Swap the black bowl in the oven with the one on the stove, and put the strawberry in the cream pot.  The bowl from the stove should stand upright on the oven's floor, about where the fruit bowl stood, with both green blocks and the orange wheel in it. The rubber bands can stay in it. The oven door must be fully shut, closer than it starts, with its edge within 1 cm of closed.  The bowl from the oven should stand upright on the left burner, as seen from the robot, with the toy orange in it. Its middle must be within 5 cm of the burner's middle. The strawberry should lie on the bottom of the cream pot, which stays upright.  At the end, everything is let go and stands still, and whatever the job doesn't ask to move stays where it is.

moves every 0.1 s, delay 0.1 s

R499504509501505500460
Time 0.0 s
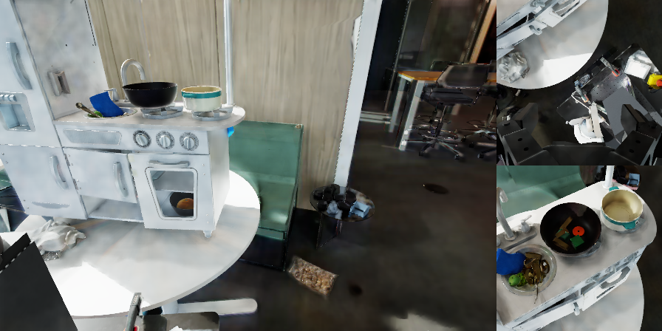C526 R413480375498600499578501437085

R498508518502510500460
R495516535503520500460
R493523549504528500490
R490532566506539501461
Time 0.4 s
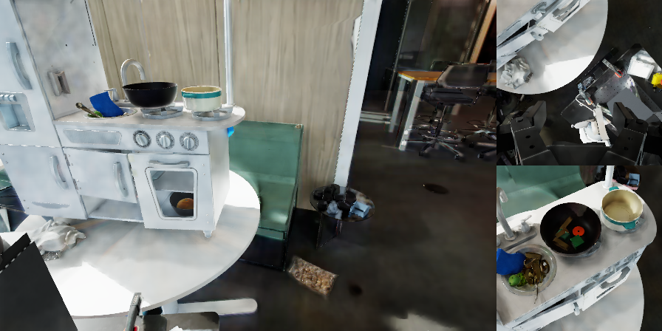C526 R413482379498600501573502431061

R488538578507547501477
R487542586508553501486
R486544591509556501486
R486544593509558501500
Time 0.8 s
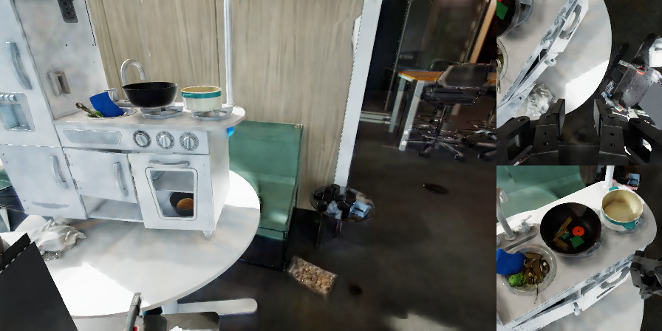C526 R410491400500600508538508408030

R486545594509559501500
R486545594509559501500
R486545595510559501500
R487543588509554501500
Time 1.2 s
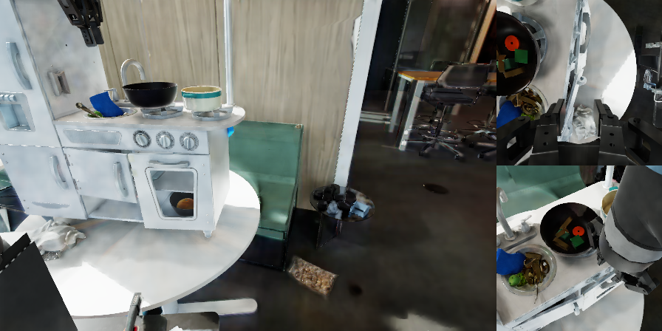C526 R407501422505599515490515402031

R487540581508549501500
R490533565506539501500
R491527552505531500500
R494518535503520500500
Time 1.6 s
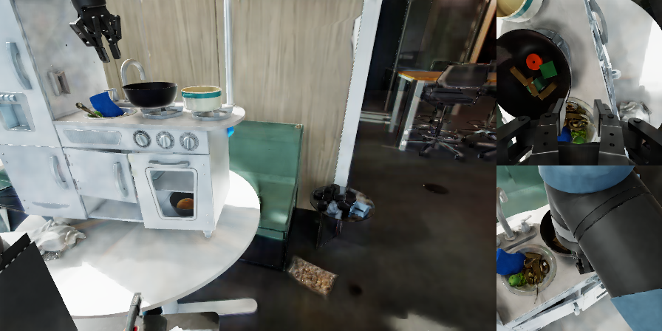C526 R404509441511598518454521414031

R496512521502512500500
R498507511501506500500
R499505505500503500500
R499503502
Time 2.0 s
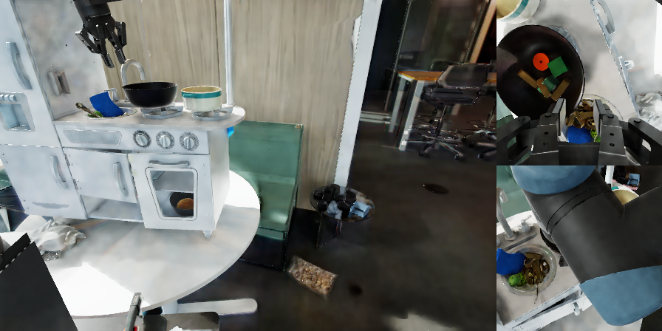C526 R404512446512597519446523419031

R499503501
R499502500
hold
hold
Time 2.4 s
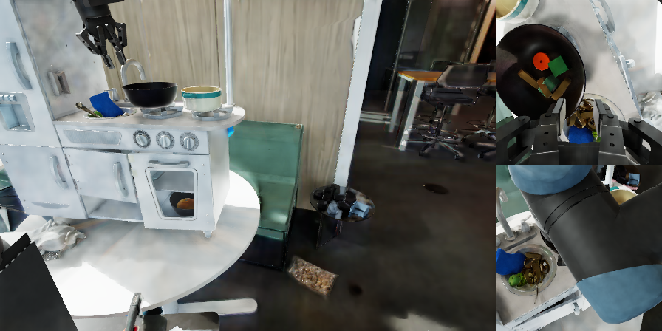C526 R403512446513597519445523420031

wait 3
R503509499
R505517498
R508532497
R511544496
R511551498
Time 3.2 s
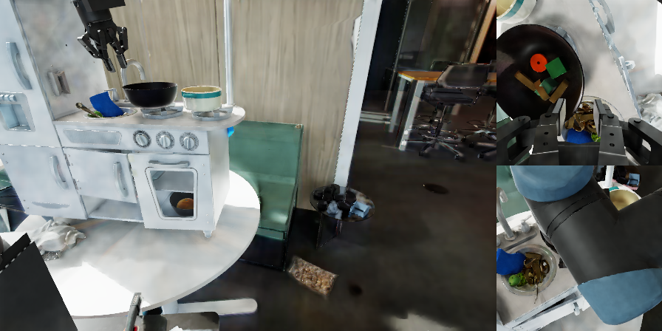C526 R404516446513597518445522419031

R511553500500501500500
R509548502
R507542503
R505530503
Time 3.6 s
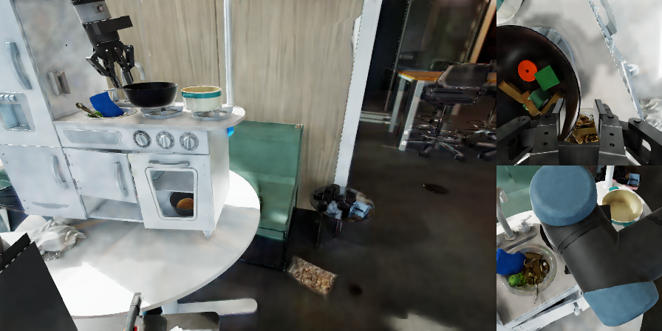C526 R406529446513597519445523420031

R504520502
R503512501
R502507500
R502504499
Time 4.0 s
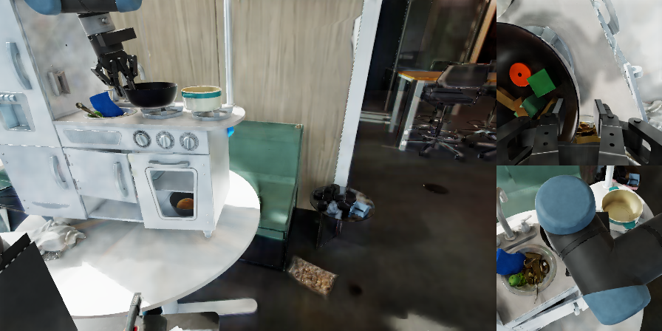C526 R407533447513597518445523420031

R501503499
R501501499
hold
hold
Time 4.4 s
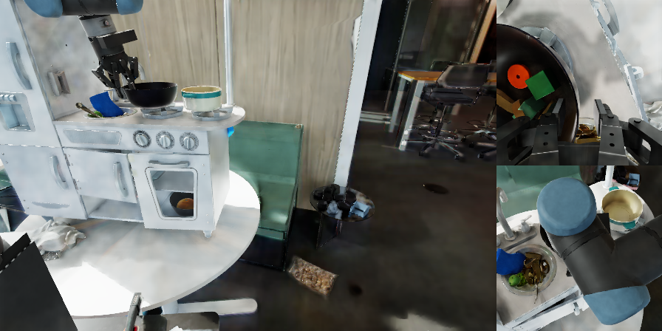C526 R407534447513597518444522420031

hold
hold
R500498500500500500469
R500498500500500500469
R500498500500500500469
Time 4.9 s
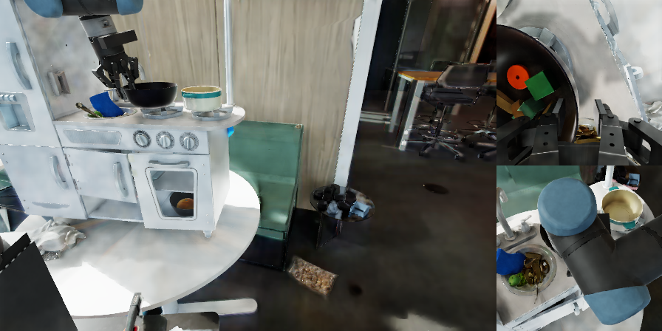C526 R408534446513597518444522420030

R500497500
R500497501500500500485
R500498501
R500486501
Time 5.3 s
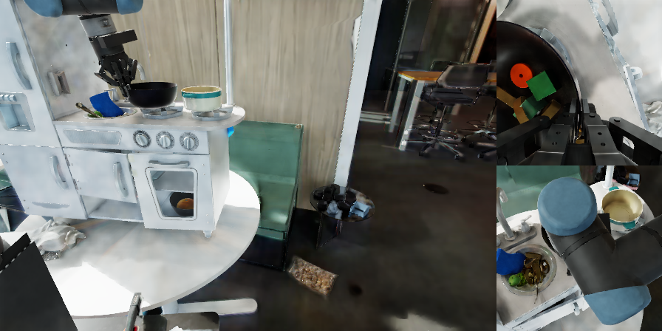C526 R407534446513598518444522420004

R500475501
R500466501
R500461501
R500468501
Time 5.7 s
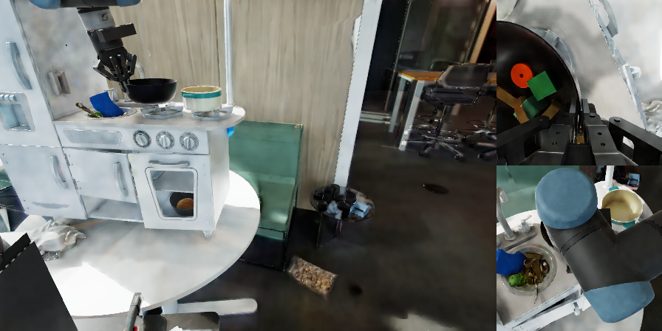C526 R407528446513598518444522420004

R500478501
R500487501
R500493501
R500496501
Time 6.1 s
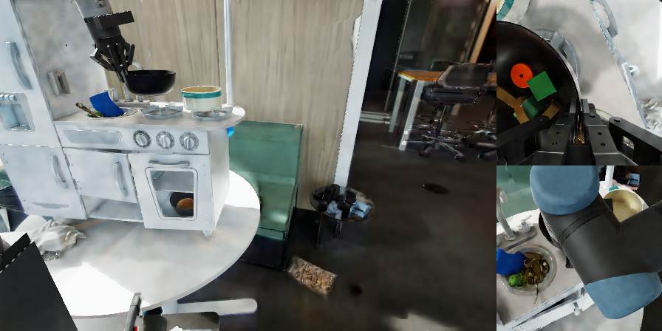C526 R407523446513598518444522420004

R500498501
hold
hold
hold
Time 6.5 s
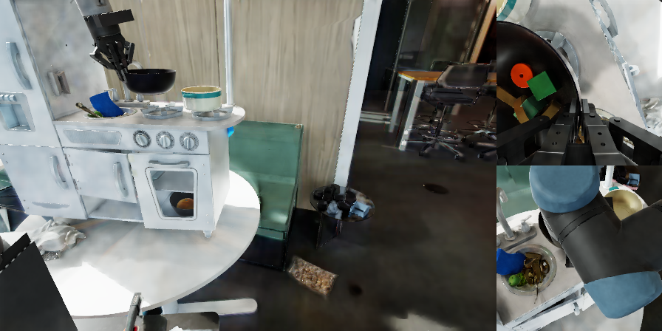C526 R408522446513598518444522420004

hold
R496500491
R491500482501502500496
R483500463500503500496
R475501447500504500496
R467501429500506500496
R461502415499507500496
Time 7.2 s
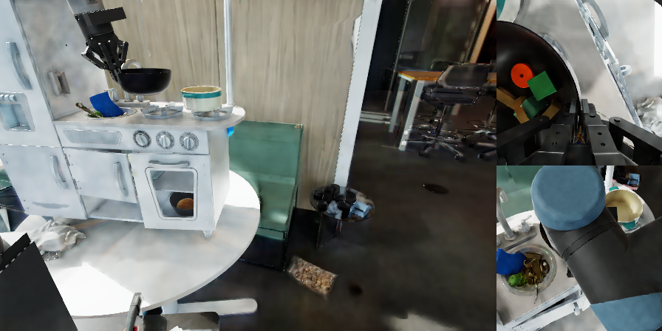C526 R403522438513597518442523421004

R457502405499507500496
R454503400499508500496
R452507397499508500496
R451512396499508500496
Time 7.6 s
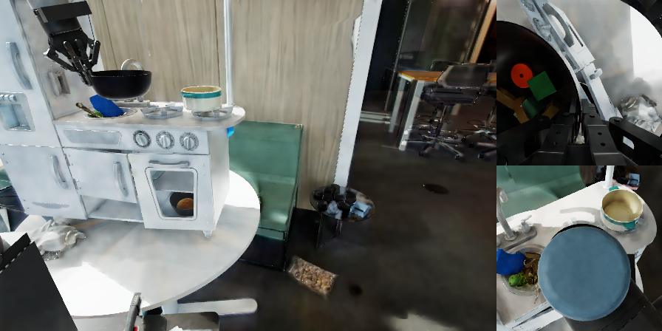C526 R393522416514597517437522425004

R451527401499508500496
R450542406499508500496
R453564423499507500496
R456581438499507499496
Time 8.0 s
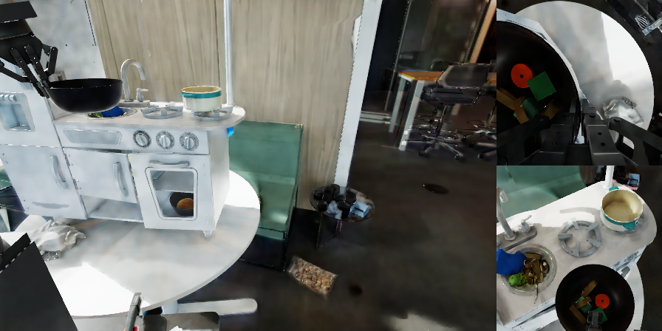C526 R381528393515598516433522430004

R462597459499505499496
R467608474499504499496
R472615486499503500496
R475619493499503500496
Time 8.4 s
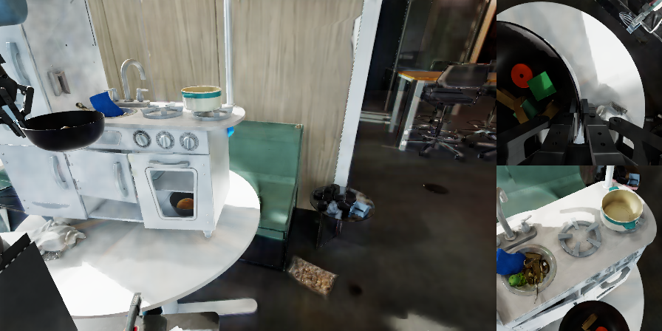C526 R371551385516597515430522433004

R476621497
R477622498499503500496
R477622500
R477622500500503499496
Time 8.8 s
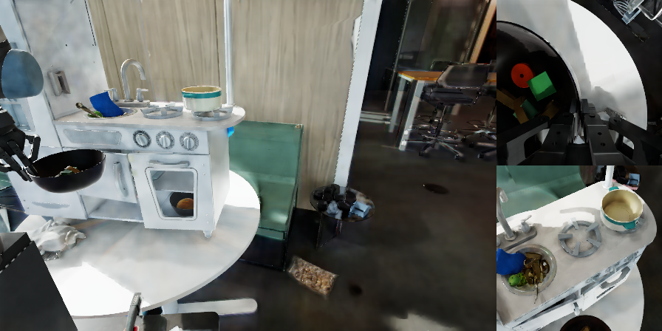C526 R366579386516598515428522434004

R477622501
R477623501
R477623501499502500496
R477623501499502500496
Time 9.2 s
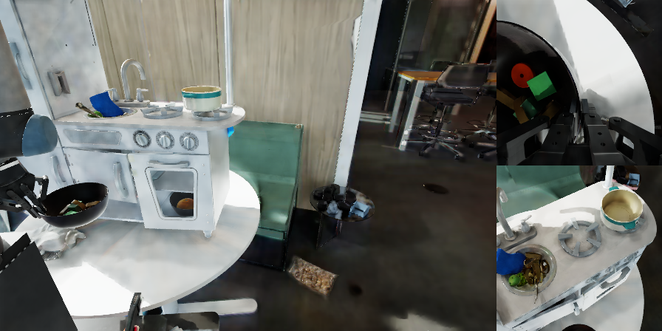C526 R360604387517597515427522435004

R479616500
R480610500499502500496
R485594499
R489580498
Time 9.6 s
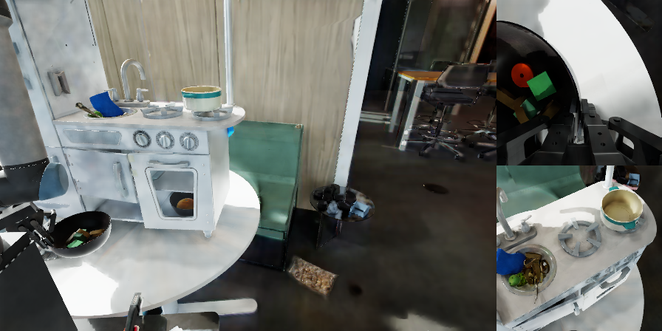C526 R354634389517598514426522437004

R494563496
R497550496
R499534495
R500522495
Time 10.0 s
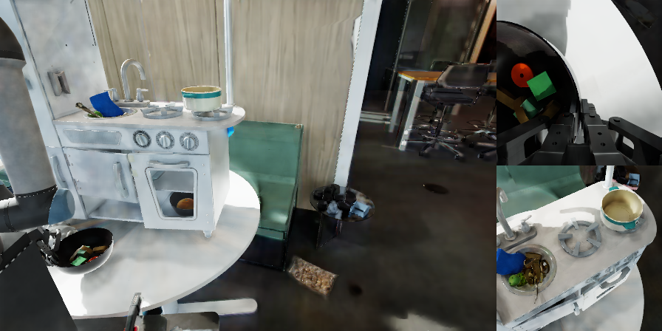C526 R352648389517598514425522437004

R501513495
R501508495
R501505495
R501504496
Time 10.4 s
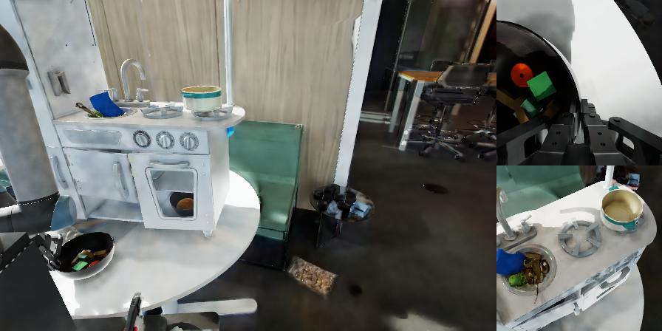C526 R352651388517598514425522437004

R501502497
R501501498
hold
hold
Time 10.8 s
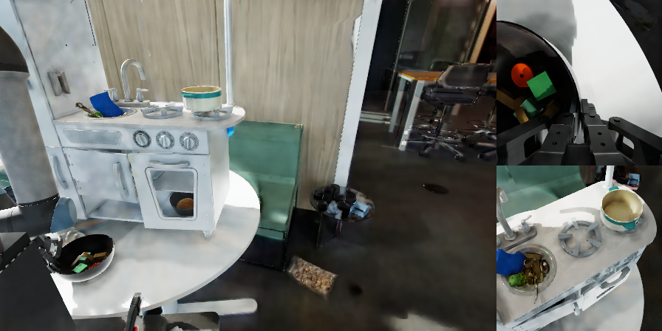C526 R353652388517598513425522437004

hold
R500498501500501500527
R500498500500501500527
R498488499500501500527
R496478498500500500527
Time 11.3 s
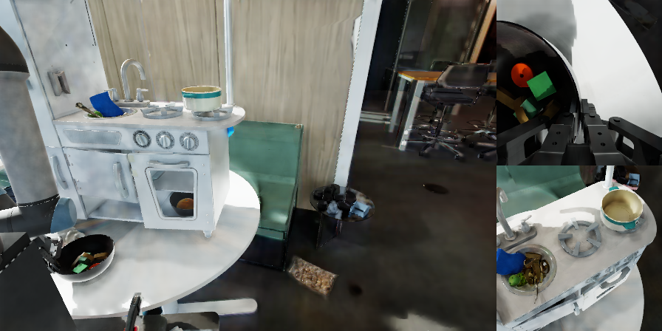C526 R353652387517598513425522437017

R496460496501499500513
R496444495
R510432496502495499500
R524424498503492498500
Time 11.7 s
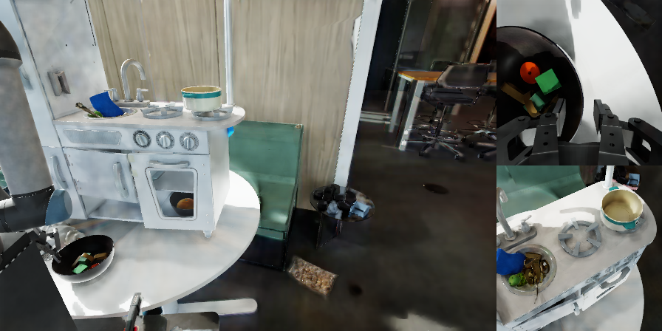C526 R352642386517598514426522437031

R545420502504487497500
R562419506505484496500
R575418509506481496500
R582418510507480495500
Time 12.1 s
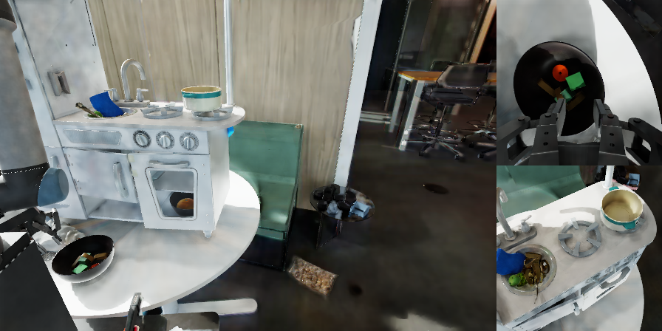C526 R363623387518597519433526430031

R586418511507479495500
R587418511508479495500
R589418512508478495500
R589419512508478495500
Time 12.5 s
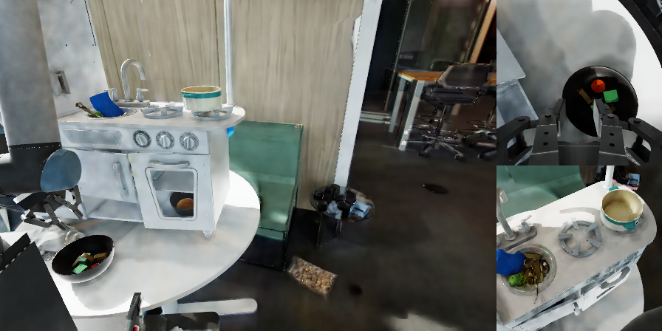C526 R384604390517595528447533421031

R591422516509476495500
R592424519510475495500
R593431524511473495500
R594436529512472495500
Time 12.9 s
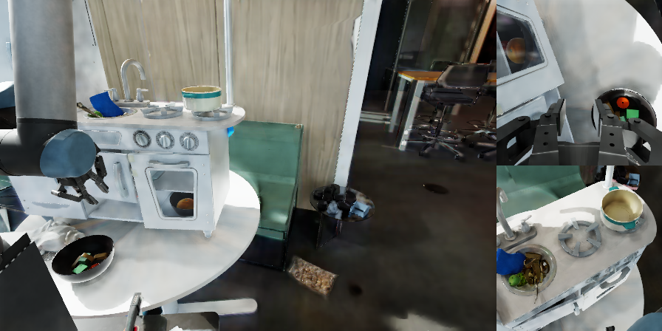C526 R405586394514592537465540415031

R587446531512473496500
R580454531512475496500
R565464526510479497500
R552472521508483498500
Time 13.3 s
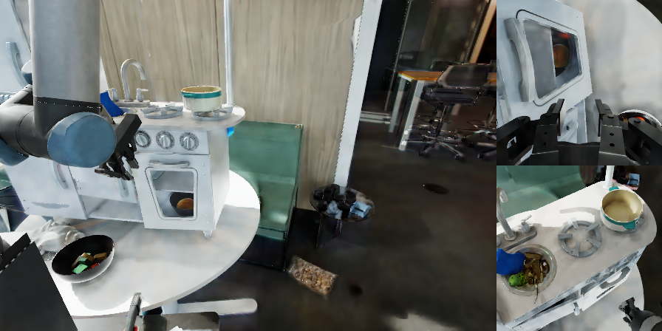C526 R425573401507587548485549414031

R535482514506489498500
R522488510504493499500
R513493506502496499500
R507496504
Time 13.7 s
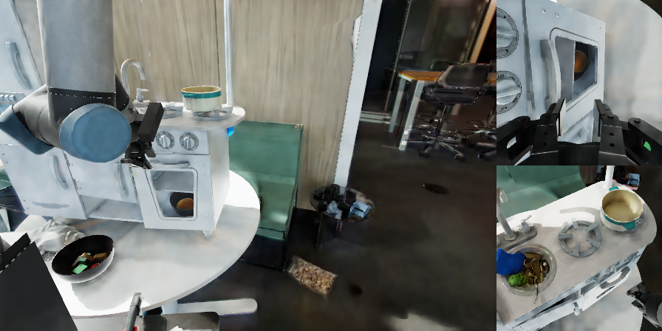C526 R433569404504585552494552415031

R504498503
R503499502
R502499502
hold
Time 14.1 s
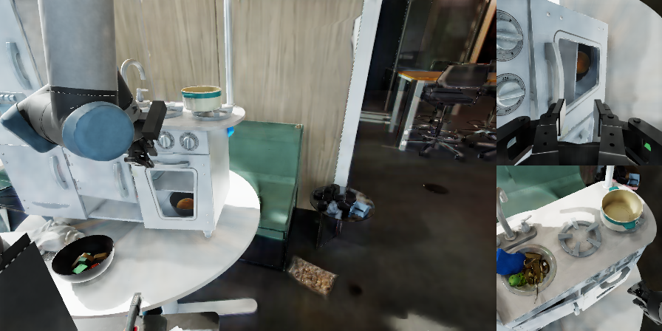C526 R434569405503585552495553415031

hold
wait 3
R501505507506500500500
R503509514511500500500
R507517526520499499500
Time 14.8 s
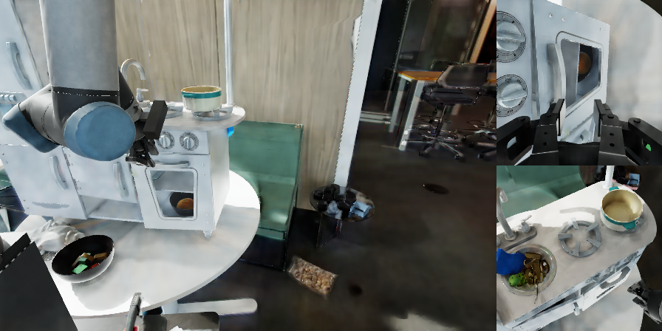C526 R434569406503584555495555416031

R509524536527498499500
R509528539525498499500
R507531539522498499500
R504530533514499499500
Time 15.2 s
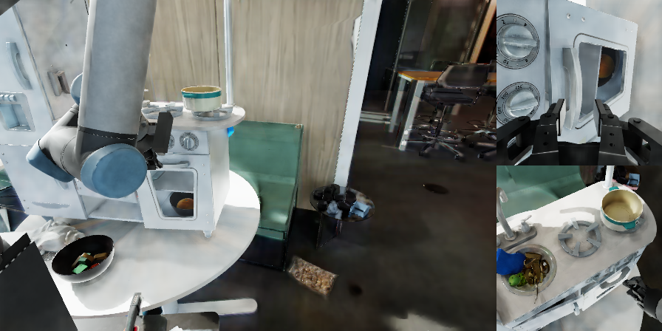C526 R437573414503573568496569427031

R502529529508499499500
R501526522504500500500
R500524517
R499518511
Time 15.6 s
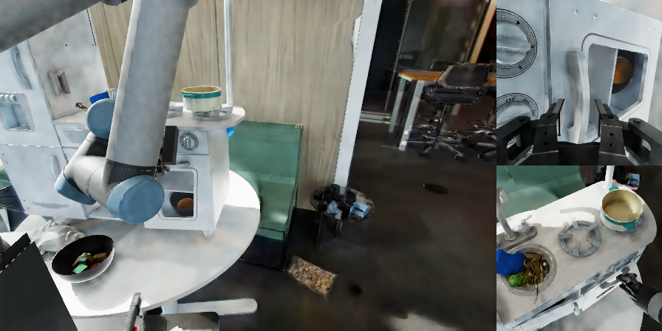C526 R438580422503566575497575434031

R499512507
R500508498498496500500
R501505491496491500500
R503504483493486500500
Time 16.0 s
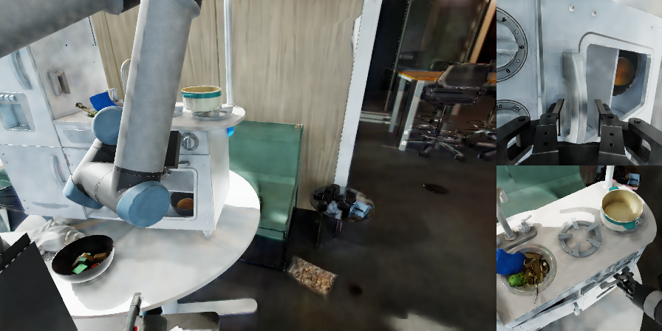C526 R438583423502566575498575434031

R505502478491481500500
R508500472488477499500
R511499468486473498500
R514499466486470497500
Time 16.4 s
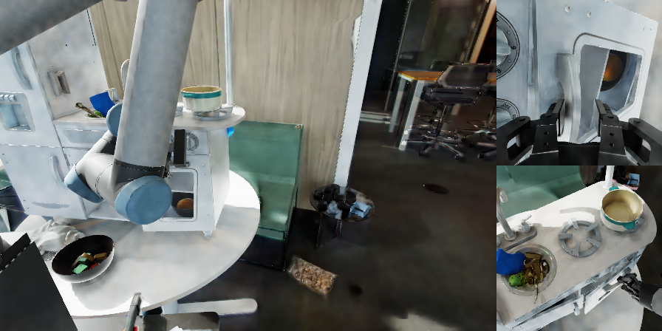C526 R440584418491572569510569428031

R516498465485468497500
R519498465487466497500
R522498465489465497500
R525498467492464497500
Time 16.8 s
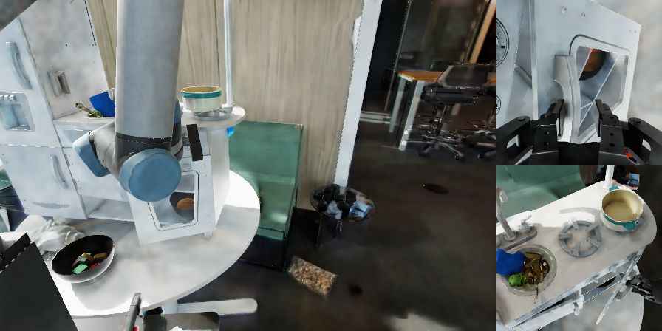C526 R444583410477580555532559426031

R528498469495464498500
R531498472498463499500
R533498474499463500500
R535498478500463500500
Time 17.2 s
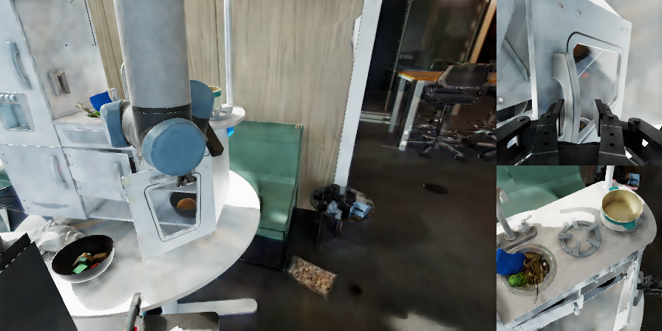C526 R451583403464583542554556437031

R537498480500463500500
R539499484500463500500
R540499487500462500500
R541499490500462500500
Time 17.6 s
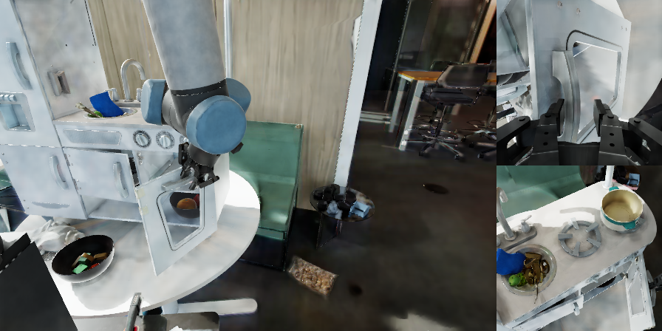C526 R460583399453583529571556456031

R542499493500462500500
R542499497500462501500
R542499499500462501500
R541500503500463501500
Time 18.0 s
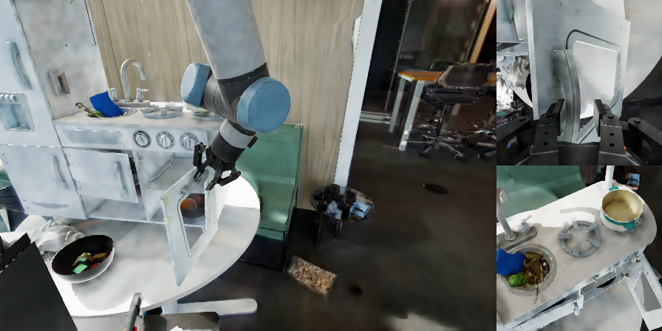C526 R471583397446583513581555480031

R539500506500463501500
R534501507500468501500
R528501508500472501500
R519502506500480501500
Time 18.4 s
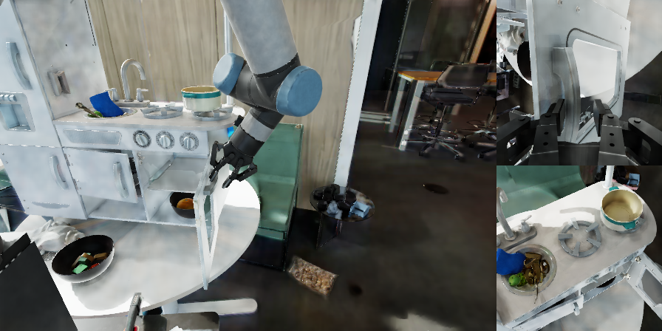C526 R480582399444583497583556504031

R511502504500487500500
R505502502500493500500
R501503500499496500500
R500503500
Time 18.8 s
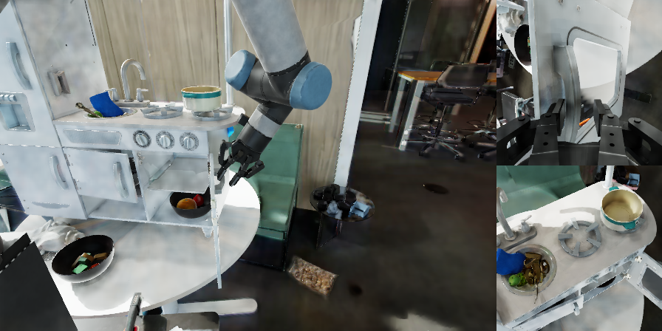C526 R483582400445583492582556513031

R499503499
R499503500
R499502500
hold
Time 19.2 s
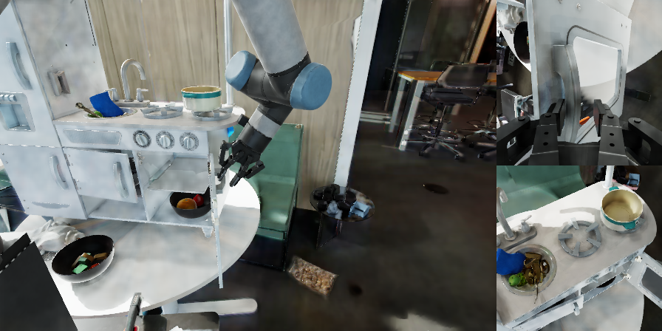C526 R483583400445583491582556513031

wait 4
R505491501
R511483501
R515473501501505500500
R518466500501510500500
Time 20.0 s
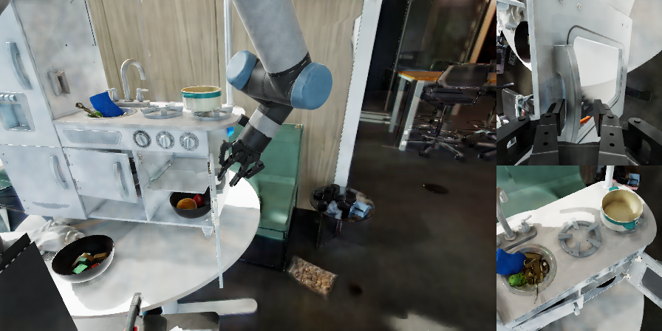C526 R484581400445583490582556513031

R515464496501521499500
R510465492500530499500
R503467488500541499500
R497468485500550499500
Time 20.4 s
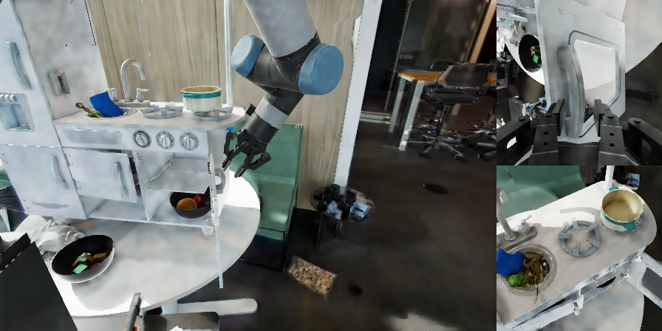C526 R487574399444583499583556501031

R485471485500557498500
R475474486500562498500
R456481492500563499500
R440488497500564499500
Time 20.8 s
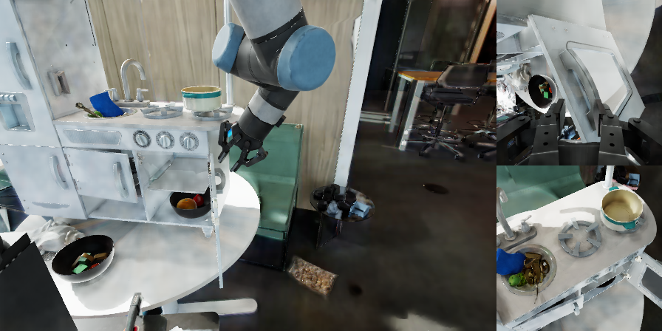C526 R483568396452584525574554460031

R428495503500561499500
R420499506500557500500
R419505509501552500500
R421509511502548500500
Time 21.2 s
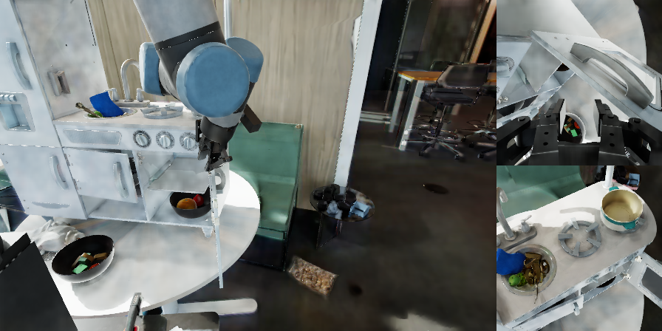C526 R469568396469585543550553431031

R427519514503544501500
R433527516505541501500
R444542521507536501500
R452555524510533501500
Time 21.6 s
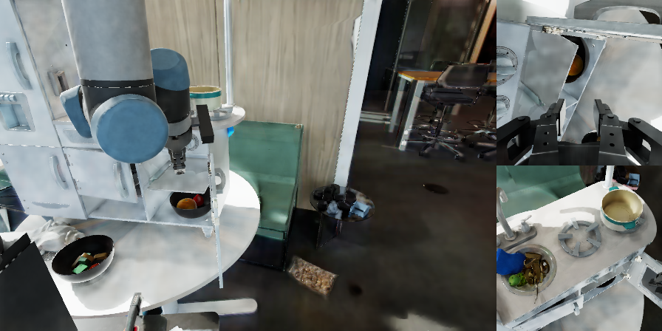C526 R452572400487584552521554419031

R464570528512528501500
R473580531514524500500
R481588532516520500500
R486592533516517499500
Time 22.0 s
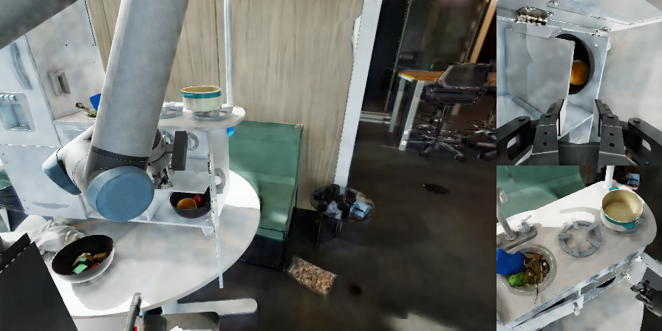C526 R442590408502578562499562422031

R489588531515515499500
R491582529514513499500
R493567523512511500500
R495554519510509500500
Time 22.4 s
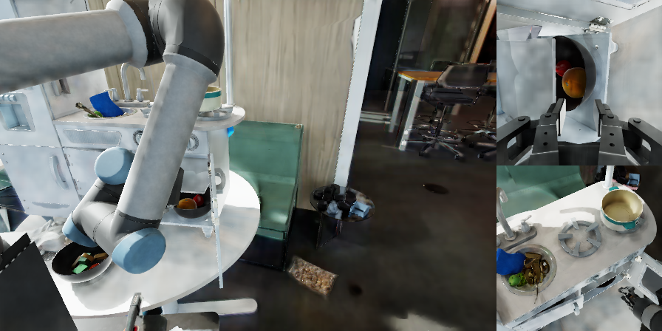C526 R440611416511570571491572431031

R497536512507506500500
R498522507504503500500
R499512504
R499505502
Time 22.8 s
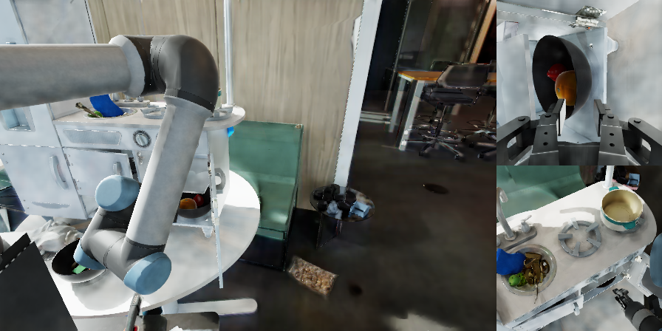C526 R439619419514566574488575435031

R500502501
hold
hold
hold
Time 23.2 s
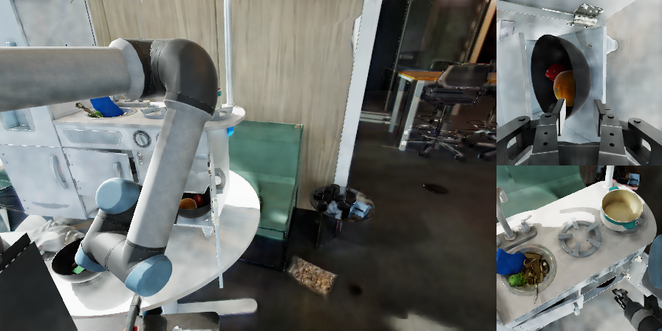C526 R439620419514566574488575436031

hold
R501507507
R503513514
R504522523
R506529530
R506532533
R506532534
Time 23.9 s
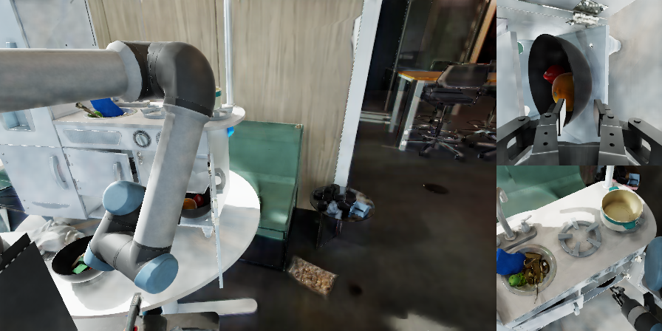C526 R440625425514566574488576436031

R505529531
R505526527
R503519517495500501500
R501514508491500502500
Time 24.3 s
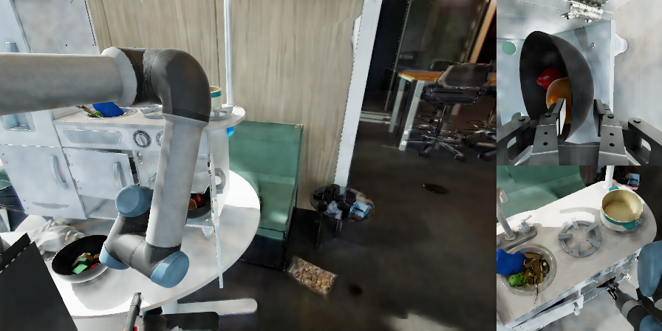C526 R442632432514566574488575435031

R499509499486500503500
R499504493484500503500
R498501489482500503500
R498499487481500503500
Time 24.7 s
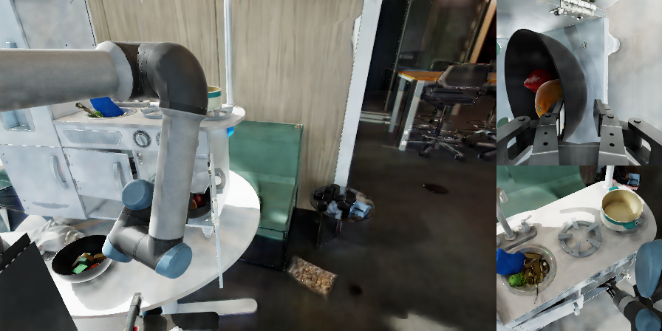C526 R442634431512574566486567427031

R498497486481500504500
R498497485481500504500
R497496485481500504500
R497496484480500504500
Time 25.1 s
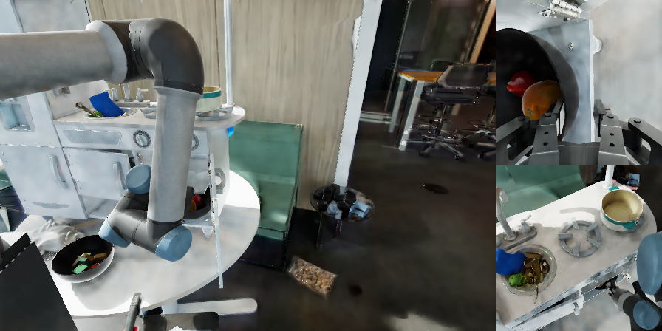C526 R441634428510584554484555418031

R497496484480500504500
R497495484480500504500
R497495484480500504500
R497495484480500504500
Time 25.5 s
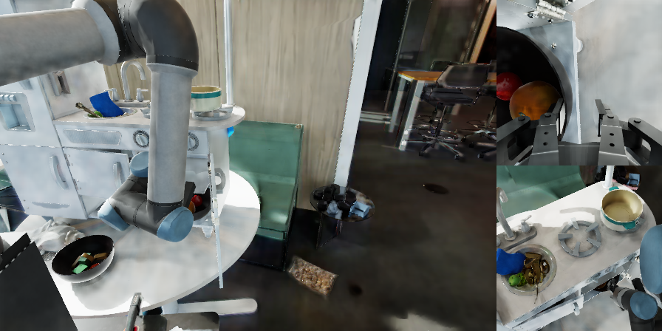C526 R440634424507592539482540410031

R497495480483500503500
R496495476485500503500
R497496480489499502500
R498497485492499501500
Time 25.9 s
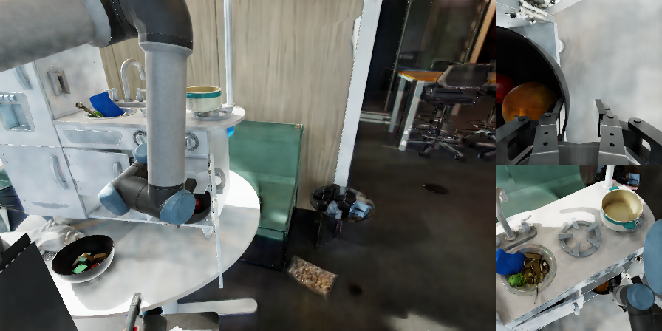C526 R440633420505596526481526405031

R500502495495499501500
R501506503
R501506506
R501504506
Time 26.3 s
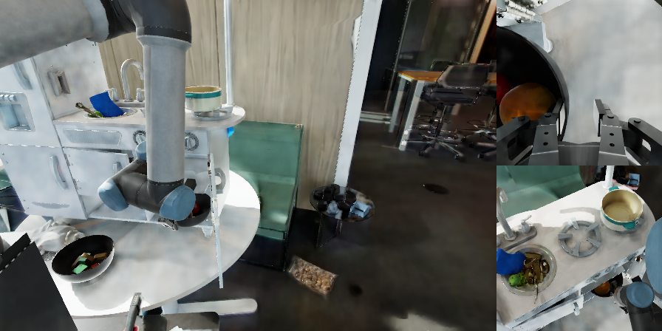C526 R440634419504597522482523404031

R501503503
hold
hold
hold
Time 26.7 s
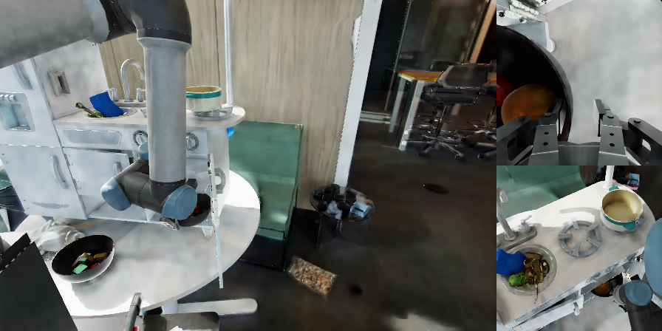C526 R440634420504597522482522404031

hold
R500500500500500500469
R500499500500500500469
R500499500500500500469
hold
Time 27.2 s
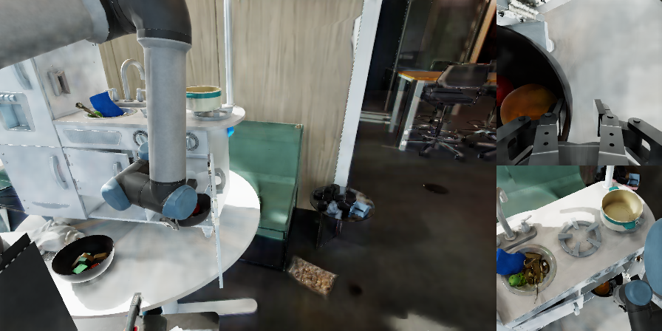C526 R440635420504598522482522404015

R500498500500500500485
R500497499500500500495
R496491494500502500495
R491486489500504500495
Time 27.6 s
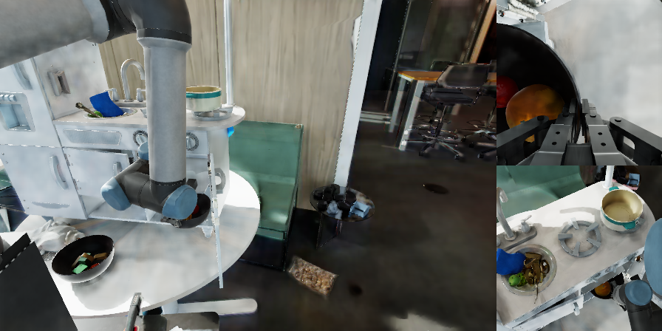C526 R440634419504598522482522404005

R485484476500507500495
R480483464501510500495
R476485453501513500495
R473487444501516499495
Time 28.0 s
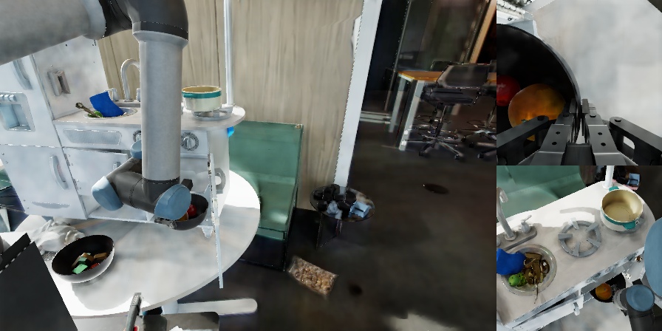C526 R437632414505598521477522405005

R467487439501519499495
R461487435500521499495
R457486436500522500495
R454485437500523500495
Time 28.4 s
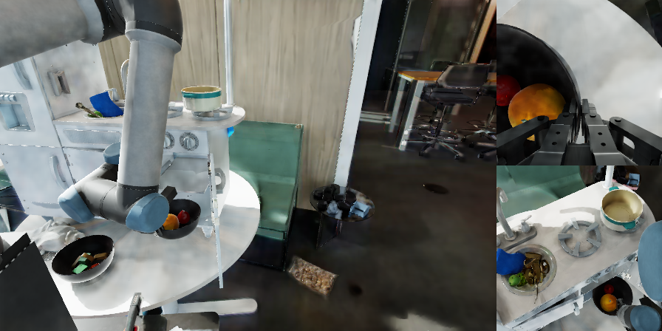C526 R429629400508597521463522410005

R459487447500521500495
R465488456500518500495
R476492470500512500495
R485494481500508500495
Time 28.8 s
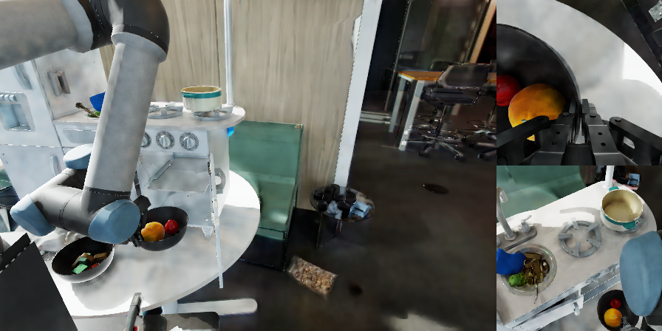C526 R419626386512598519447522418005

R491496489500504500495
R495498495
R497499497
R498499498
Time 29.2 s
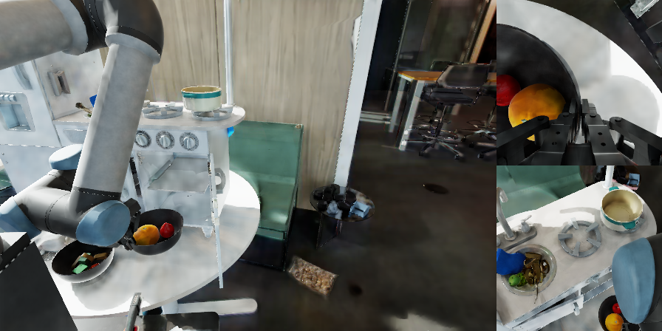C526 R417625384513598518444522420005

hold
hold
hold
hold
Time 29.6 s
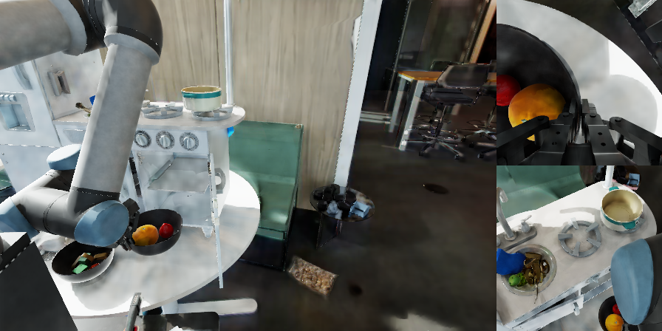C526 R416625383513598518444522420005

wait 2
R500490501
R499481500
R497461500500501500495
R495445499
R492424498501502500495
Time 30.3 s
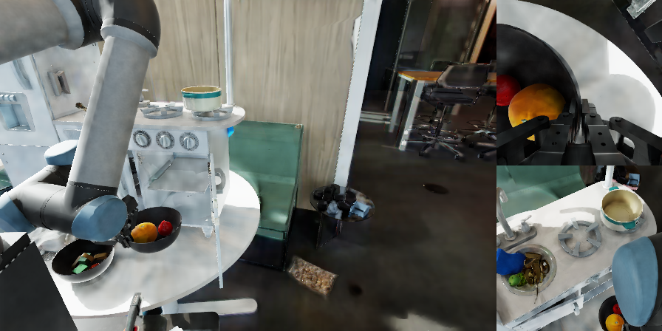C526 R416619383513598518444522420005

R490408497501503500495
R489395497501503500495
R488388496501503500495
R487384495500503500495
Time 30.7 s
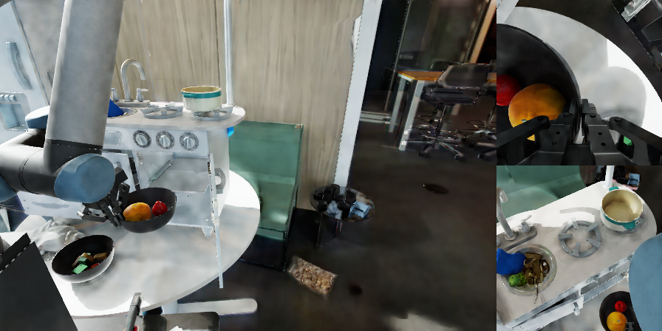C526 R414597383513597518442522421005

R487382494500503500495
R486382493500503500495
R486381492500504500495
R487381494500503500495
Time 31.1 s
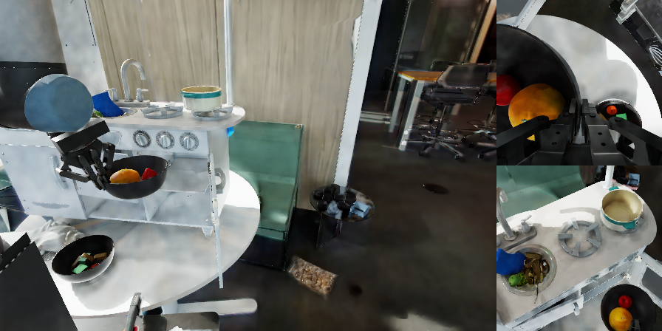C526 R411569382513598518440522423005

R487381497500503500495
R489385510
R491389523501500499495
R495405545501498499495
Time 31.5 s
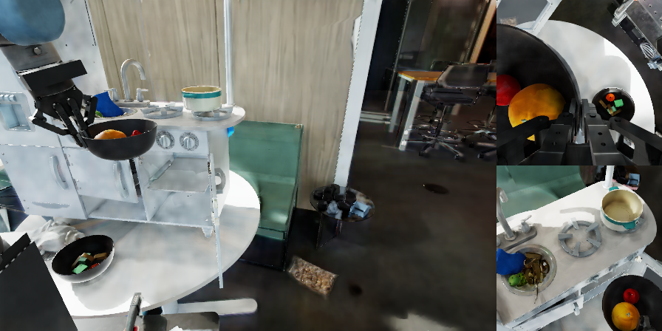C526 R408542383514598517439522424005

R498419564501496499495
R502442582501493500495
R505460596501492500495
R508477604501490500495
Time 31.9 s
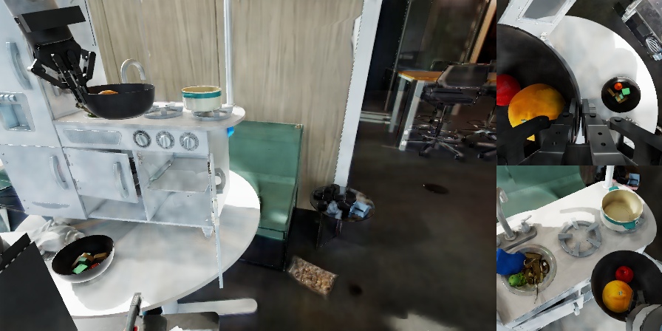C526 R407526396514597518441522422005

R509489609500490500495
R510496609500489500495
R510500608500489500495
R509506597500491500495
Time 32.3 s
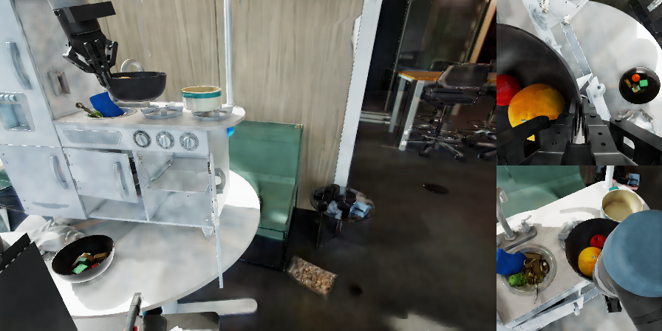C526 R410522424512597519449522417005

R508510585500492500495
R506518562500494500495
R504524543501496500495
R502527526
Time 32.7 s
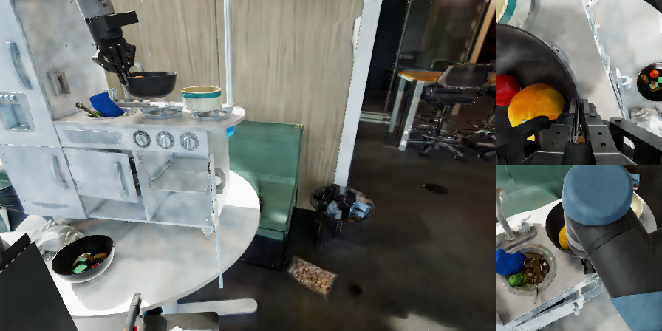C526 R412525442511598519454522414005

R501527515
R500520508
R500513505
R500507502
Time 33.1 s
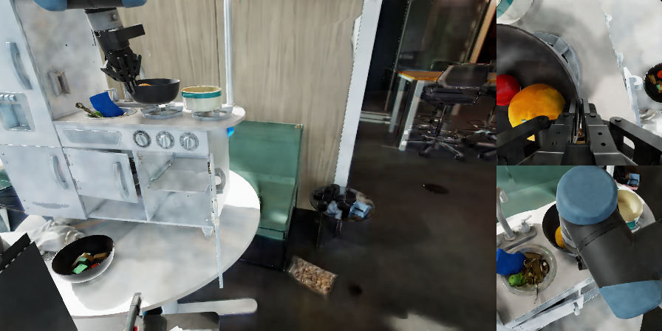C526 R412531446511597520455523414005

R500503501
hold
hold
hold
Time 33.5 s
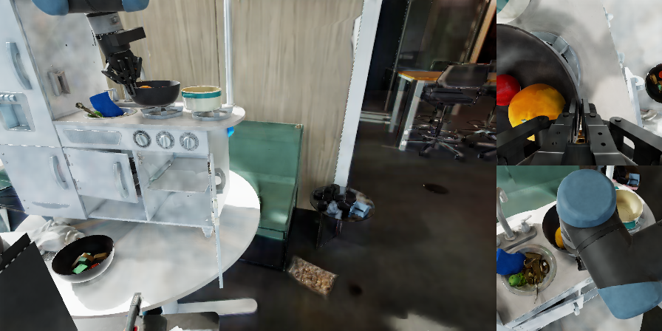C526 R412532446511597520455523414005

hold
R500500500500500500540
R500499500500500500540
R499489498500500500540
R498479496500500500540
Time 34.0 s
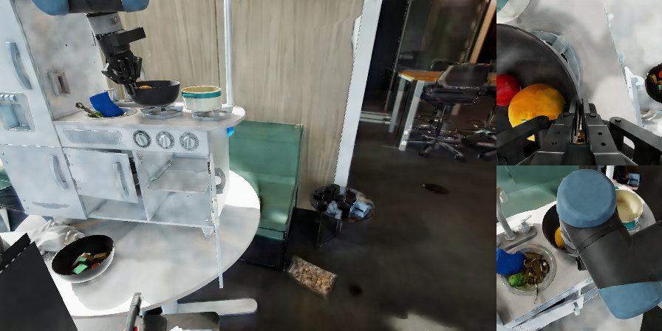C526 R412532446511597520455523414012

R498465496499495500539
R498453498498490500524
R501452504496479499513
R505454511495470499512
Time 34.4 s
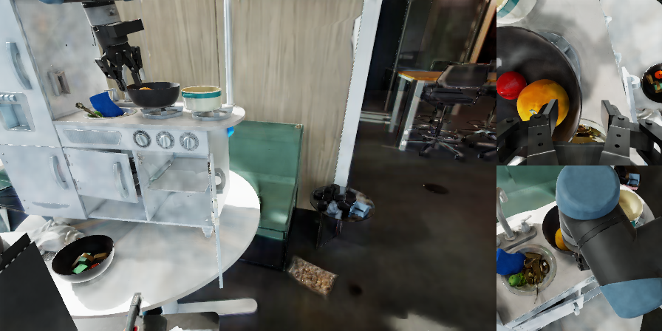C526 R411526445510598520458522412051

R509463517494461498500
R512470522493455498500
R514477525493451498500
R515482527492449498500
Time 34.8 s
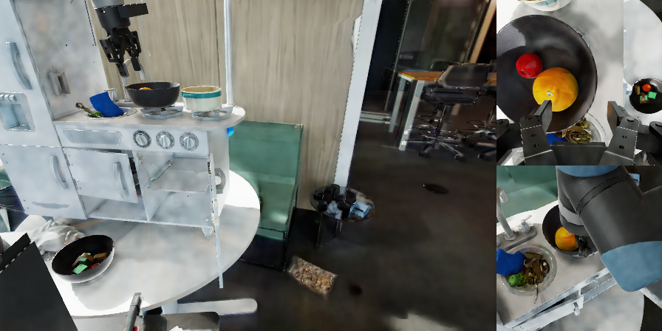C526 R413517448506598517486517403058

R515485528491448498500
R515487528491447498500
R516488529491447498500
R516488529491447498500
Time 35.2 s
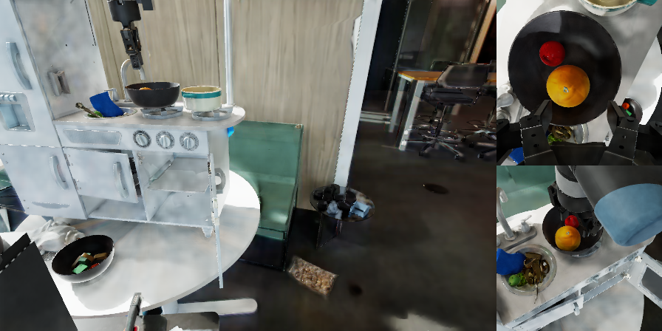C526 R417514455501599510534509406058

R516488528491449498500
R515489527492452498500
R513490523493460499500
R511492519494467499500
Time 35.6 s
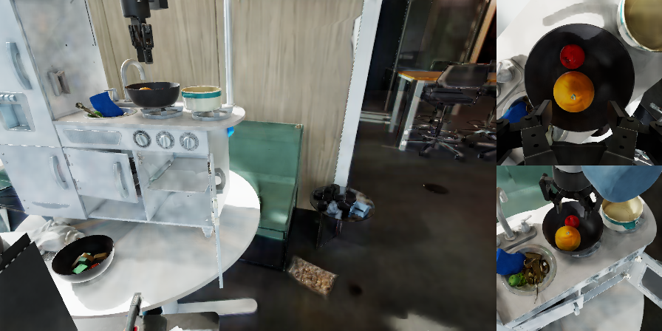C526 R420511462500600503569502428058

R508494513496478499500
R506496508498486500500
R504498504499493500500
R503498502500497500500
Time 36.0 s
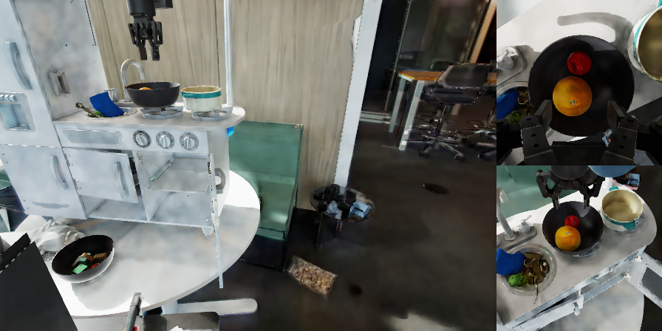C526 R421510465500600500581500442058

R502499501
R502499501
R502499501
hold
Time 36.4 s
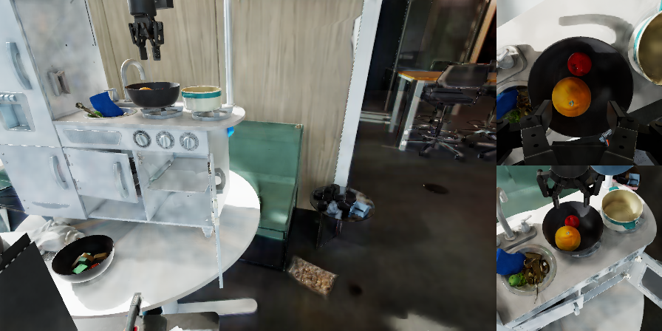C526 R422510465500600500582500442058

hold
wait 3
R501510503
R503520506
R507535512
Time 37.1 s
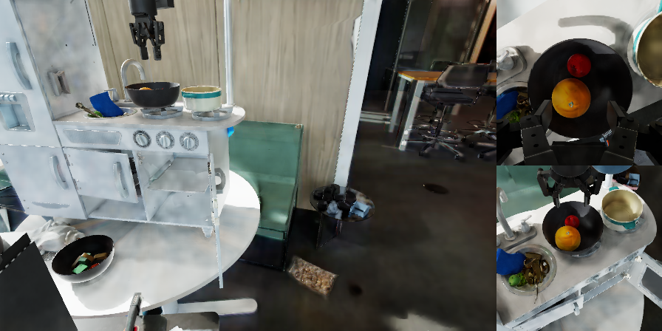C526 R422510466500600500582500442058

R509549516
R510556516
R509560514
R506558509
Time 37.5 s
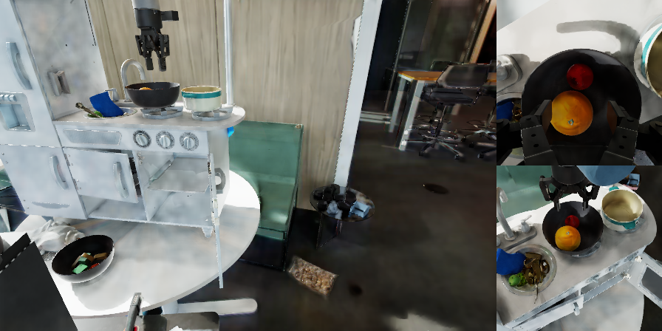C526 R424521470500600500582500442058

R504555505
R502550502
R501545500
R500533499
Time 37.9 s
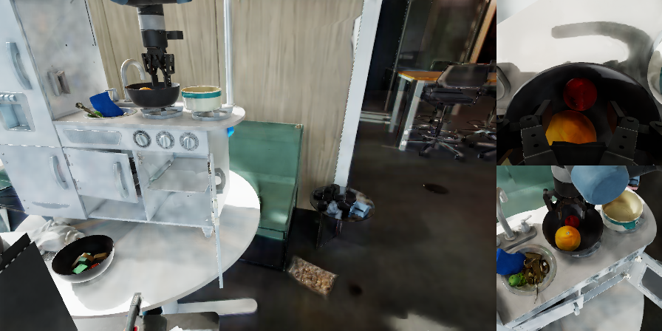C526 R425534471500600500582500442058

R500522499
R499513498
R499507498
R499504498
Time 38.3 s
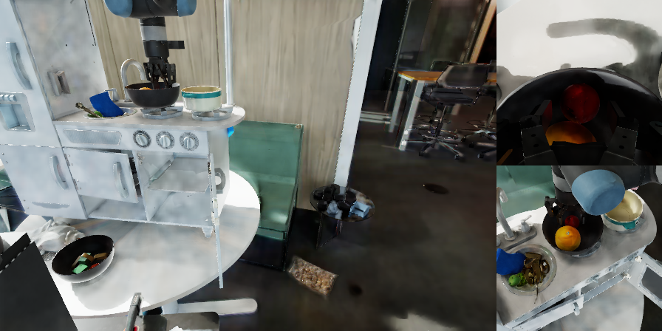C526 R425539471500600500582500442058

R499503498
R499503499
R500502499
hold
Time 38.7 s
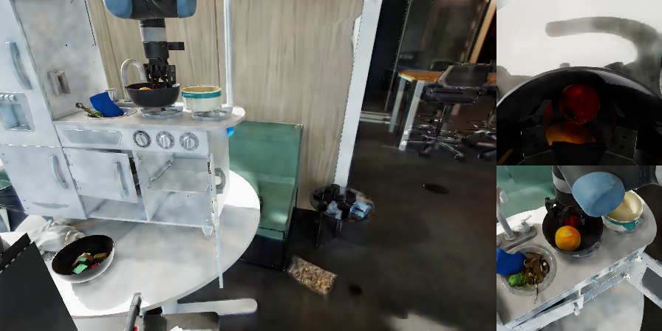C526 R425539471500600500582500442058

hold
hold
hold
R500499500500500500460
R500498500500500500460
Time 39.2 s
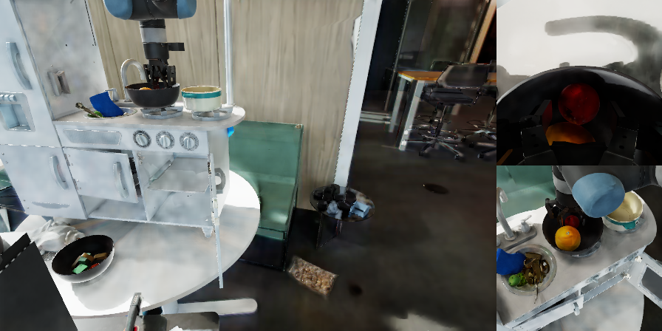C526 R425540471500600500582500442058

R500498500500500500460
R500498500
R500498501500500500460
R500498501500500500461
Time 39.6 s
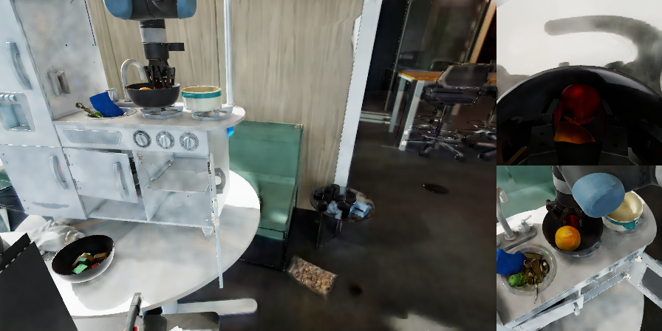C526 R425540471500600500582500442039

R500487501500500500461
R500477501500500500461
R500459501
R500443501
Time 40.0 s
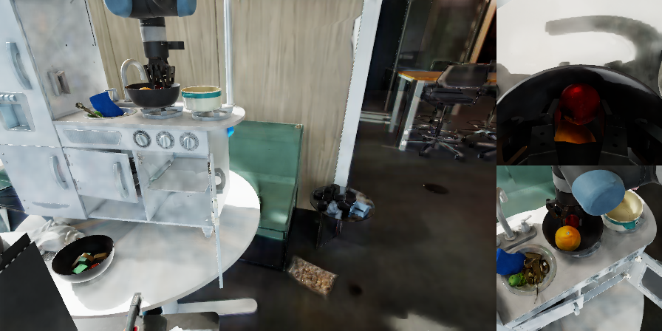C526 R425537471500600499582500442039

R509438497500505500490
R517438494501510500490
R535453486501521500490
R551467479501531499490
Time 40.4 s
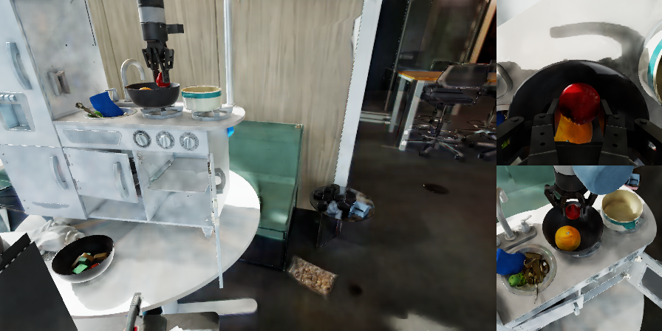C526 R428523470500600499579500438039

R565481472501541499490
R575491467500547500490
R577497466500549500490
R576500466500548500490
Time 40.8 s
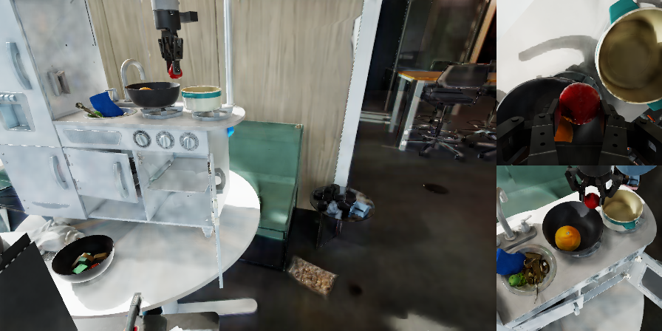C526 R441519464500600500558500419039

R565501471500541500490
R553501476500534500490
R536500483501523500490
R522500490501514500490
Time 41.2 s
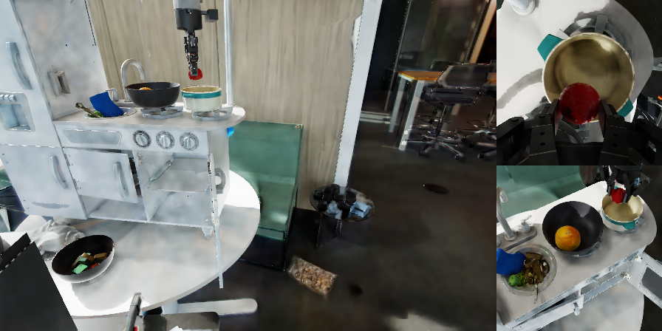C526 R457519457500600499526499404039

R512499494501508500490
R506499497501504500490
R503499498
hold
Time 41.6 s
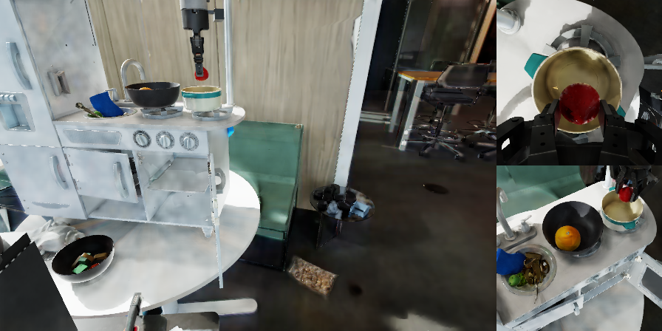C526 R461520456500600500517500402039

hold
hold
hold
hold
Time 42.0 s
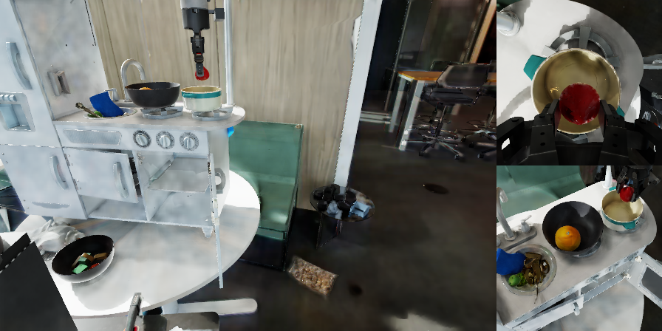C526 R462519455500600500517501401039

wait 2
R499509501
R499517502
R500529502
R500539503
R499545503
R499549503
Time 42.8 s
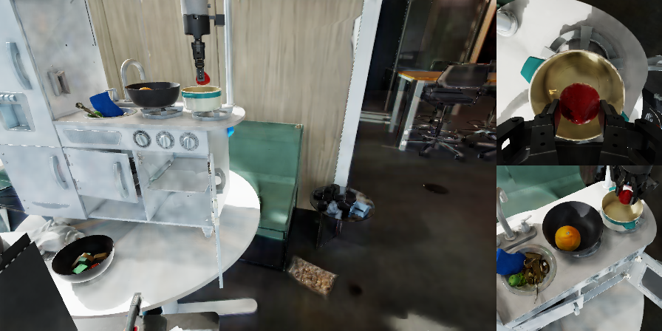C526 R462524456500600501517501401039

R499546502
R498543502
R498532501
R498523501
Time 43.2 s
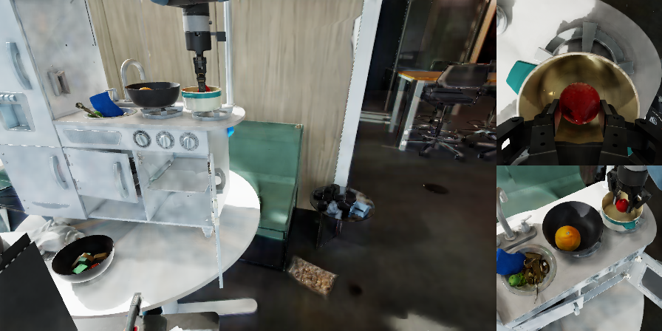C526 R462535456500600501517501401039

R498515500
R498509500
R498507500
R498505500
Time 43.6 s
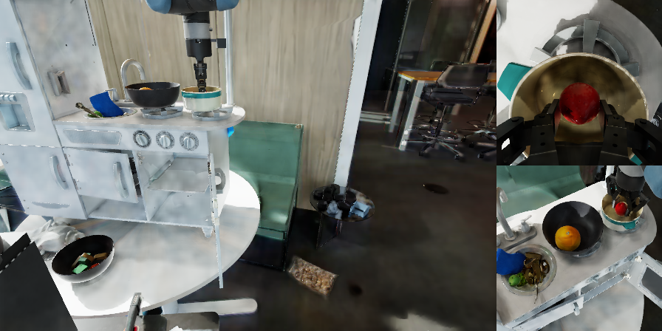C526 R462538457500600501517501401039

R498505500
R499503500
hold
hold
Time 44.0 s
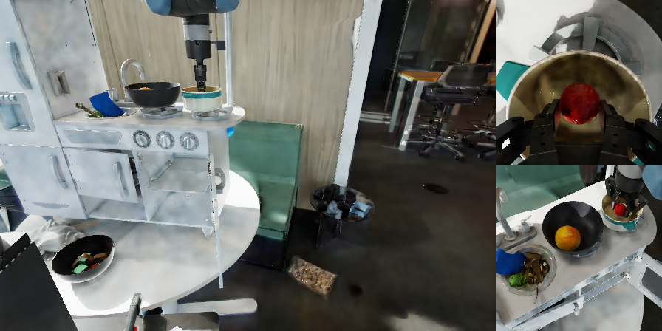C526 R461539457500600500517500401039

hold
hold
hold
R501498500500500500514
R501498500500500500514
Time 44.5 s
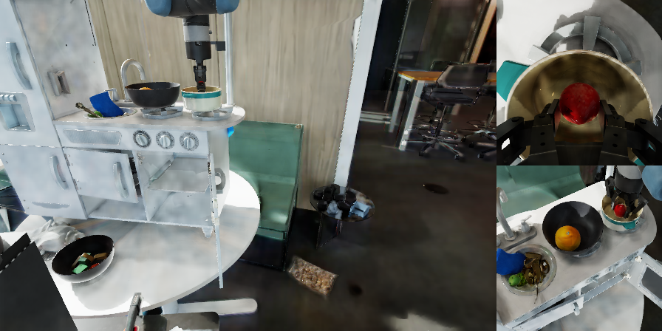C526 R461539457499600500517500401039

R501487500500500500514
R501477500500500500514
R500459499500500499510
R499444498
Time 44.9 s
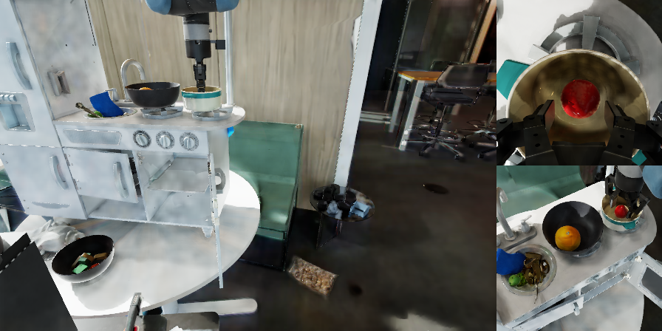C526 R461536456499600500517500401053

R492442489501506499500
R484445480502510499500
R470461463503519499500
R458477448504527498500
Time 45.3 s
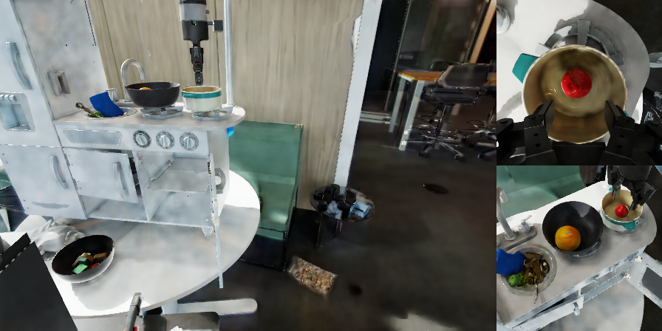C526 R460525454500600500513500401053

R445492432505535498500
R436501420506541498500
R430507412506545498500
R427511407507548498500
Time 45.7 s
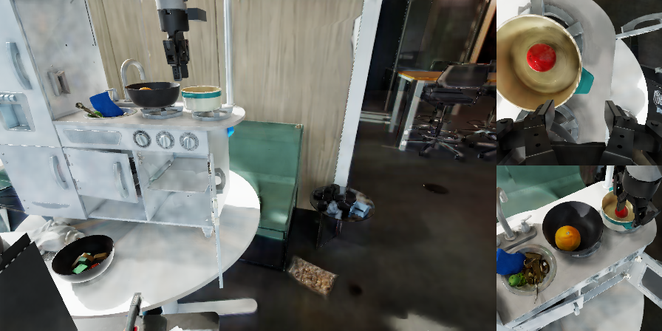C526 R448522440502600503487503401053

R424518408507547497500
R423524409507546497500
R421535415506542497500
R421544420506538498500
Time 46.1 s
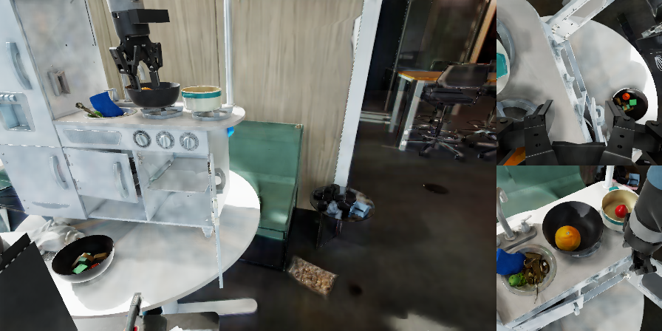C526 R428526415507600507446510416053

R421557431505532498500
R422567440505526498500
R425578452504519498500
R427587462504514498500
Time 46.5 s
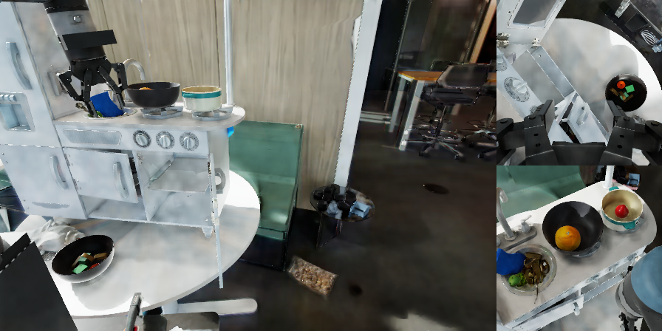C526 R409540400511599509427514433053

R430594471503508498500
R432598477502505498500
R434601481502502498500
R435603483502501498500
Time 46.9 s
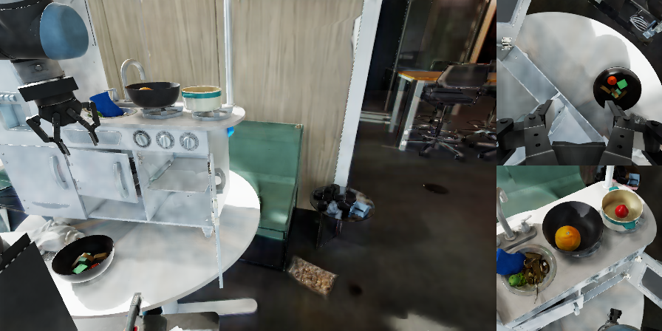C526 R392563394513599510423517439053

R435604484
R435604485502500498500
R435604486
R435604486502500498500
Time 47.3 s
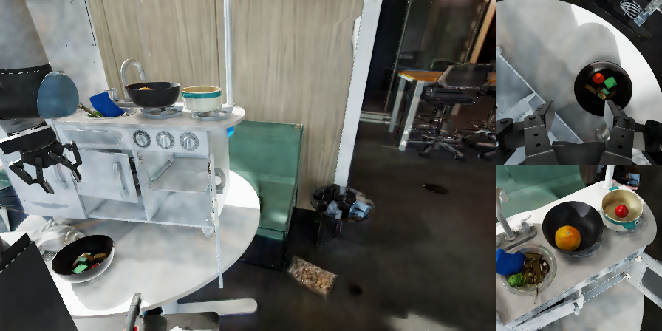C526 R377588390515598511423519439053

R436603486
R437602487502500498500
R443593488
R448585489
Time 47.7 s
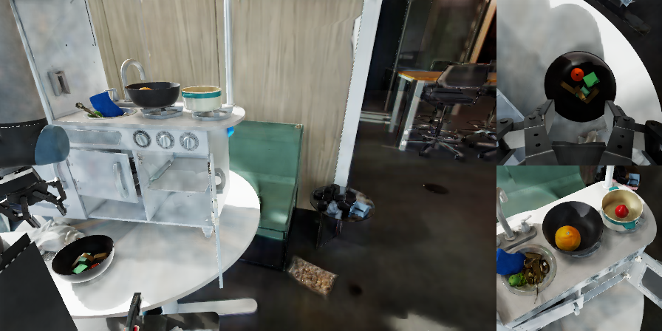C526 R362612387516598513423521440053

R458569491501500498500
R467555493
R478536495
R486522497
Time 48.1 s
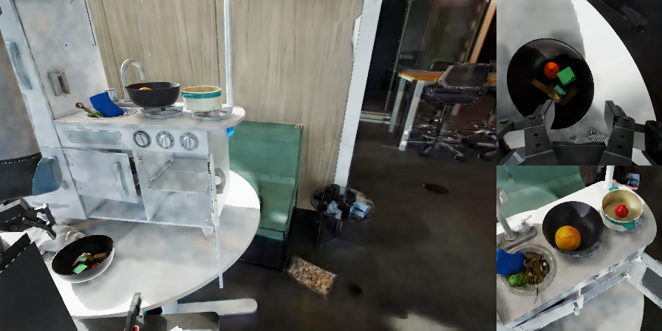C526 R352628386517598513423522440053

R493512498
R496506498
R498503499
R499502499
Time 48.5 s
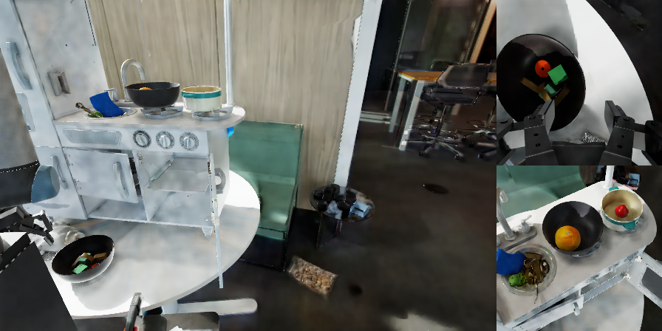C526 R350630385518597514423522440053

hold
hold
hold
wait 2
R501508501500500500478
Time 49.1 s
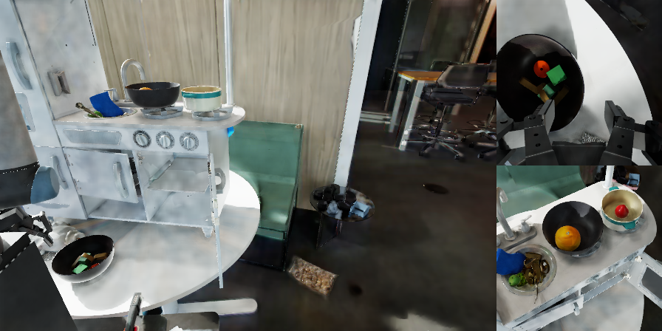C526 R350631385518597514423522440052

R501518502500500500478
R502532503501500500478
R503545505
R505550506501500500494
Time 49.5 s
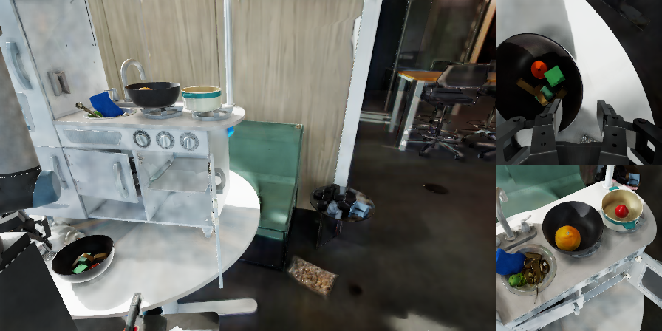C526 R350636385518597514423523440030

R506552506
R507546506
R507541506
R506529505
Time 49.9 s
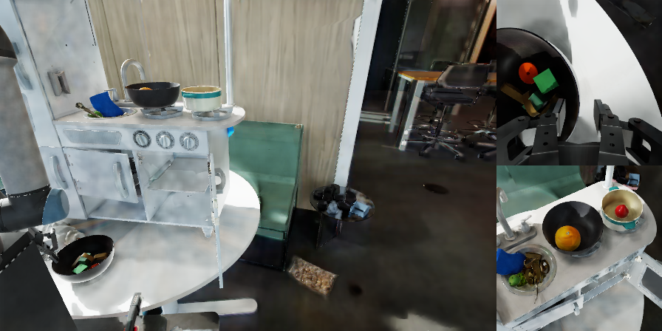C526 R351646386518597514424523440031

R504518504
R503510502
R502505502
R501502501
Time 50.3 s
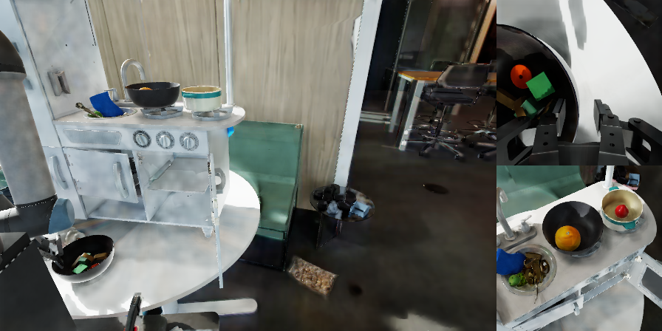C526 R352652387518597514424523440031

hold
hold
hold
hold
R500499500500500500469
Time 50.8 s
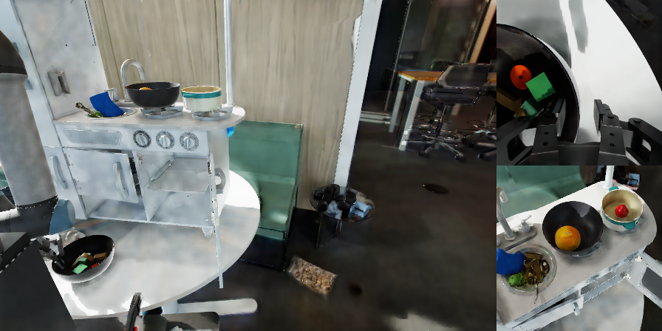C526 R352652387518597514423523440031

R500499500500500500469
R500498500500500500469
hold
R500498500500500500485
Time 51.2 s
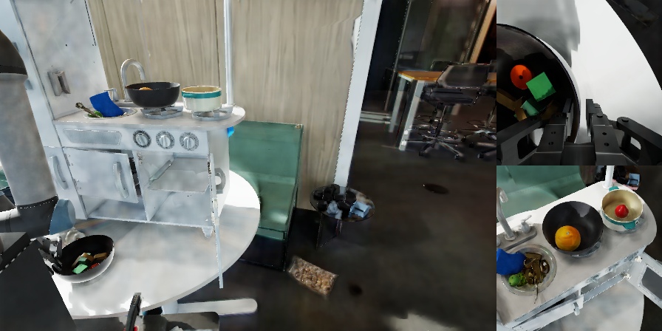C526 R352652387518597514423523440009

hold
R500491500
R499484501
R499473501
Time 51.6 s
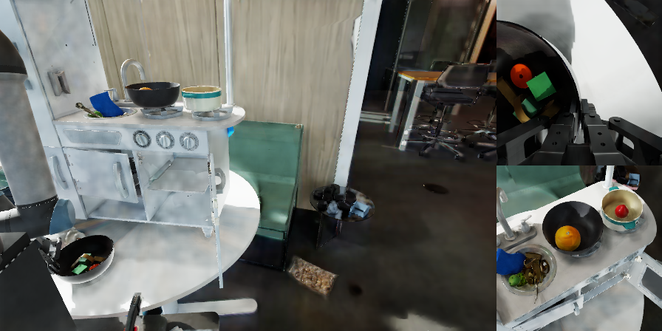C526 R352652387518597514423523440004

R499465501
R500464500
R500466500
R500476500
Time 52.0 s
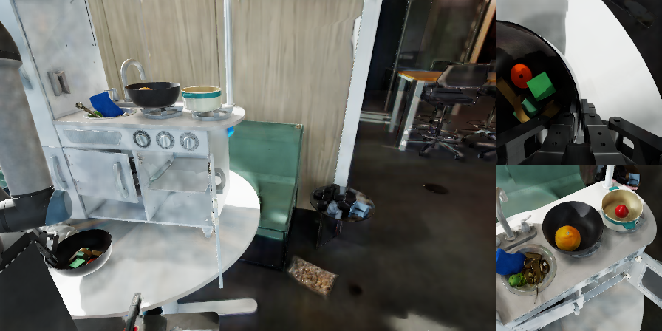C526 R352644387518597514423523440004

R500484500
R499491500
R499495500
R499497500
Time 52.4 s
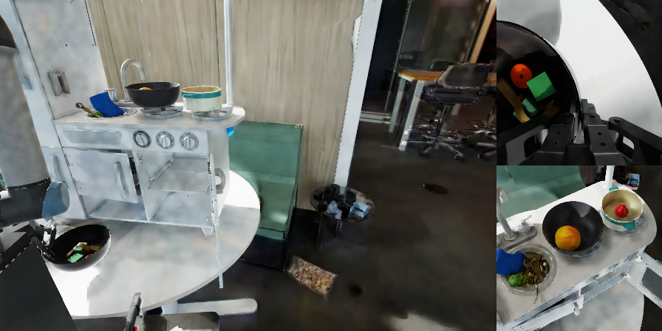C526 R352640387518597514423523440004

R500498500
R500499500
hold
hold
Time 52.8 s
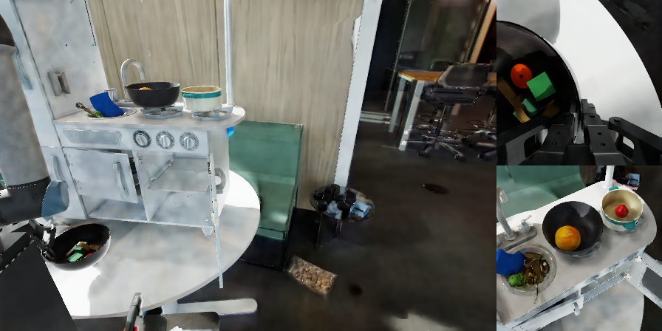C526 R352640387518597514423523440004

hold
R510499500500499500496
R520497499500498500496
R541493498500495500496
R558490497500493500496
R575487496499491500496
R586485495499490500496
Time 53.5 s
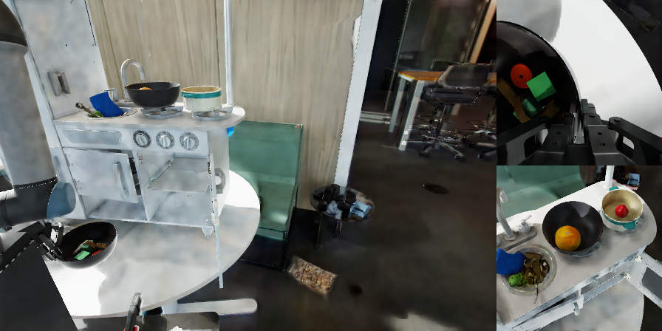C526 R363638387517597515426523437004

R593485494499489500496
R596484493499489500496
R598484493500489500496
R598484493500488500496
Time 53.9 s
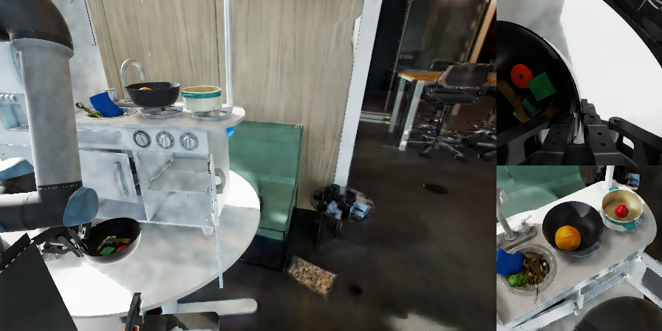C526 R385634387516597516432522430004

R597486499500486500496
R595488504500483500496
R589492515500478500496
R584495525500475500496
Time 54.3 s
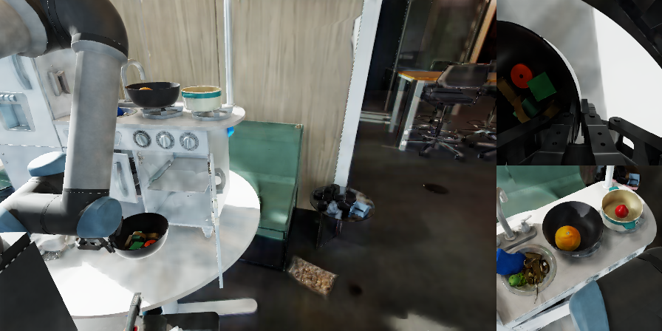C526 R405630387514597518440523424004

R576499535500472500496
R570501543500470500496
R561502550501471499496
R553503555501473499496
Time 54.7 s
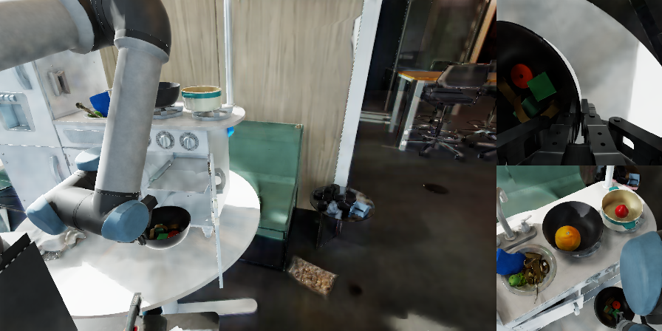C526 R425630396509598520461522411004

R542502557502477499496
R534502559503480499496
R526503557503484499496
R521503556503486499496
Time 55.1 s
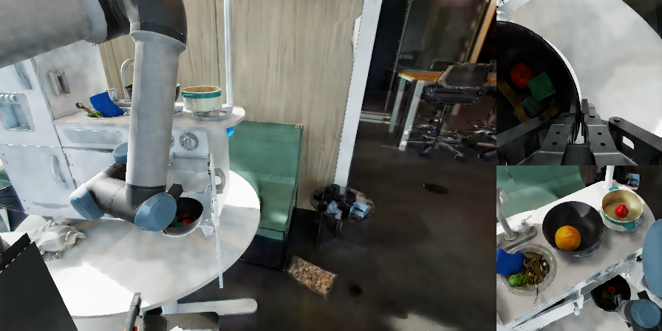C526 R435630409505597523479524405004

R515508543501490500496
R511512531500493500496
R507511520499496500496
R503508511
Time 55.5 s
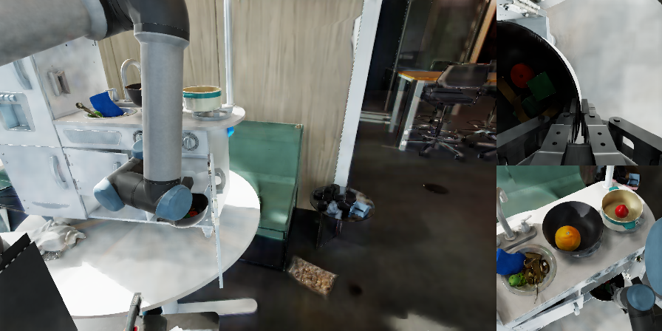C526 R438632419504597524486525404004

R501506505
R500504502
R500504501
R499503500
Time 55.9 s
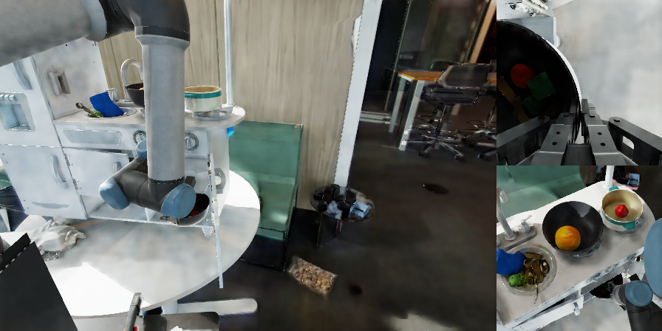C526 R439633421504597524487524404004

R499503500
R499502499
hold
hold
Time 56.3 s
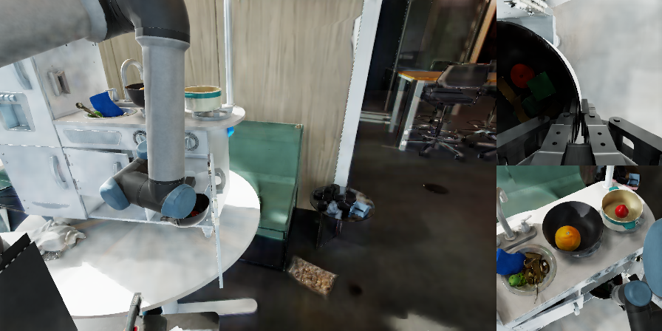C526 R439634420504597523487524404004

hold
hold
R500499500500500500517
R500498500500500500517
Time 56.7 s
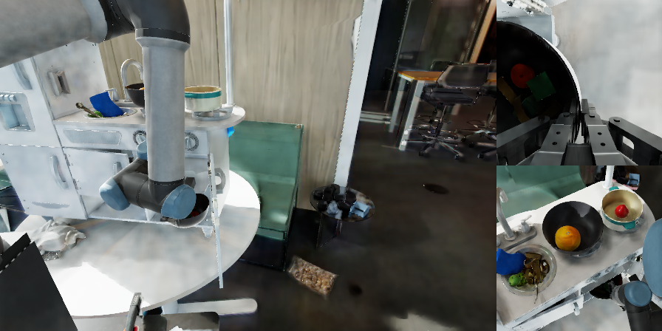C526 R439634420503597523487524404004

R502497503505500500517
R503496506509499499517
R504496509513499499500
R504496511516499498500
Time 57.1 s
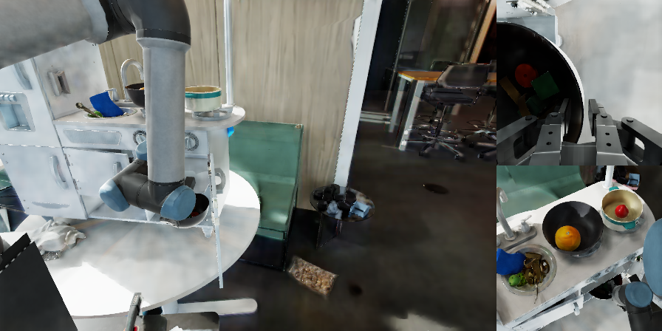C526 R439633421504596528488528405021

R504497512517499498500
R503498513518499498500
R503499514518500498500
R503500514519500498500
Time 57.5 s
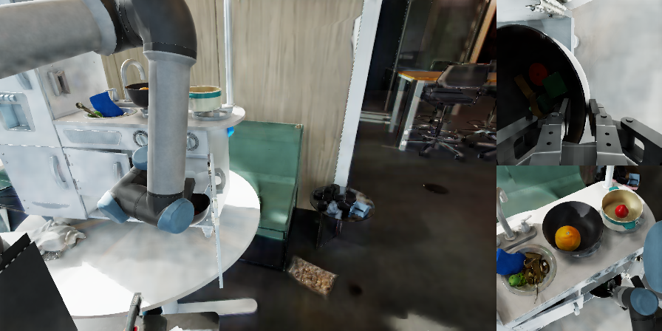C526 R440632425505591541489542410021

R503501515519500498500
R503501515519500498500
R502501514519500498500
R502501514519500498500
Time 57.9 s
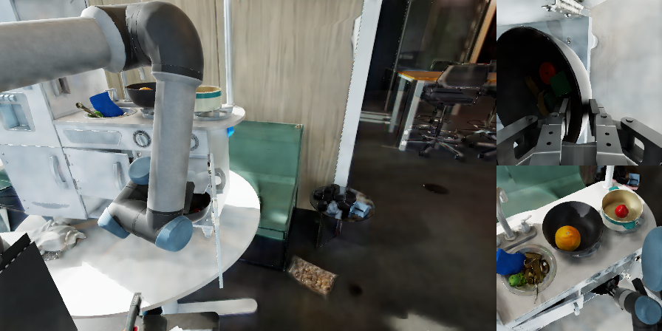C526 R440632428507583555490556417021

R502500513519500498500
R502500513519500498500
R503499513519500498500
R503498512519500498500
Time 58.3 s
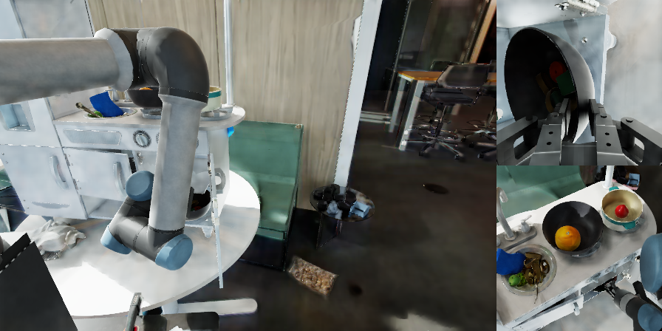C526 R440632431508573568492568427021

R503497512518501498500
R502496511518501498500
R502497508513501499500
R501498505509500499500
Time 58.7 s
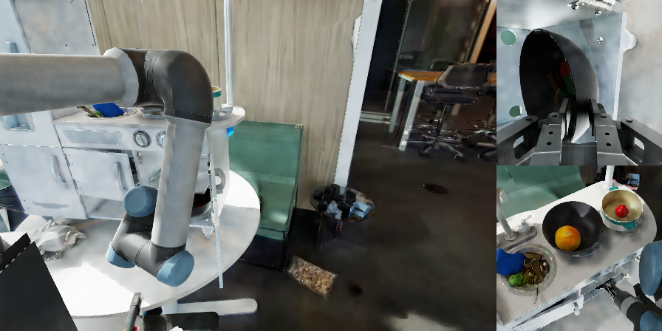C526 R441631434509562578493578438021

R500493493505500500500
R499487483
R497476467
R495467455
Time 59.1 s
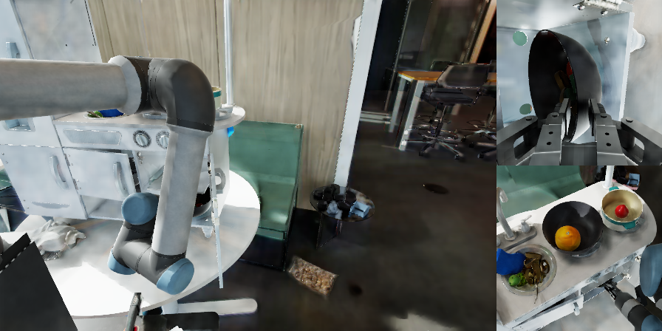C526 R441630432509559580493581441021

R495466454
R496466457
R498475470
R499483481
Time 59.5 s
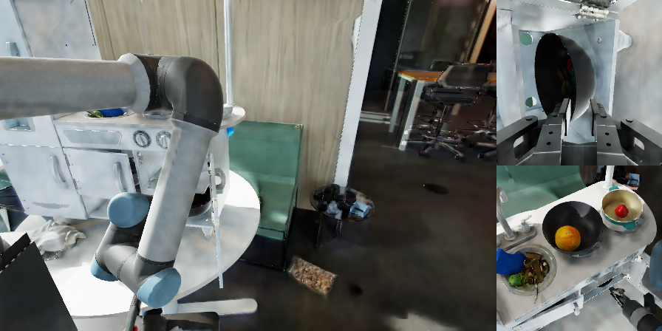C526 R439622421509559580493581441021

R500490490
R501494496
R501496499
R502497500
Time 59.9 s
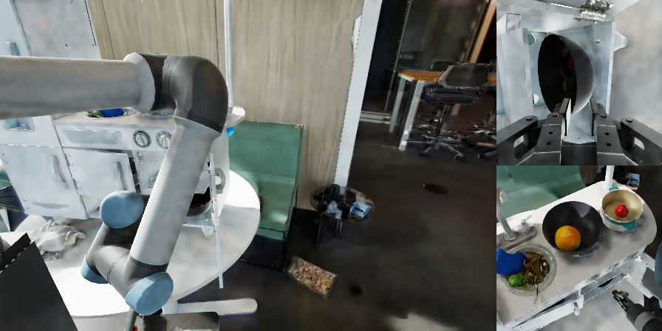C526 R439620419509559580493581441021

R502498501
R501498501
hold
hold
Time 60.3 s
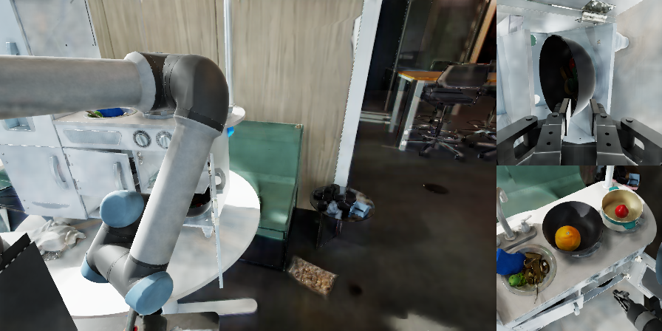C526 R439619419509559580493581442021

hold
hold
hold
R500492496497500500479
R500483492494499500479
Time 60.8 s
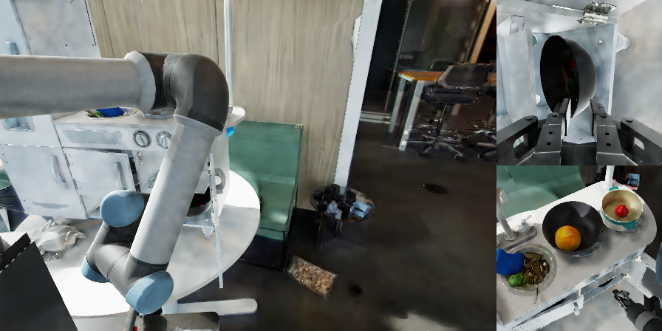C526 R439619419509559580493581442021

R500464484489498501479
R500448478484497501490
R500428470479496502495
R501413463474495502500
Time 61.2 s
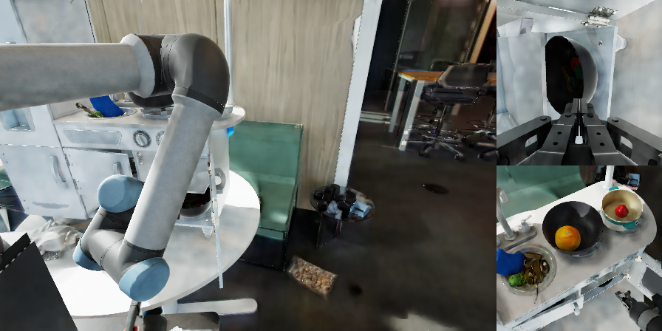C526 R439610416508566574493575434001

R504404457472495502500
R506400453470494502500
R518407451470494502499
R529415450470493501499
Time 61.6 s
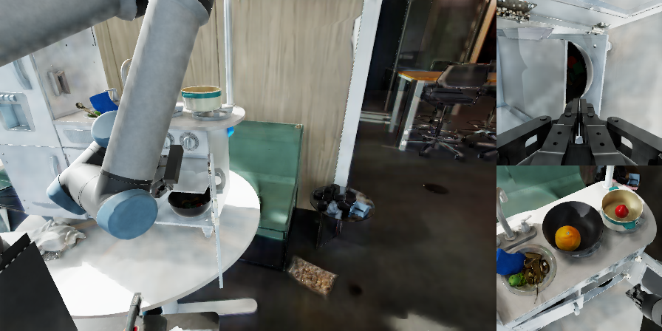C526 R442587407504582557495557418001

R548430450472493501499
R564443450473492500499
R580455451475491500499
R590463453476491500499
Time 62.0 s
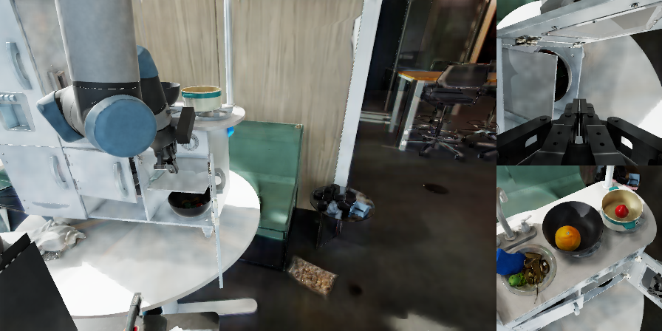C526 R454571396501593537501537407001

R596469456478491500499
R598472458479491500499
R590480463481492500499
R582488467483493500499
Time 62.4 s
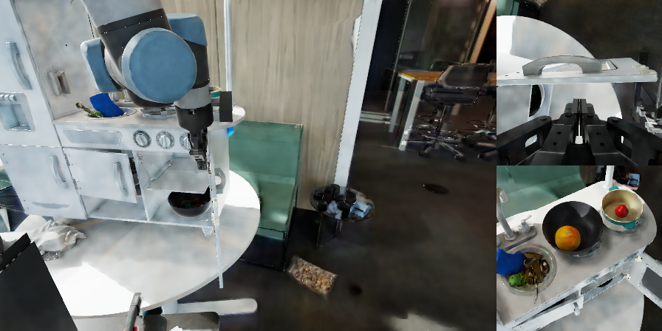C526 R474565387499598521507521402001

R563508475487495500499
R547526481491496500499
R529544488494497500499
R517556493497498500499
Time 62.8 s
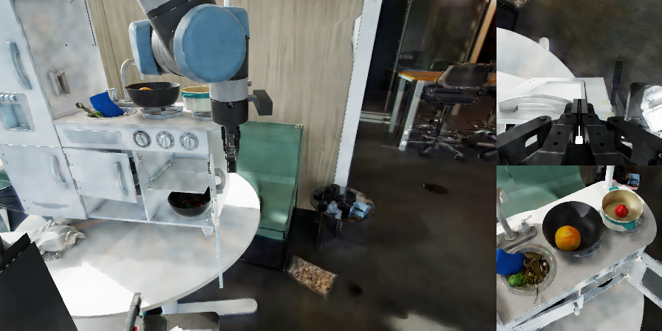C526 R491566380499600508512509401001

R499553493
R486546491
R465532487500501500499
R447521483
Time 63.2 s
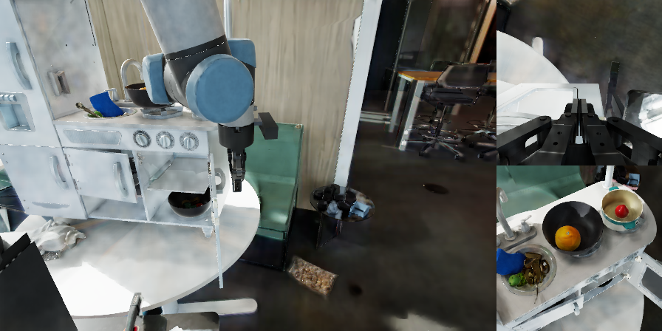C526 R490578378499600507513507401001

R428512485499502500499
R413507487499503500499
R404504495
R399501503500503500499
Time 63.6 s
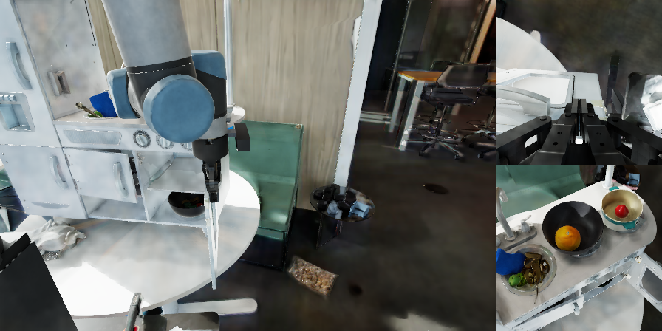C526 R473581375499600507511507401001

R399500515504504500499
R399500524508505500499
R403501537513506501499
R406502546518507501499
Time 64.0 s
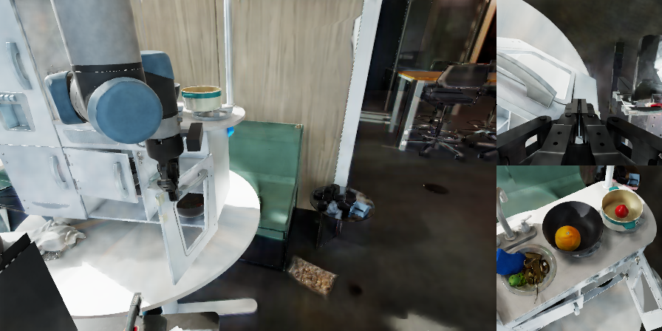C526 R449581379500599511507511401001

R413503557523509501499
R418504565528510501499
R429506570531510501499
R439507572534510501499
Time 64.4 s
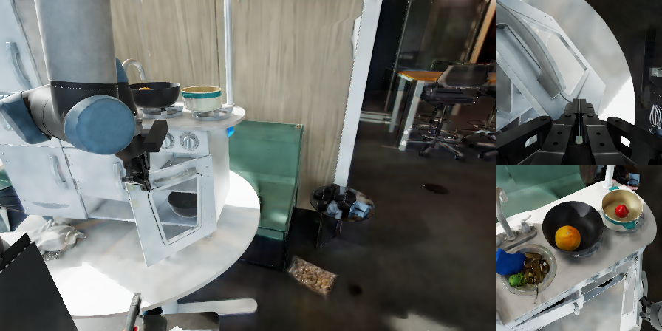C526 R429582393501595530500530405001

R451509573535509500499
R460510572536508499499
R469510562532507499499
R476510552528505499499
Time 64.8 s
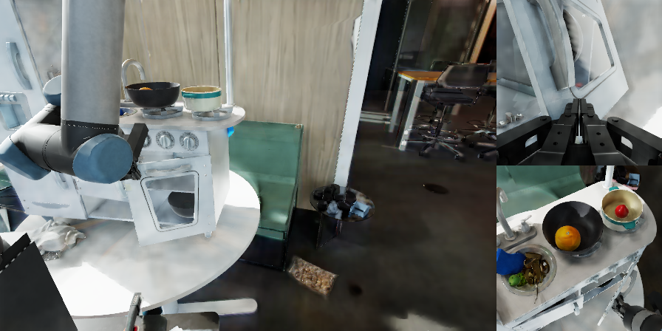C526 R418583411505583556493556418001

R484508534520504499499
R490506521512502499499
R495504511507501499499
R497503505503500500499
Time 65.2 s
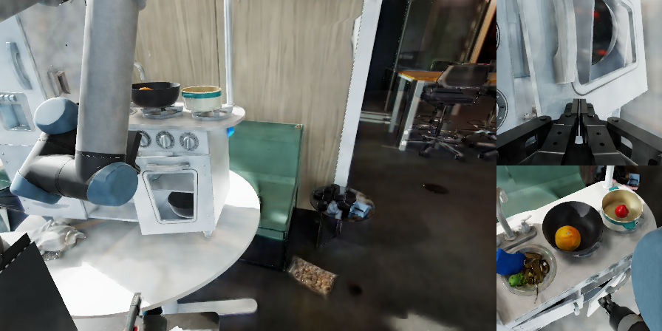C526 R414585419508573568492569428001

R499502502
R499502501
hold
hold
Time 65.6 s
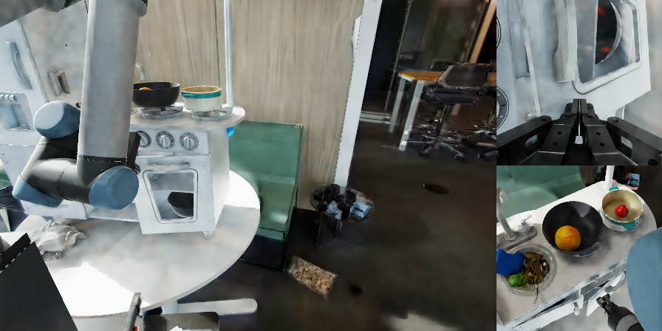C526 R414585420508572569492569429001

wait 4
R500501506503501499499
R500501513505501499499
R499502521508501499499
R499503526510501499499
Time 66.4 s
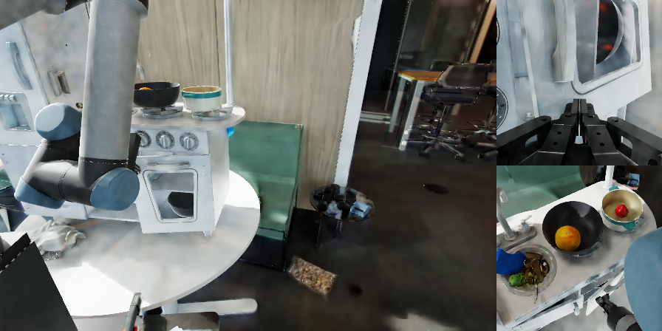C526 R414586421508570571492571430001

R498503527511500499499
R498503526511500498499
R499502522509500499499
R499502518507500499499
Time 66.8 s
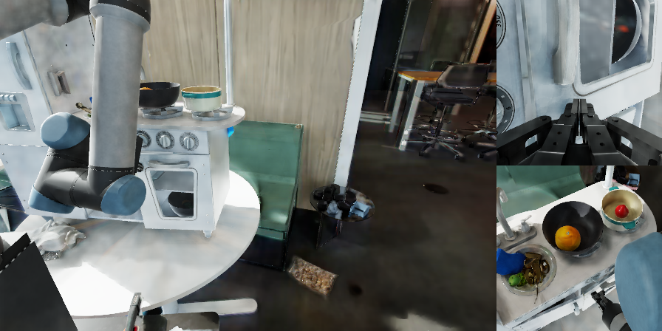C526 R414586427509565576492576436001

R500501512505500499499
R500501507503500499499
R504495497499500500499
R507491489496500500499
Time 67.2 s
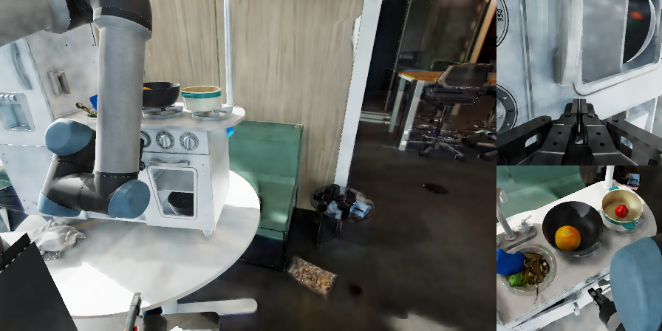C526 R414587430509561579493579440001

R514482476490499501499
R520474466486498501499
R526466456481497502499
R530461448479497502499
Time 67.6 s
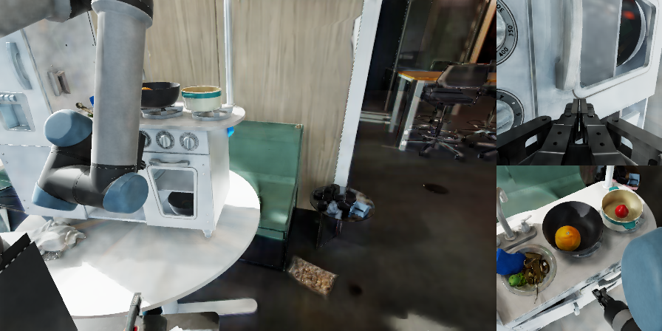C526 R417583425508568573493574433001

R530460446478497502499
R529461446479497502499
R524467454482497502499
R520472461485498502499
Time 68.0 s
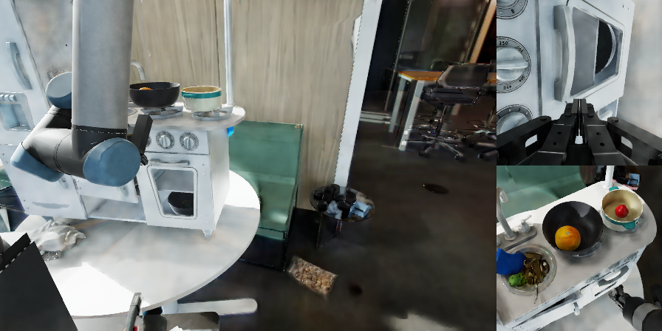C526 R425573413505580560494560420001

R513481473490499501499
R508488483494499501499
R504493491497500500499
R502496495
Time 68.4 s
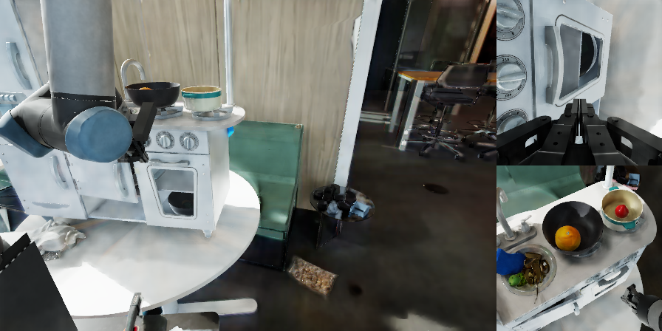C526 R428569407504585553494553416001

R501497498
R501498498
R501498499
hold
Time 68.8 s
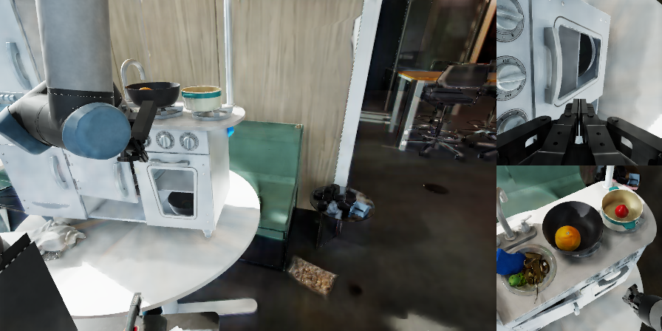C526 R428569406504585553494553415001

hold
hold
hold
hold
R499495496500500500540
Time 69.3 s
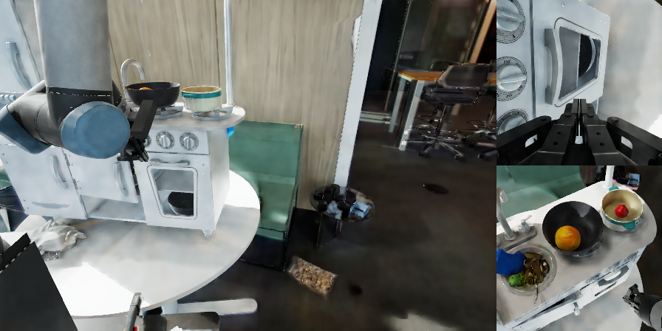C526 R428568406504585553494553415001

R499488491500500500540
R498480485500500500540
R497473480500499501540
R497472479500499501540
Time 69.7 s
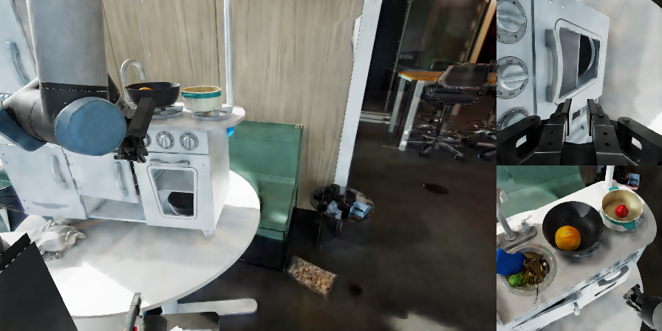C526 R428565404504585553494553415032

R496473480500499501540
R497480485500500500540
R498487490500500500540
R498493495500500500529
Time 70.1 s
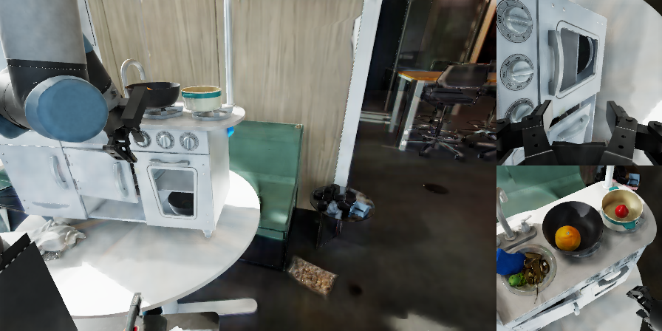C526 R427559399504585553494553415071

R499497498500500500514
hold
hold
hold
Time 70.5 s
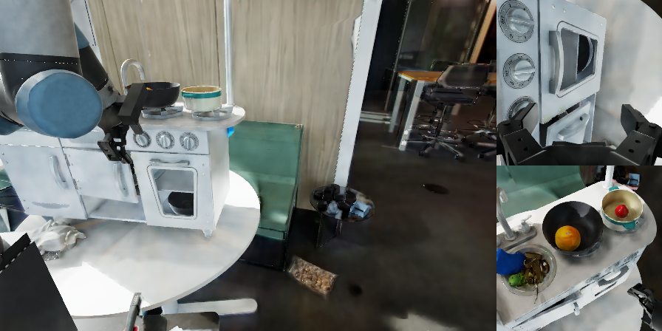C526 R427559399504585553494553415085

hold
hold
hold
hold
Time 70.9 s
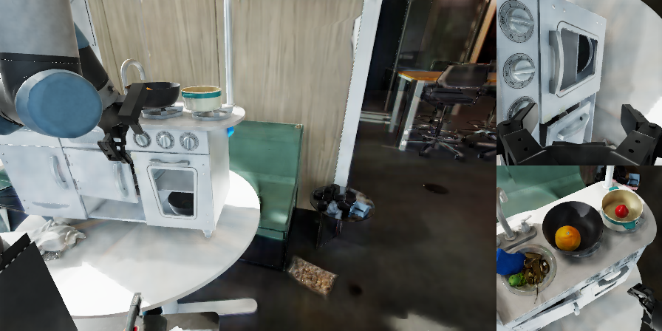C526 R427559399504585553494553415085

hold
hold
hold
hold
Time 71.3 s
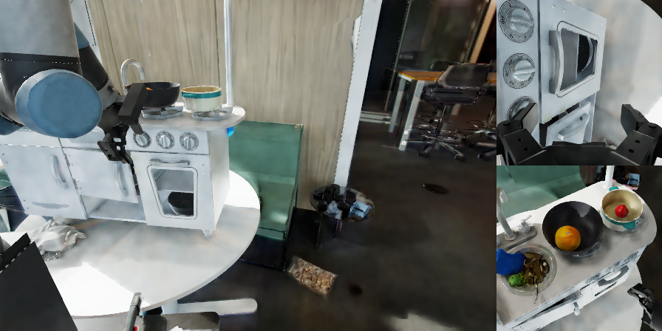C526 R427559399504585553494553415085

hold
hold
hold
hold
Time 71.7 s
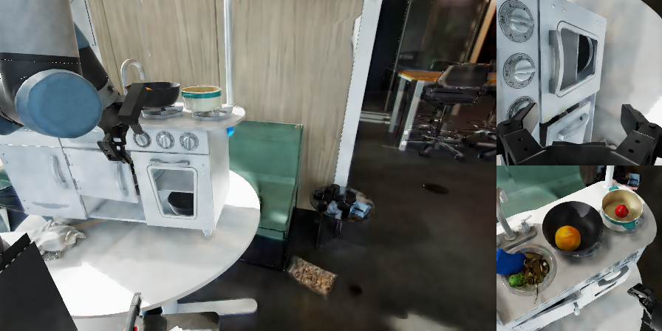C526 R427559399504585553494553415085

done
